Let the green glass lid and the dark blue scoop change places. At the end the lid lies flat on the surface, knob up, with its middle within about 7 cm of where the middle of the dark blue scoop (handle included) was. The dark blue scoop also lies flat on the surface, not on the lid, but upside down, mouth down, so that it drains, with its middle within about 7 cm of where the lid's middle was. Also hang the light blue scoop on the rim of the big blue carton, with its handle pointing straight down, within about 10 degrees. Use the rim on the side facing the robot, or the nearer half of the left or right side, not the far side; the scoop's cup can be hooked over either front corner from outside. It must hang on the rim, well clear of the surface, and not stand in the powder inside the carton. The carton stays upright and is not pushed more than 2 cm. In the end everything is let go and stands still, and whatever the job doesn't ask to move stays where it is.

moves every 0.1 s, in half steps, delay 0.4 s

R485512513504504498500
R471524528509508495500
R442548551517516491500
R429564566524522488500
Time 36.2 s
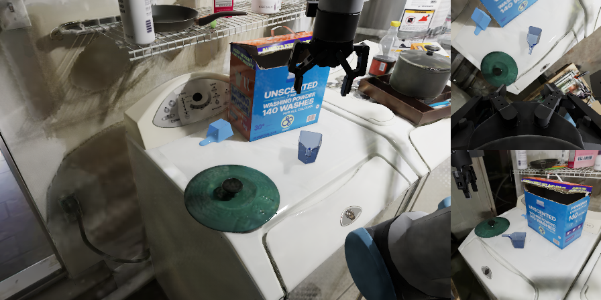C536 R550572396498600498600501492085

R412578578528526486500
R410582580528528486500
R406584582528528484500
R408584583528528484500
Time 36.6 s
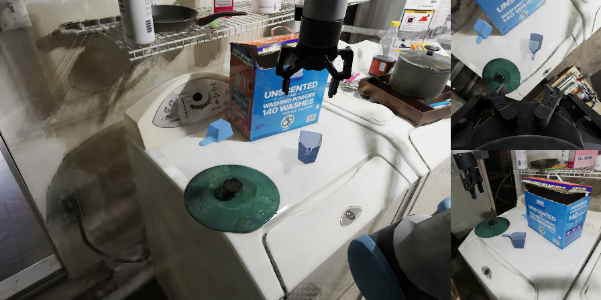C536 R542578404503600509599498484085

R408582583529528485500
R408582583529528485500
R405580583529528485500
R405580583529528485500
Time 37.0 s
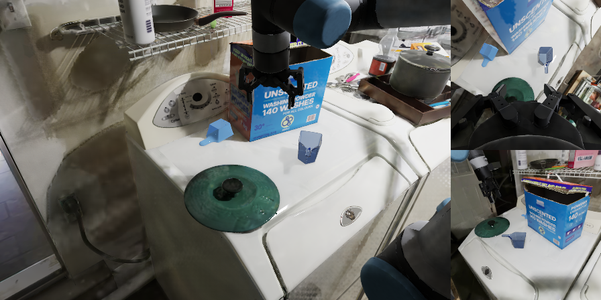C536 R523594422517595527593494463085

R407580584529528485500
R407580584531528483500
R412574578529526485500
R416570572527524485500
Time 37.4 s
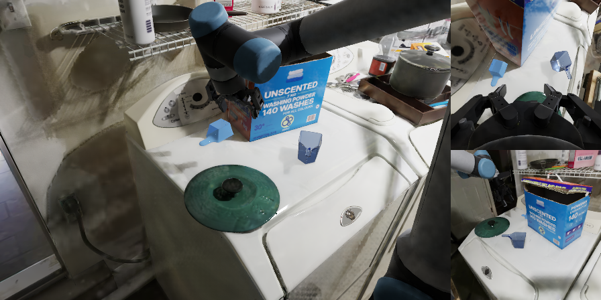C536 R508607436530587539585494448085

R438554553519518489500
R455542538513512493500
R481522515505506496500
R492512504
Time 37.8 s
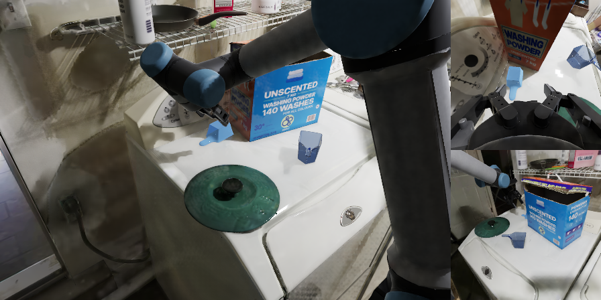C536 R491620451545575548575498433085

R500504497
R500504497
R501504498
R501504498
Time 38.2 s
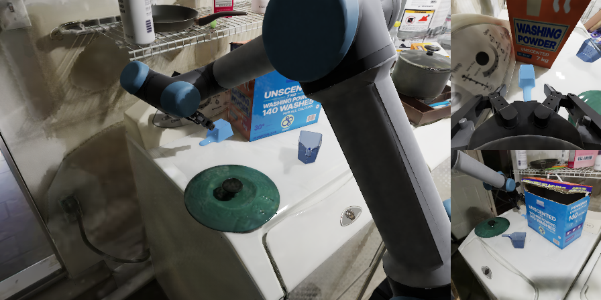C536 R486624456550571550571500429085

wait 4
R512510507500500500489
R526518515500500500489
R542536530500502500490
R552546540
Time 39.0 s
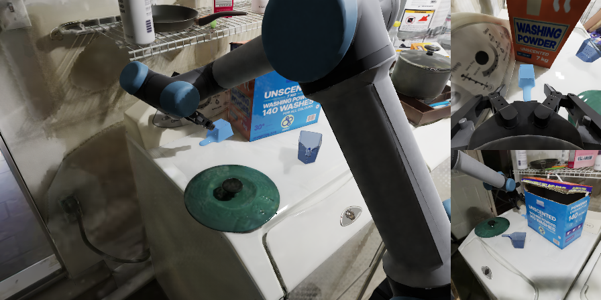C536 R486625456550571550571500429085

R549550541
R541544535
R526532525
R521526519
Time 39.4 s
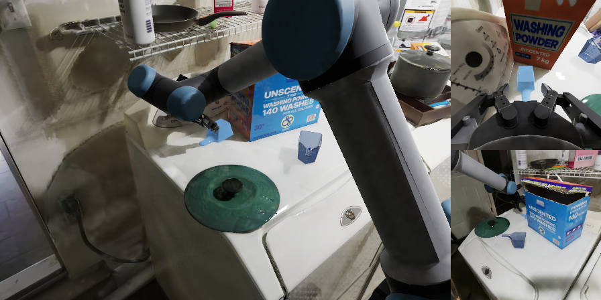C536 R492630460550571549570500429074

R511514511
R508506506
R503500502500500500460
R503498502500500500460
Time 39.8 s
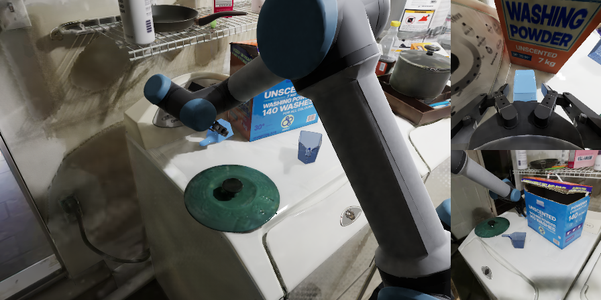C536 R497637465550571549570500429074

R503496502500500500460
R503496502500500500460
R502496501500500500460
R502496501502500501460
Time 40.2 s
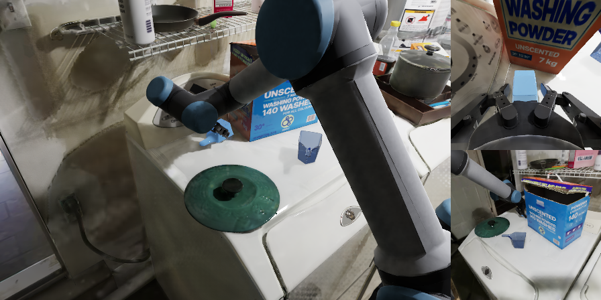C536 R498638465550571549570499429056

R502496501502500501460
hold
hold
hold
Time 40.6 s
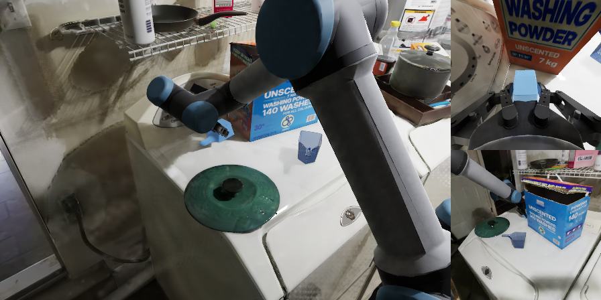C536 R498638465550571549570499429054

R499478489
R500460477
R501456440500502500490
R502470413
R502492393
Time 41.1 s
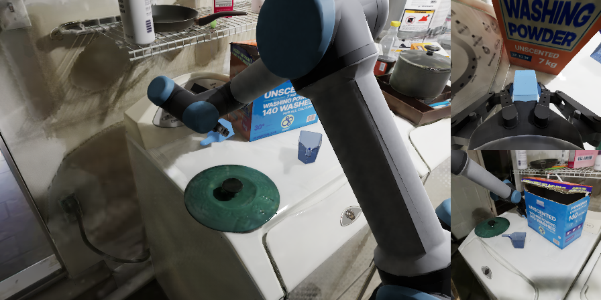C536 R498637465550571550570500429054

R503508396500502500490
R502526426
R500534454
R498534483
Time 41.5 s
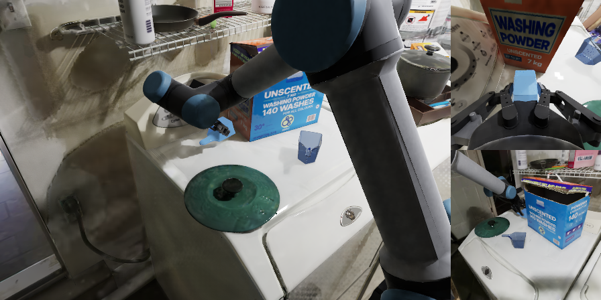C536 R499631450551571549569500428054

R497530490
R498518496
R498512496
R498508496
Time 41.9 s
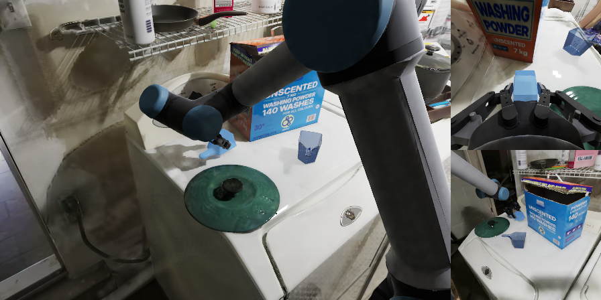C536 R499635442551571549569500427054

R498508496
R498508496
R498508496
R498506496
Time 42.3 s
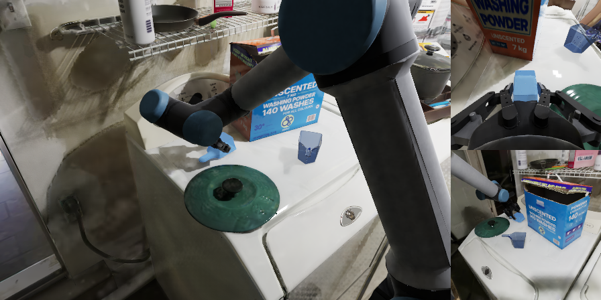C536 R499637442551571549569500427054

R500504497
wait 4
R500500500500500500531
R500498500500500500531
R500500500490500510531
R498500499478500521524
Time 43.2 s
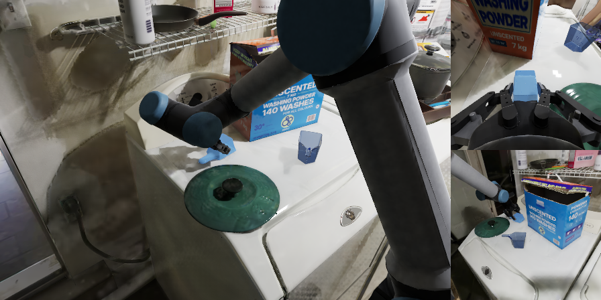C536 R499637442551571549569500427054

R498498499460500542512
R497494500450500555500
R497492500444500563500
R497492500445502561500
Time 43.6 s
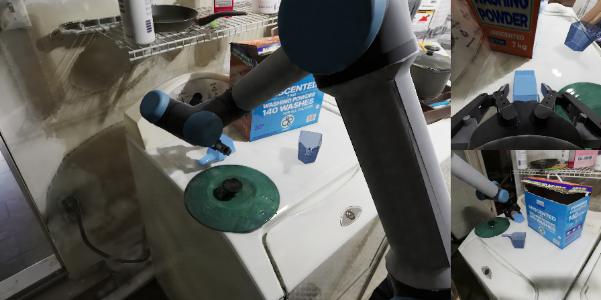C536 R499638441547576544569499428084

R500490500456502547500
R500490503469500534500
R502492504488500516500
R501492506497500508500
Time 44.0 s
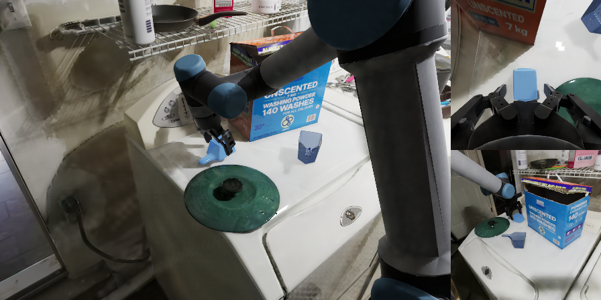C536 R498638441515598513569499428085

R502492504
R502492504
R502492504
R502492504
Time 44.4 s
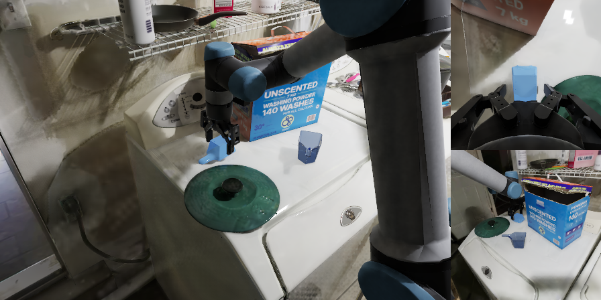C536 R498638440500600500569500427085

R500494503
R500496503
hold
hold
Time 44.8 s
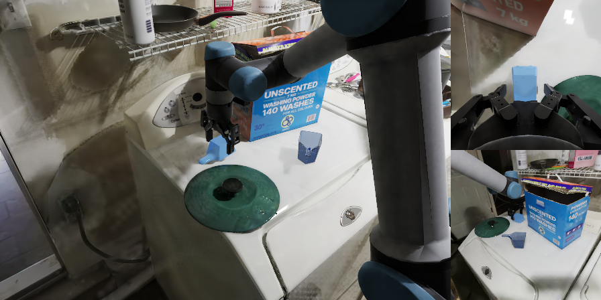C536 R498638441500600500569500427085

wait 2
R503510502
R506522505
R506520505
R504512501
R502506497498500499460
R501506498498500499460
R501504498498500499460
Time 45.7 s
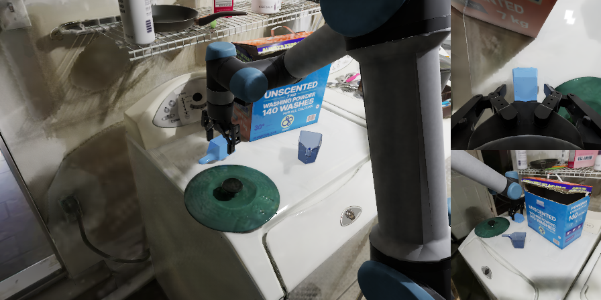C536 R498639442500600501569501427085

R501504498498500499460
R501502498500500500460
R501502498500500500460
R501502498500500500460
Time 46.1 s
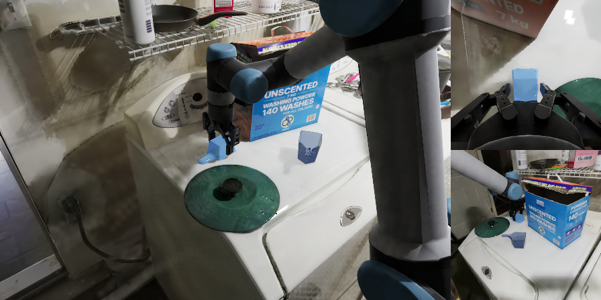C536 R499639442500600500569500427055

hold
hold
R501480498
R501458498501498498490
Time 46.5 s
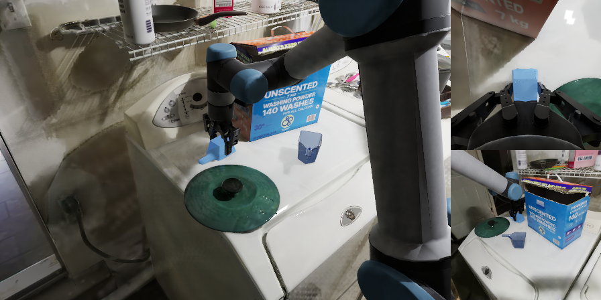C536 R499639442500600500569500427054

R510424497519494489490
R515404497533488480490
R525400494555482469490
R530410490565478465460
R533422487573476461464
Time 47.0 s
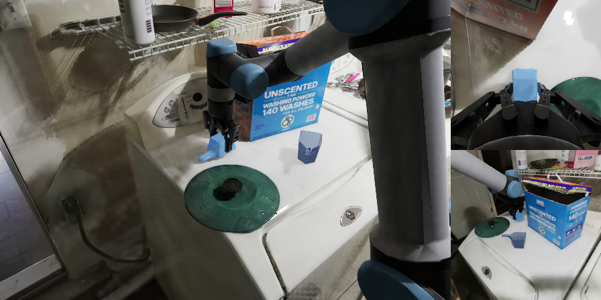C536 R499633442502600503570501428054

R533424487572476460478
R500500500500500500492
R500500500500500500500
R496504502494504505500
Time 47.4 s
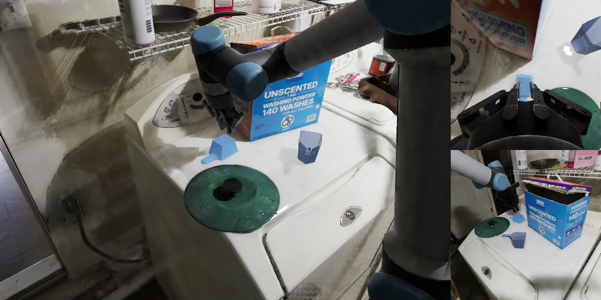C536 R505617441520589542579510440008

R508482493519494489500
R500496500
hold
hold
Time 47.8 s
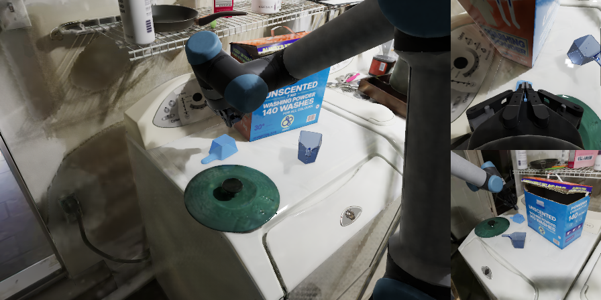C536 R507614440524582552582511444001

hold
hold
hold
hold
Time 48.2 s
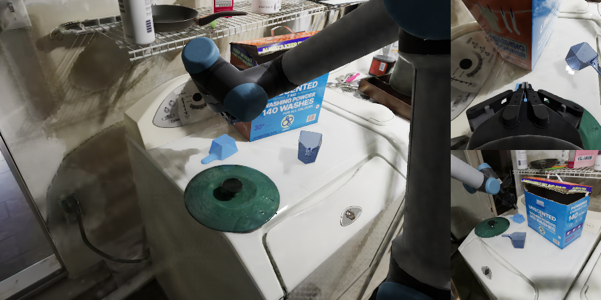C536 R507613440524582552582511444001

hold
R492506497491502505540
R487514497480506512540
R475524496462512523540
R470530497450518529540
R464532497441520533540
R466532499444520533540
R473526499458514525536
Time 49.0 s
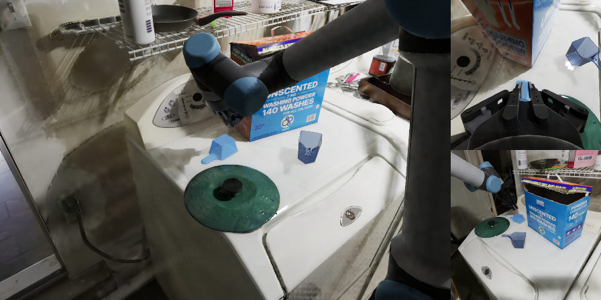C536 R504617439518591537578509438032

R482520501469510517525
R490510503487504507514
R496504505495504504500
R499502504
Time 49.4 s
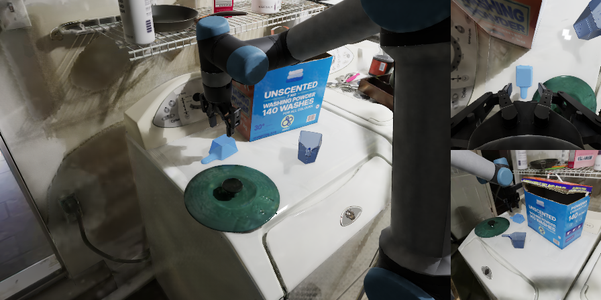C536 R498621438503600507570502429071

R500502503
R500502503
R500502503
hold
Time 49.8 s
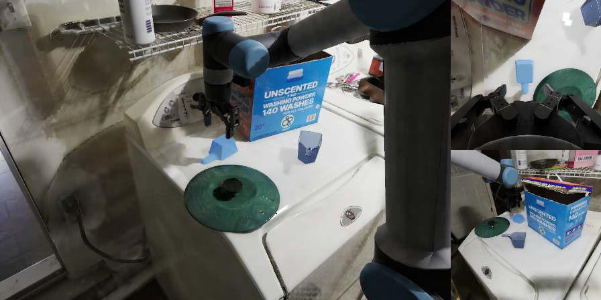C536 R497622438500600501569500427085

hold
R509524512500498500500
R517546521498496499500
R521576522
R518588516
R511578506
R506558502
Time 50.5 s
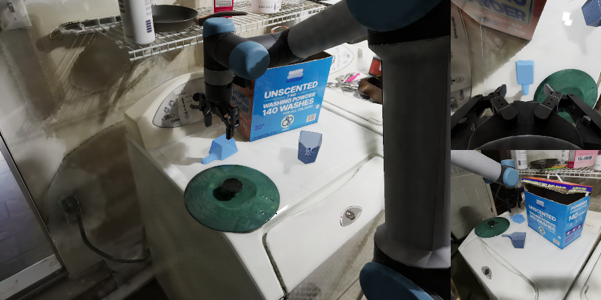C536 R499628441500600500569500428085

R502528497
R502516497
R504504495500498500460
R504502495500498500460
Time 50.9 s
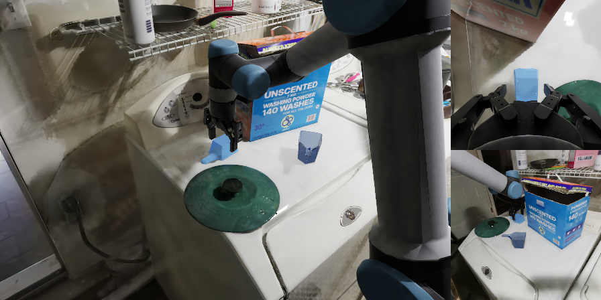C536 R500640442500600500570500428085

R502500497498500499460
R502500497498500499460
R501500498500500500460
R500500497500500500460
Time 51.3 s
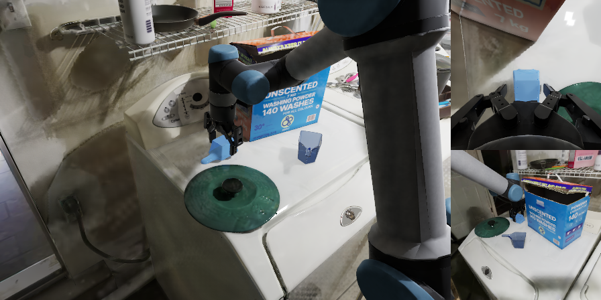C536 R500641442500600500570500429068

R500500497500500500460
hold
hold
hold
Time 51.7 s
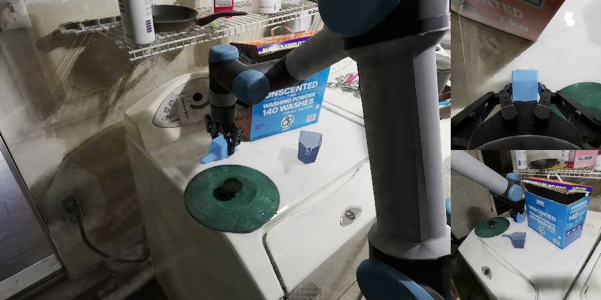C536 R500640442500600500570500429056

hold
R501478496
R501456493
R505426491513496493490
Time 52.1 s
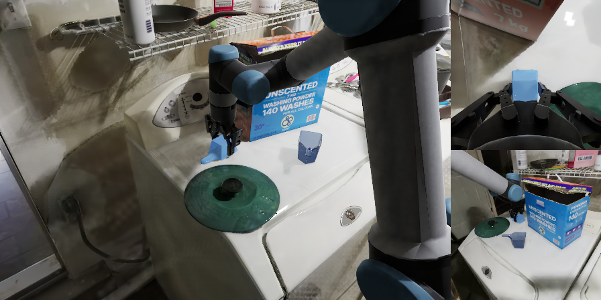C536 R500640442500600500570500429056

R507414491527492485490
R516408492548484474490
R523412493560480468490
R531418493571476461490
R532420495575476459490
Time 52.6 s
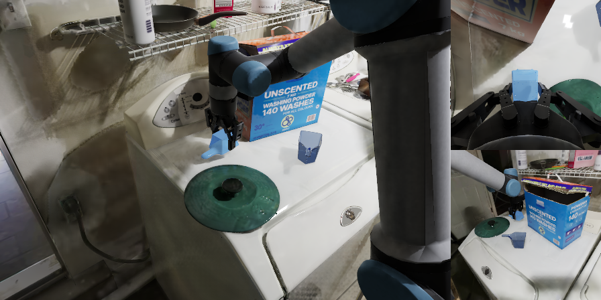C536 R502628440507599510573502431056

R532424495575476459490
R531424493575476459490
R529430492568478462490
R527438491562480462490
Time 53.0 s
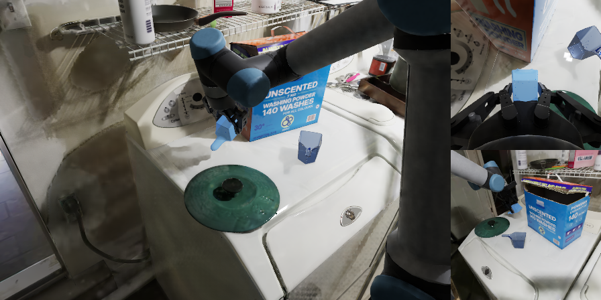C536 R507613439524581553583511446056

R523448493553482468490
R522454492548484471490
R518460493542486475490
R516462492541486476490
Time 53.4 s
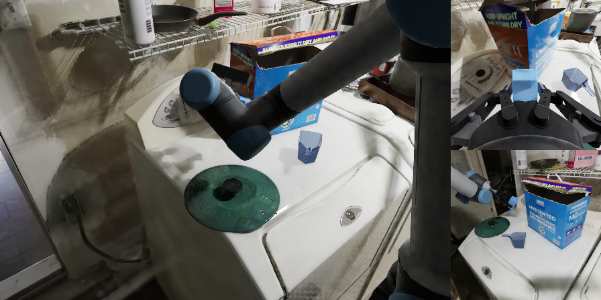C536 R512601438530548583592510461056

R512470494533488480490
R511474496528490484490
R506486499515496491490
R502496501506498495490
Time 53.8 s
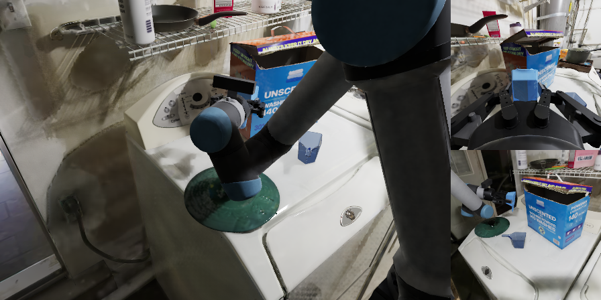C536 R516592437526514596596503474056

hold
hold
hold
hold
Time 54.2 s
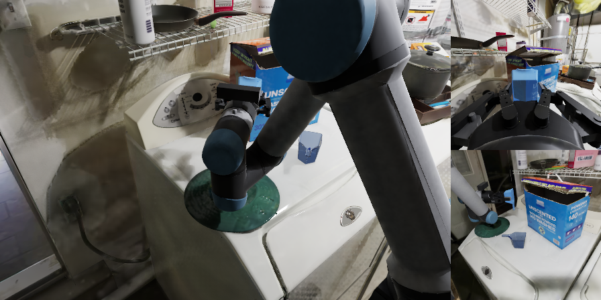C536 R517589436523504597597500477056

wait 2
R503486515502506501490
R508472529502510501490
R513458545502516501490
R516450551500518500490
R516460551502514501490
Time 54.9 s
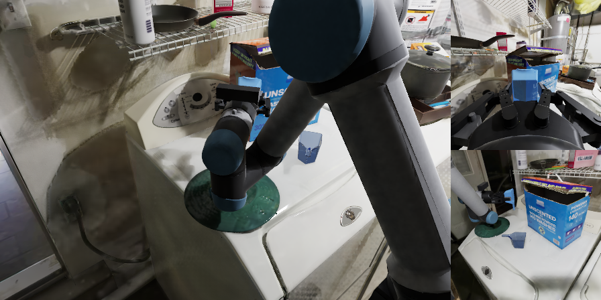C536 R517589437524503597597500476056

R516472545502508501490
R512488540
R513494538
R511498529
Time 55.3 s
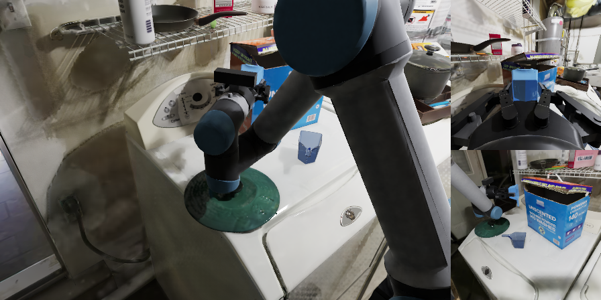C536 R520582446533503594594500467056

R507498521
R503498515
R503498515
R503500510
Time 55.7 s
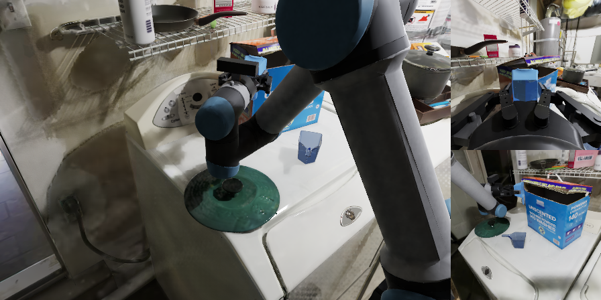C536 R522581453534502594594501466056

R501500506
hold
hold
R500504503
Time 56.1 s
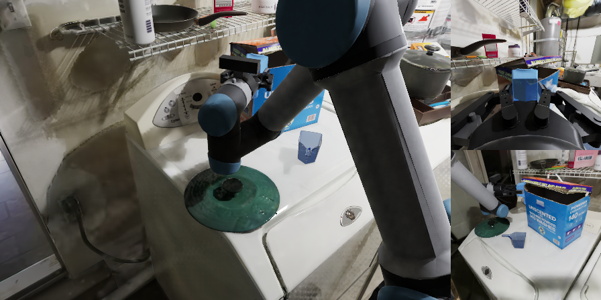C536 R523580455534502594594501466056

R500510503
R502512501
R500510500
R500508500
R500510500
R500508500
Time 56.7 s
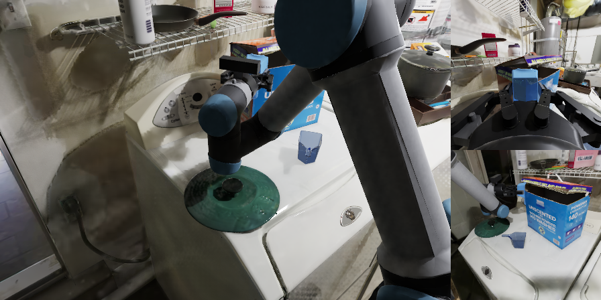C536 R523582455534502594594501466056

R500508500
R500508500
R500508500
R500508500
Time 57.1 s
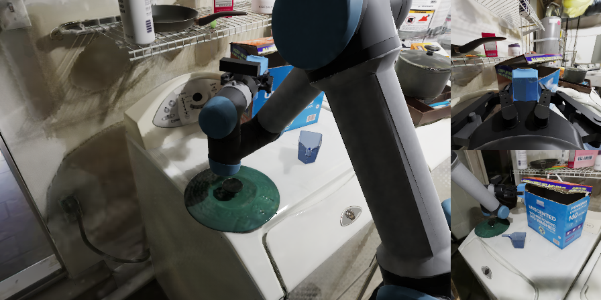C536 R523582455534502594594502466056

R500508500
R500508500
R500508500
R500508500
R500508500
R500508500
R500508500
R500508500
R500502500
R502496501
R502500501
R502504501
R501508498
R501510498
R500510500
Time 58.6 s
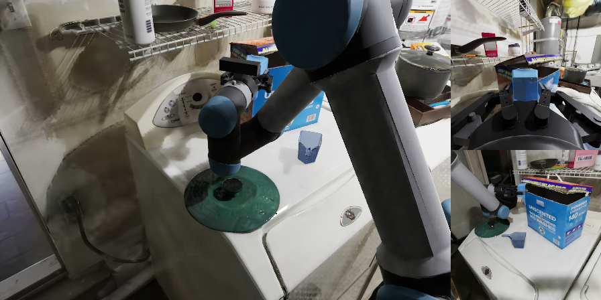C536 R523582455534502594594501466056

R500508500
R500508500
R500508500
R500508500
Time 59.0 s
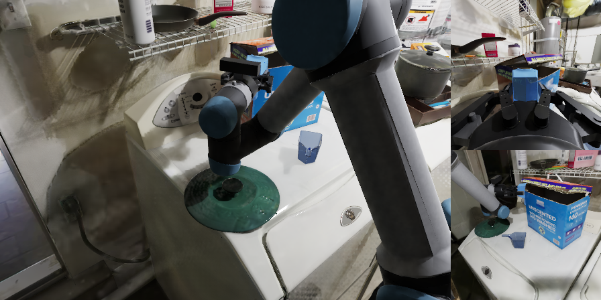C536 R523582455534502594594502466056

R500508500
R500508500
R500508500
R500508500
R500508500
R500508500
R500508500
R500508500
R500508500497500498529
R500508500497500498529
R500508500497500498529
R501506498498500499522
R501504498498500499510
hold
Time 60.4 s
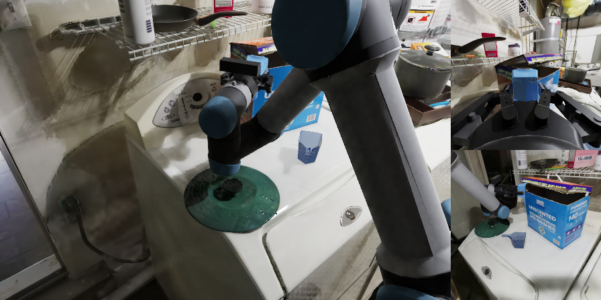C536 R522582456534502594594501466069

hold
hold
hold
R493498477
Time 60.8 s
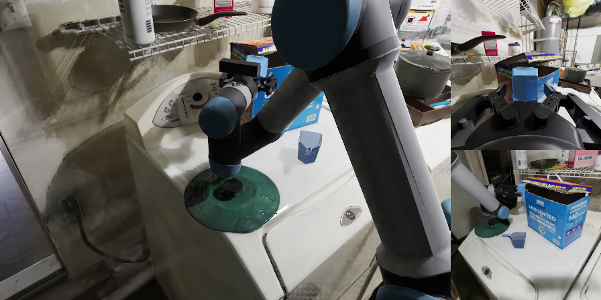C536 R523583456534503594594500466085

R484498455
R481500427498500503500
R483504414495500504500
R517524419480500510500
R547542436467498513500
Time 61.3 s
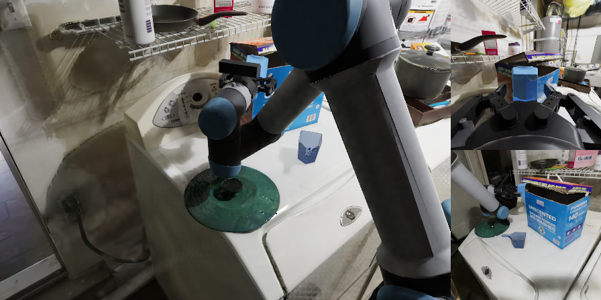C536 R521583451534503594594500466085

R589566447451498518500
R605576450444496520500
R618584450440498522500
R615582450442496523500
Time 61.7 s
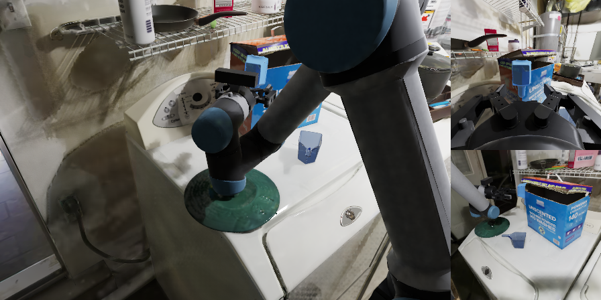C536 R524588438534516593594500466085

R607578454444496520500
R600572456447496520500
R576554468459498514500
R557538476471500511500
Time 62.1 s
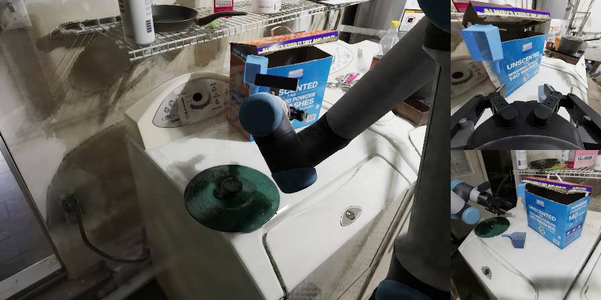C536 R544604429528552581595499468085

R526516490488500503500
R511504496
hold
hold
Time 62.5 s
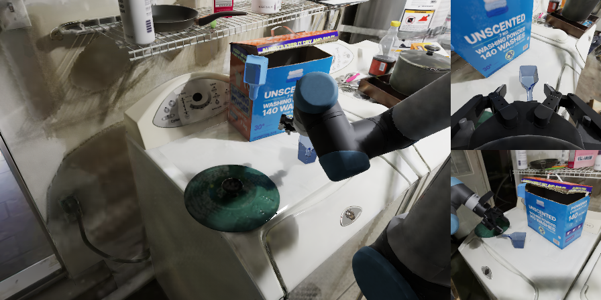C536 R560616422520576562595500470085

hold
hold
R502506517
R507516533502498501500
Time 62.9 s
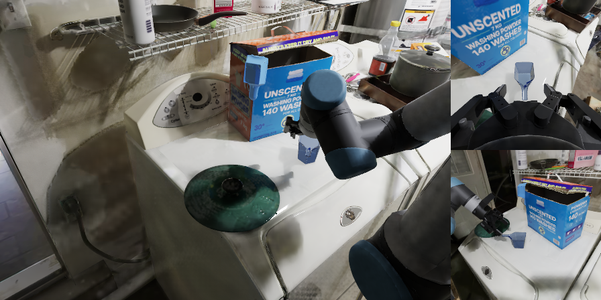C536 R560616422520577561595499470085

R514536554
R518548565
R518554562
R515550552499498502500
R510538536
R508528526
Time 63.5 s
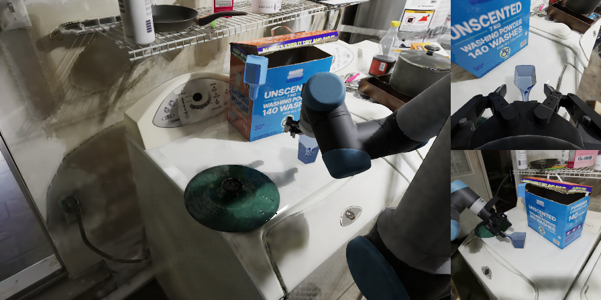C536 R563623431519576562596500470085

R503512512
R502506507
R500498503500500500460
R500498503500500500460
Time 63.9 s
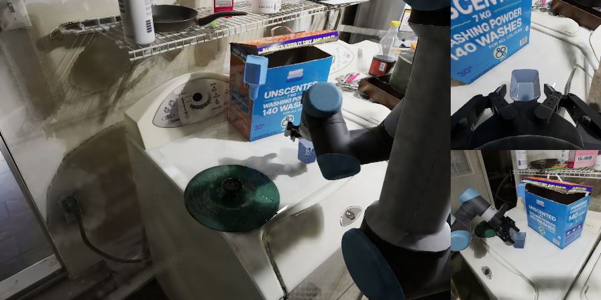C536 R565629437518577561596500471085

R499498502500500500460
R499498502500500500460
R499498502500500500460
R500498503500500500460
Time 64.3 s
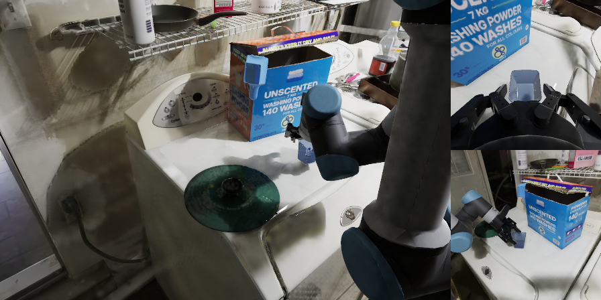C536 R565630438518577561596500471068

R499498502500500500460
hold
hold
hold
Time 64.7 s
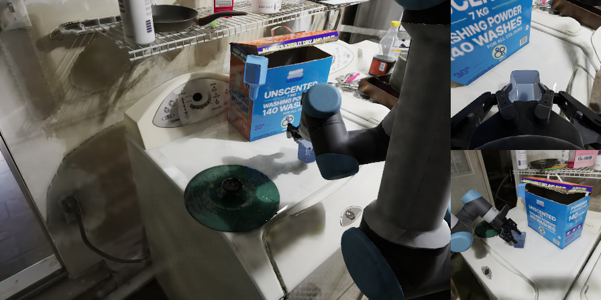C536 R565629438518577561596500471060

hold
R504478501
R507456501499502502490
R533446500483506509490
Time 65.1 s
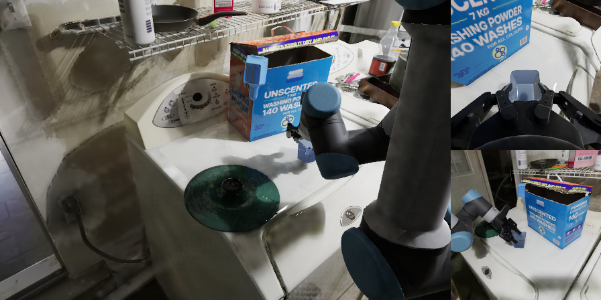C536 R565629438518577561596500471060

R557454499467508517490
R588478505447512530490
R601498510437514535490
R606512527428518538490
R599512539425518538490
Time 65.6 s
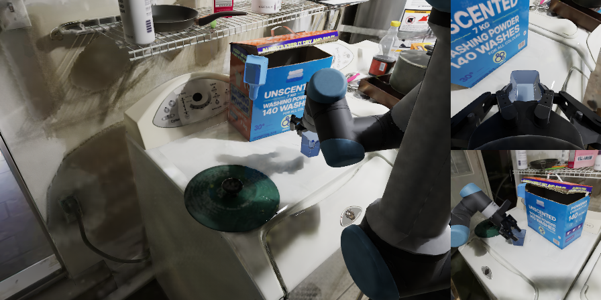C536 R572621438514586549595502468060

R584512558424518540490
R575512566425518541490
R561514585425518541490
R551514598425518538490
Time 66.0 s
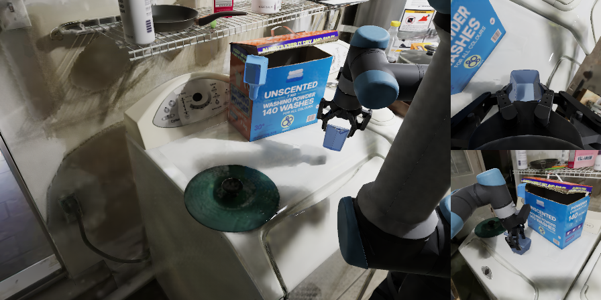C536 R588623442498599511590506457060

R534528593437516532490
R523542578449512526490
R511546544473508515490
R507540521487504507490
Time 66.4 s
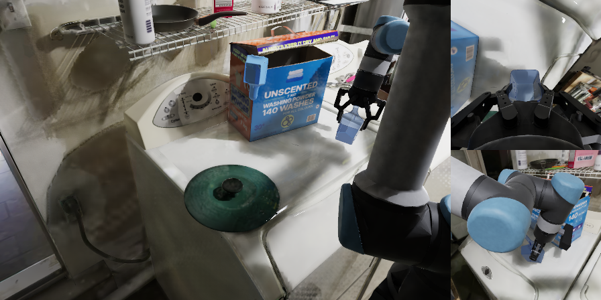C536 R600624456472589465583505444060

R503530500
R501528498
R500516500
R500510497
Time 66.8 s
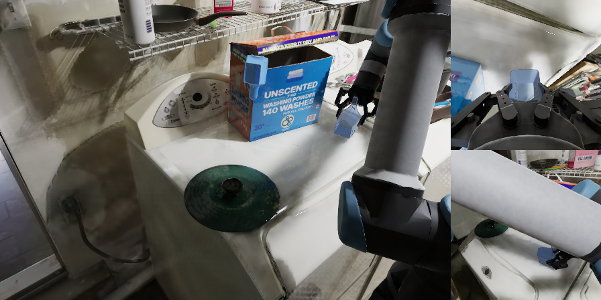C536 R603632466460576449579501439060

R500506497
R500506497
R500506497
R500506497
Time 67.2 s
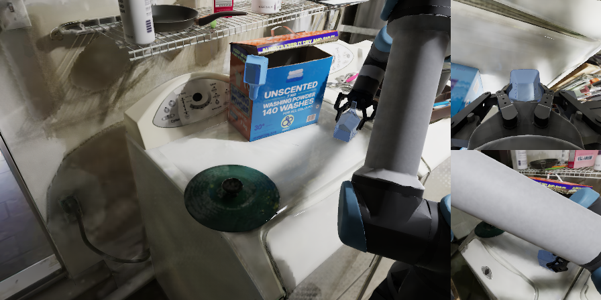C536 R603634467460576449579501439060

R500504497
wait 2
R500500500500500500525
R500500500500500500525
R500500500500500500525
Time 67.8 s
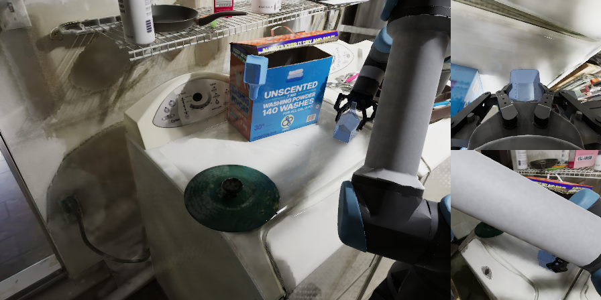C536 R603634466459575449579501439060

R500500500500500500518
R500500500500500500507
hold
hold
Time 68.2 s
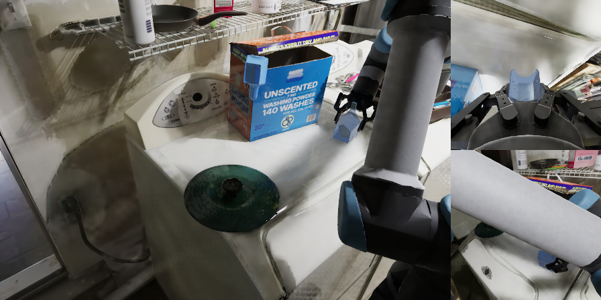C536 R603634466459575449579501439078

R509482512
R517466523
R517446523501500498500
R510442510504500495500
R482444474508500493500
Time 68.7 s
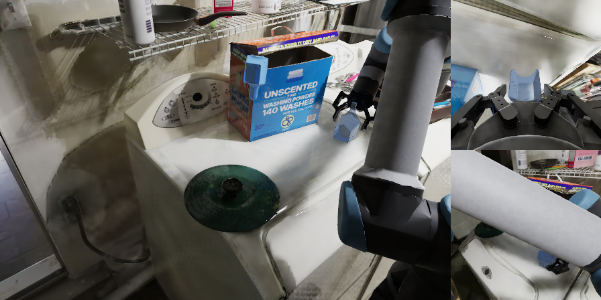C536 R604633467459575448579501438085

R460452444512500491500
R433456410516498489500
R422454399517498488500
R412456391518498486500
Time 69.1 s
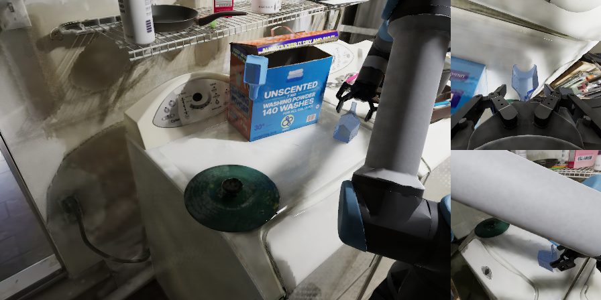C536 R603624466461578450579500438085

R408460393518500486500
R403466397519500485500
R398468400518500486500
R392474404518500486500
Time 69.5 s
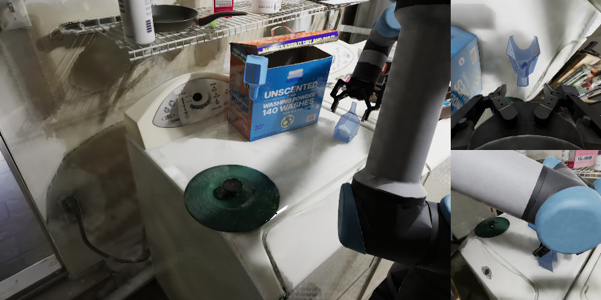C536 R592618450466584457579501439085

R390478404518500486500
R386484409519500485500
R385486410519498485500
R381490415518498486500
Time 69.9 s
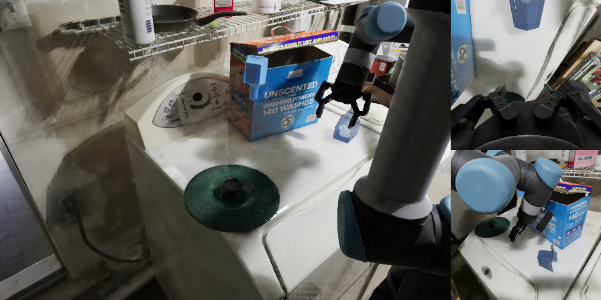C536 R571612429475591468579501438085

R379492418518498486500
R375498423518500486500
R374504428519500485500
R370510432518500486500
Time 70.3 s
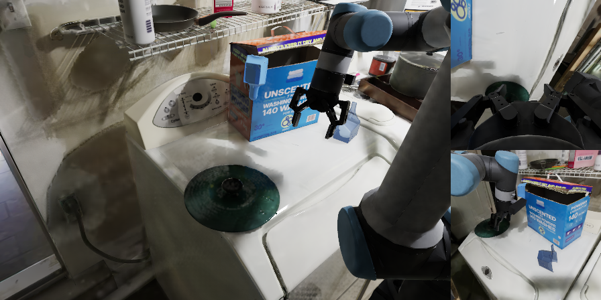C536 R552610415482596478579500439085

R369512437518500486500
R376514444517500488500
R384512450517500488500
R411510464512500491500
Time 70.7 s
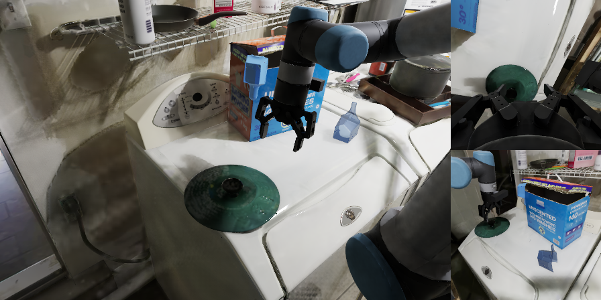C536 R526612401492599490579500439085

R434506474509500495500
R469500491
R484496498
R498494503
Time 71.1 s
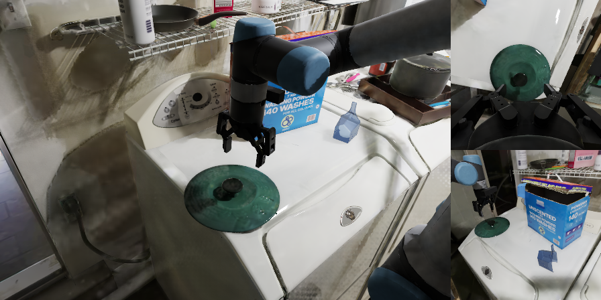C536 R508614392499600498579500439085

R496494502
R496494502
R496494502
R499496502
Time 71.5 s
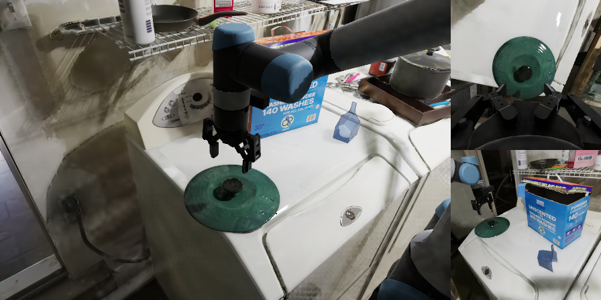C536 R504615391500600500579500439085

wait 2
R504516505500498500490
R507532511500498500490
R511564516498498499492
R513582515
R511586511
R509576505
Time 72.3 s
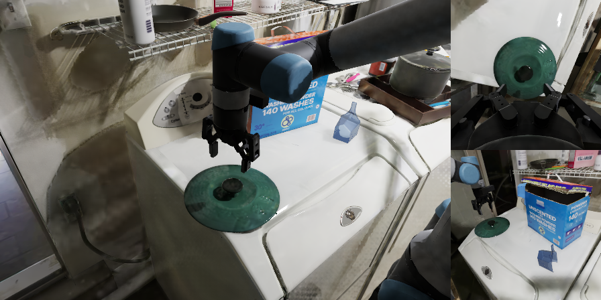C536 R505617392499600501580501439075

R506558499
R504546498
R504526498
R504514498
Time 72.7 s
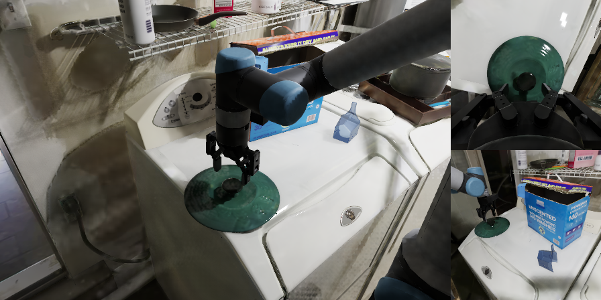C536 R506631395500600500580501440075

R505506496498500499460
R505504496498500499460
R505502496498500499460
R504502498498502499460
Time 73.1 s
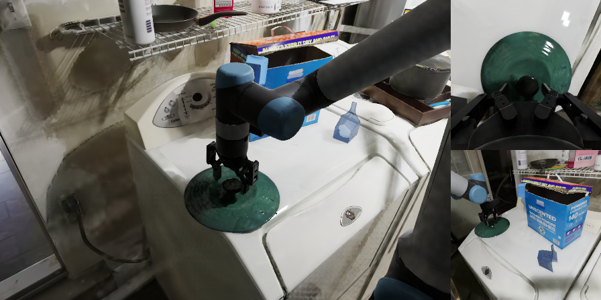C536 R506635395500600500580501440074

R501498498500502500460
R501500498500500500460
R501500498500500500460
hold
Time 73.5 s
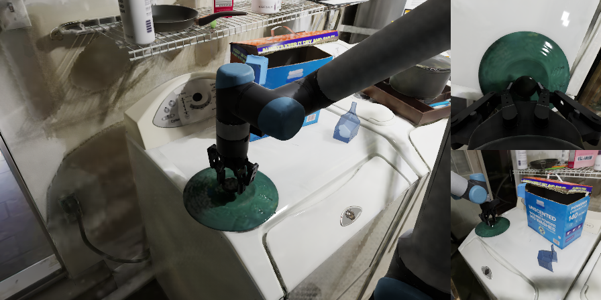C536 R506635395500600500580500439051

hold
hold
R514482508
R525464517
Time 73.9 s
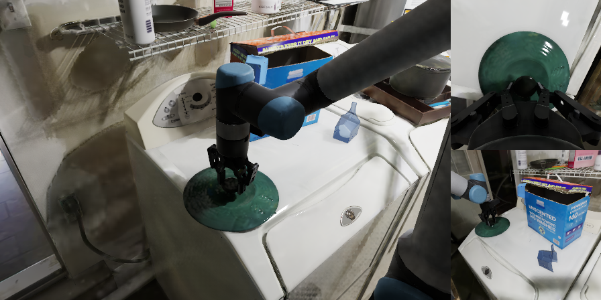C536 R506635394500600500579500439051

R559450541
R583450559
R610466577
R617484581
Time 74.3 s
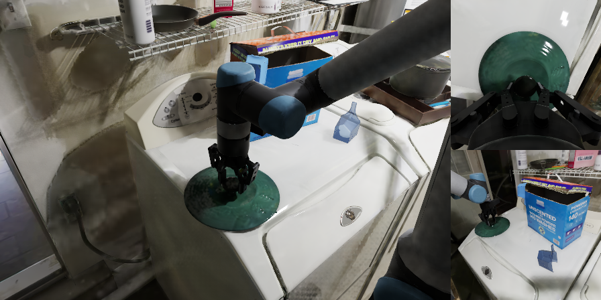C536 R509632396500600500579500439051

R623496586
R623496586
R623500583
R623502580
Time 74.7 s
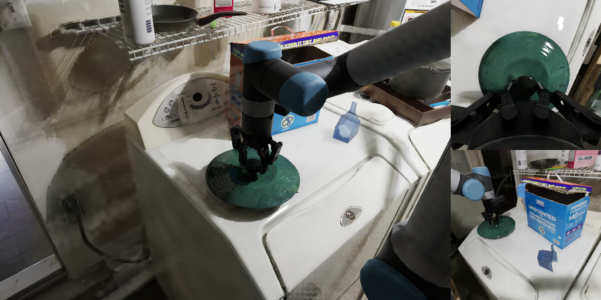C536 R526627408500600500579500439051

R604514568
R586526559
R553534539
R536534525
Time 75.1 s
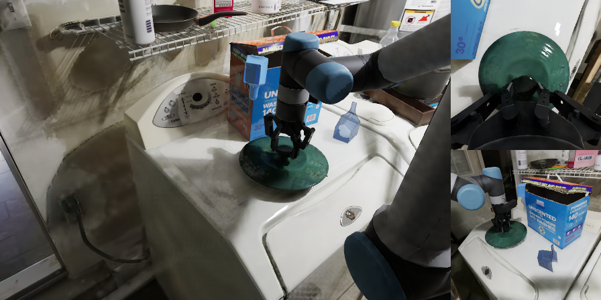C536 R548627423500600500579500439051

R515530509
R509526505
R502514501
R502506501
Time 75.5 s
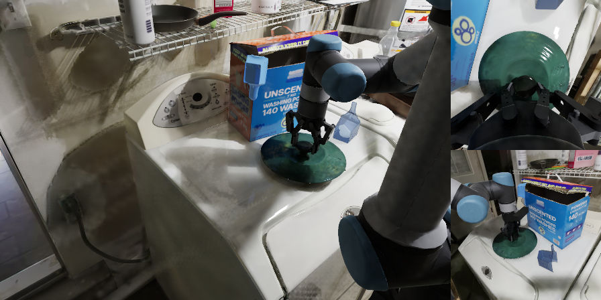C536 R561632432500600500579500439051

hold
hold
R500500500500500500529
R500500500500500500529
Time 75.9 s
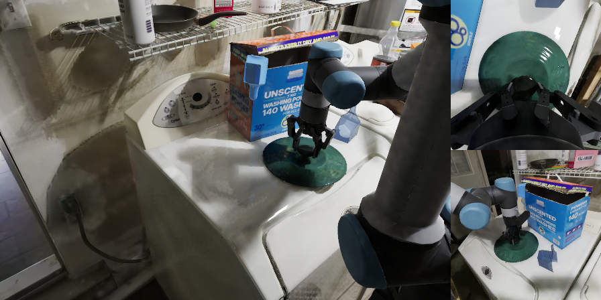C536 R561635432500600500579500439051

R500500500500500500529
R500500500500500500522
R500500500500500500511
hold
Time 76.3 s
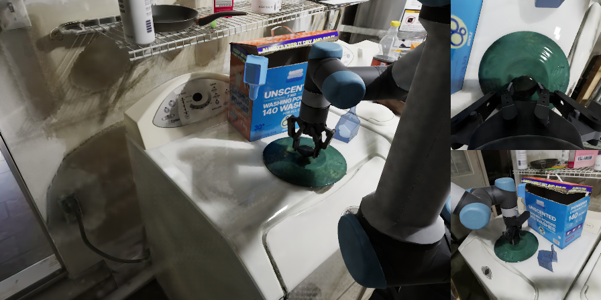C536 R561635432500600500579500439058

hold
R503476502502500497500
R508450506505500496500
R534442521523500483505
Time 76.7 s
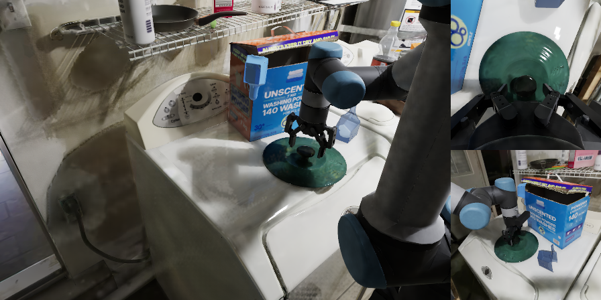C536 R561634432500600500579500439080

R557452537538500471505
R587470555558500454500
R599478562566500447500
R599486559568500449500
R591488553561500451500
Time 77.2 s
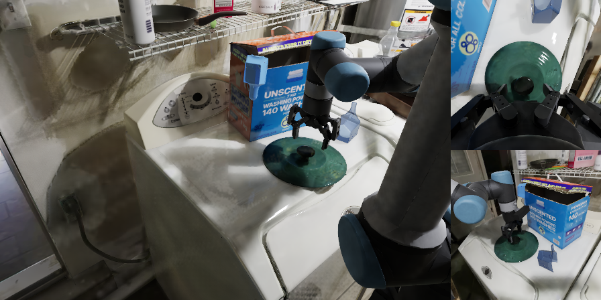C536 R567627435509599512579500439085

R569494538545500464500
R552496528532500472500
R523498513515500487500
R510502503505500494500
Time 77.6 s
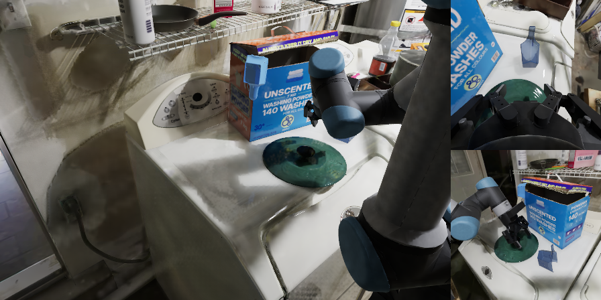C536 R584622447538578550579501439085

R500504497
R500504497
R500502497
hold
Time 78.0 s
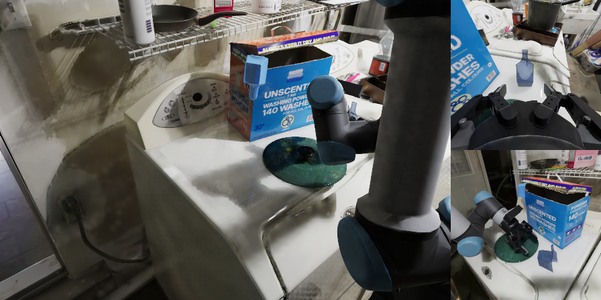C536 R591622451547564561579500439085

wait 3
R510508513
R519514528
R536530551
R545540563
R545546563
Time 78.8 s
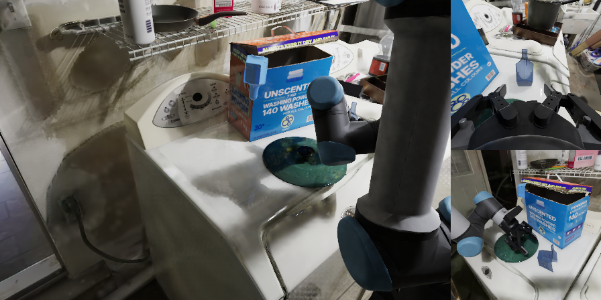C536 R592623452547565560579499439085

R538542552
R526532538
R521524529
R511512516
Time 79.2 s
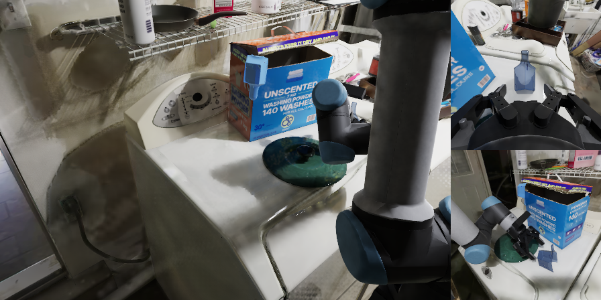C536 R598629460547565560579499439085

R507506508
R502500504502500501460
R502498504500500500460
R500498503500500500460
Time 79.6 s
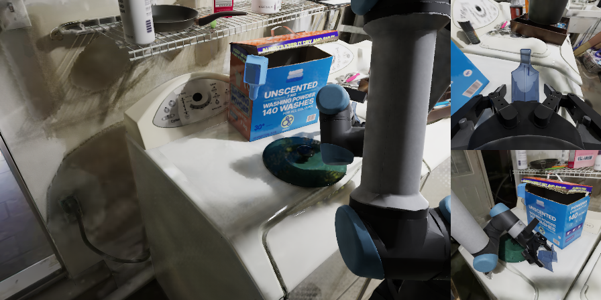C536 R602634465547565560579499439085

R500498503501500498460
R500498503503500500460
R500498503500500500460
R500500503500500500460
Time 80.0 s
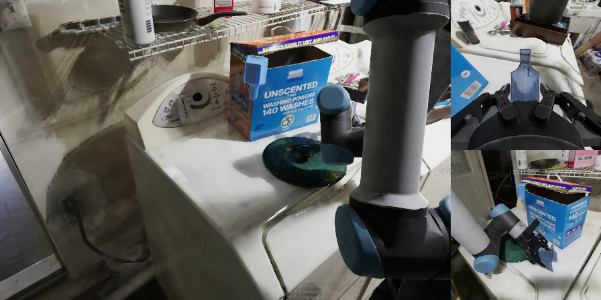C536 R602634466547565560579499439058

hold
R500498500
hold
hold
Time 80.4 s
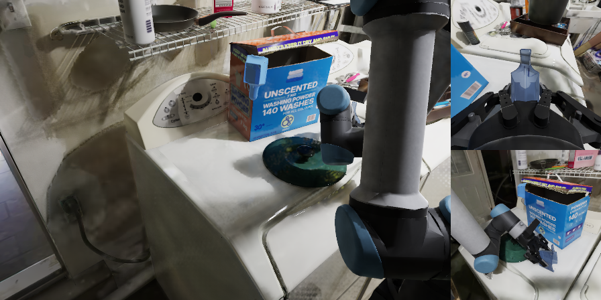C536 R602633466547565560579499439058

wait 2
R498478499
R495456496499502502490
R472428481492504514490
R450418464486508525490
R419418442479512537490
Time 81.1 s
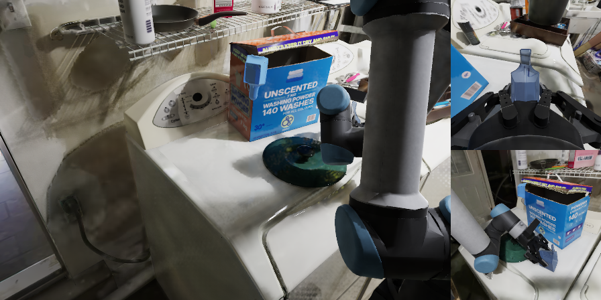C536 R602633466547564560579499439058

R402428431475516542490
R388440423470516548490
R384446420471518551490
R381460418470518552490
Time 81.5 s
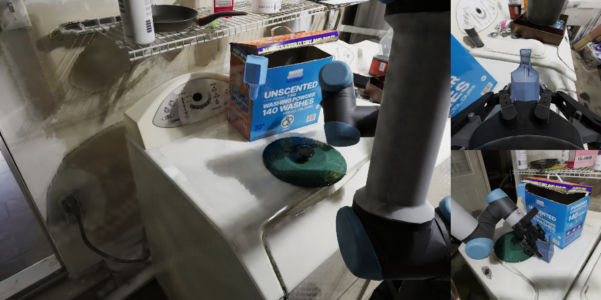C536 R592618458539577550575505434058

R378468416470518552490
R377482414470518552490
R377488414468518554490
R375500416467518553490
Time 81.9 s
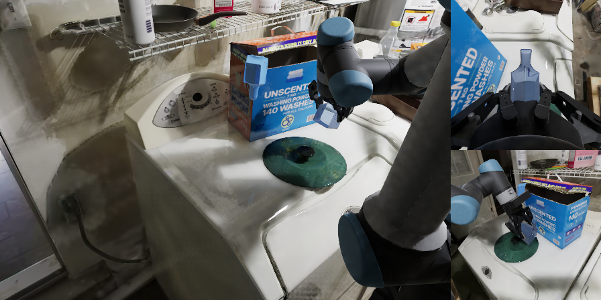C536 R574610445519593532565512425058

R375506416467518553490
R375518416467518553490
R379526414468520554490
R383540416468518551490
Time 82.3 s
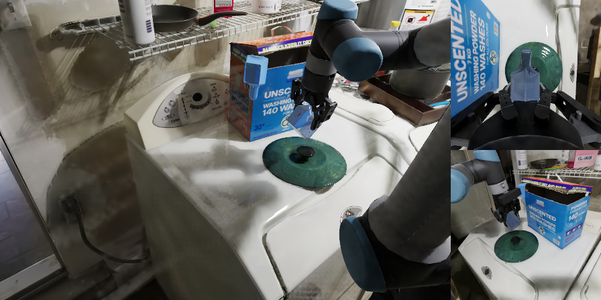C536 R549609427485598509550515414058

R385550416469518550490
R390560420468516548490
R392566421469516547490
R412572437475512539490
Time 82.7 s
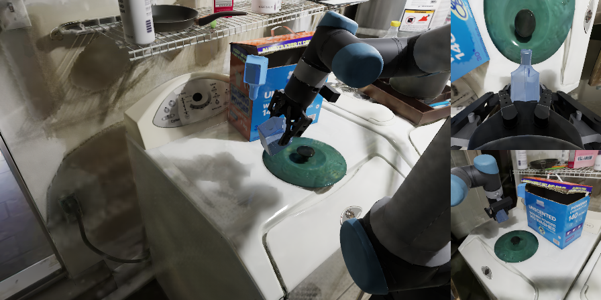C536 R529613413457590495536512407058

R431576449481510531490
R465562473491506515490
R484548485494502505490
R498530496
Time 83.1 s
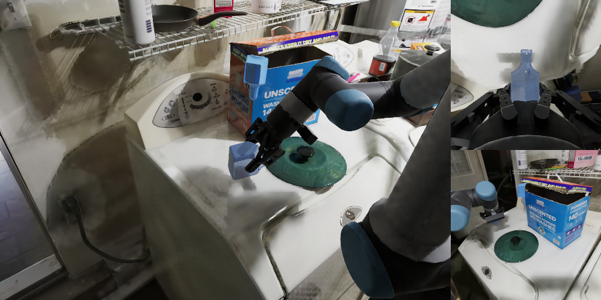C536 R508626399430570485524503403058

R499526494
R500514497
R500506497
hold
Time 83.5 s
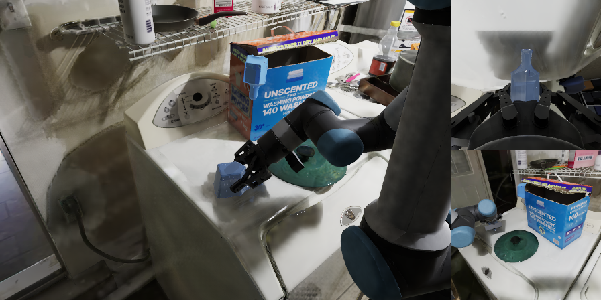C536 R505634397427566484522500402058

hold
hold
R500500497500500500528
R501500498500500500528
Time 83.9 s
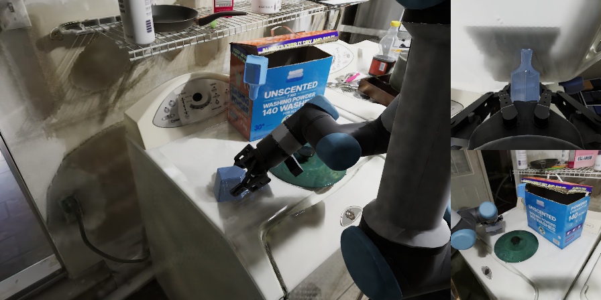C536 R505636396427566484522500402058

R501500498500500500528
R500500500500500500521
R500500500502502501509
hold
hold
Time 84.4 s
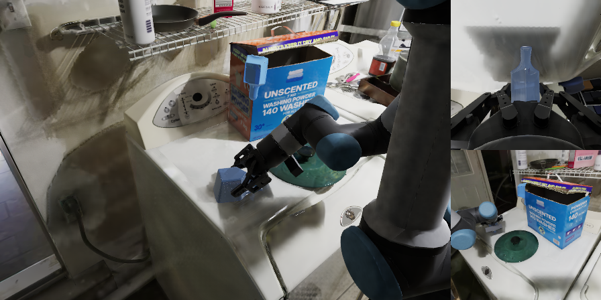C536 R505636396427566483522500402076

hold
R512484504
R525466507
R541438512
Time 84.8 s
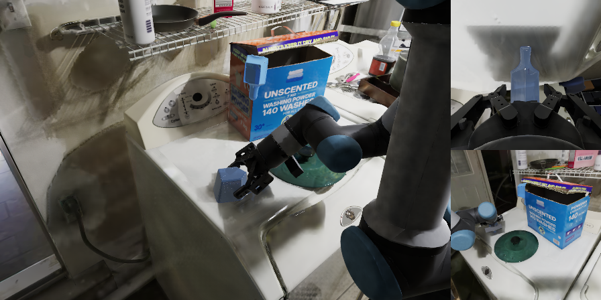C536 R505636396427566484521501402085

R550424514
R545400514
R536386513
R524378511
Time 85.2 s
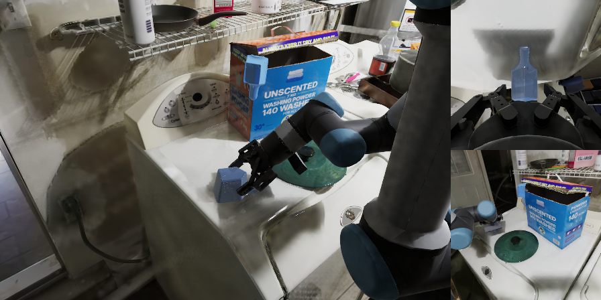C536 R510629397427566484521500402085

R521382509
R514410505
R511434506
R506470505
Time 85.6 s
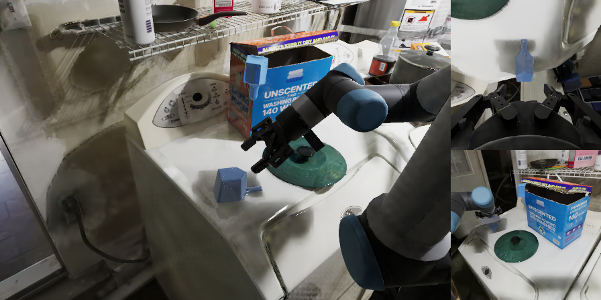C536 R516611398426566484521500402085

R504486505
R502498504
hold
hold
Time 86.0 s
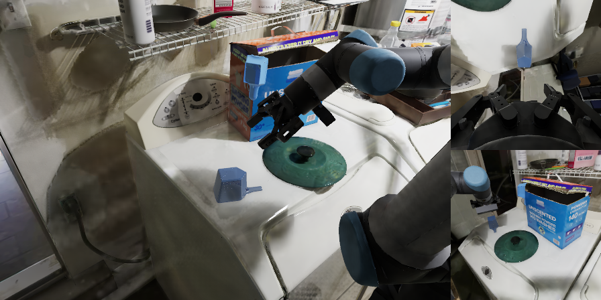C536 R518598398426566484521500402085

hold
hold
hold
hold
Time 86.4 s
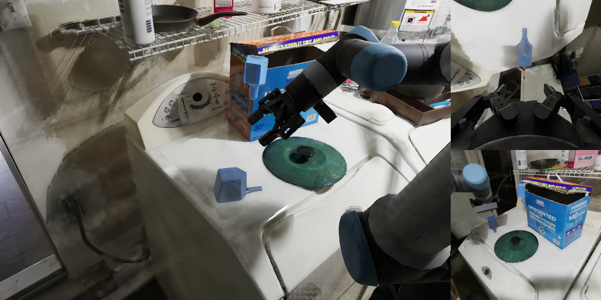C536 R518598399426566484521500402085

hold
hold
hold
hold
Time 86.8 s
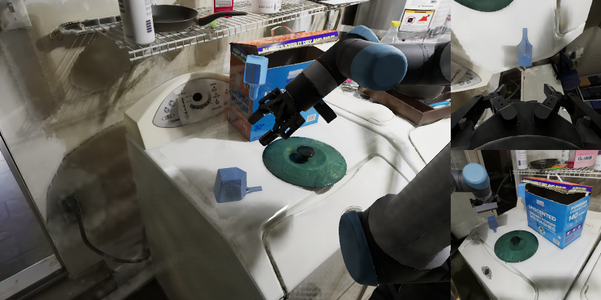C536 R518598399427566484521501402085

hold
hold
hold
hold
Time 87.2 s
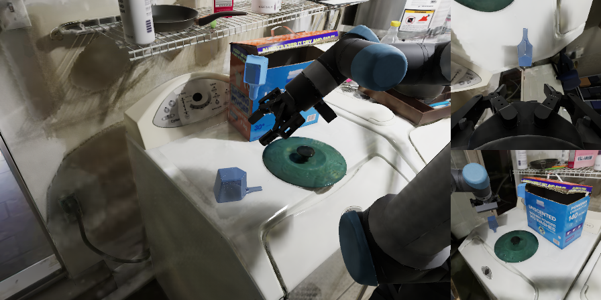C536 R518598399427566484521501402085

done
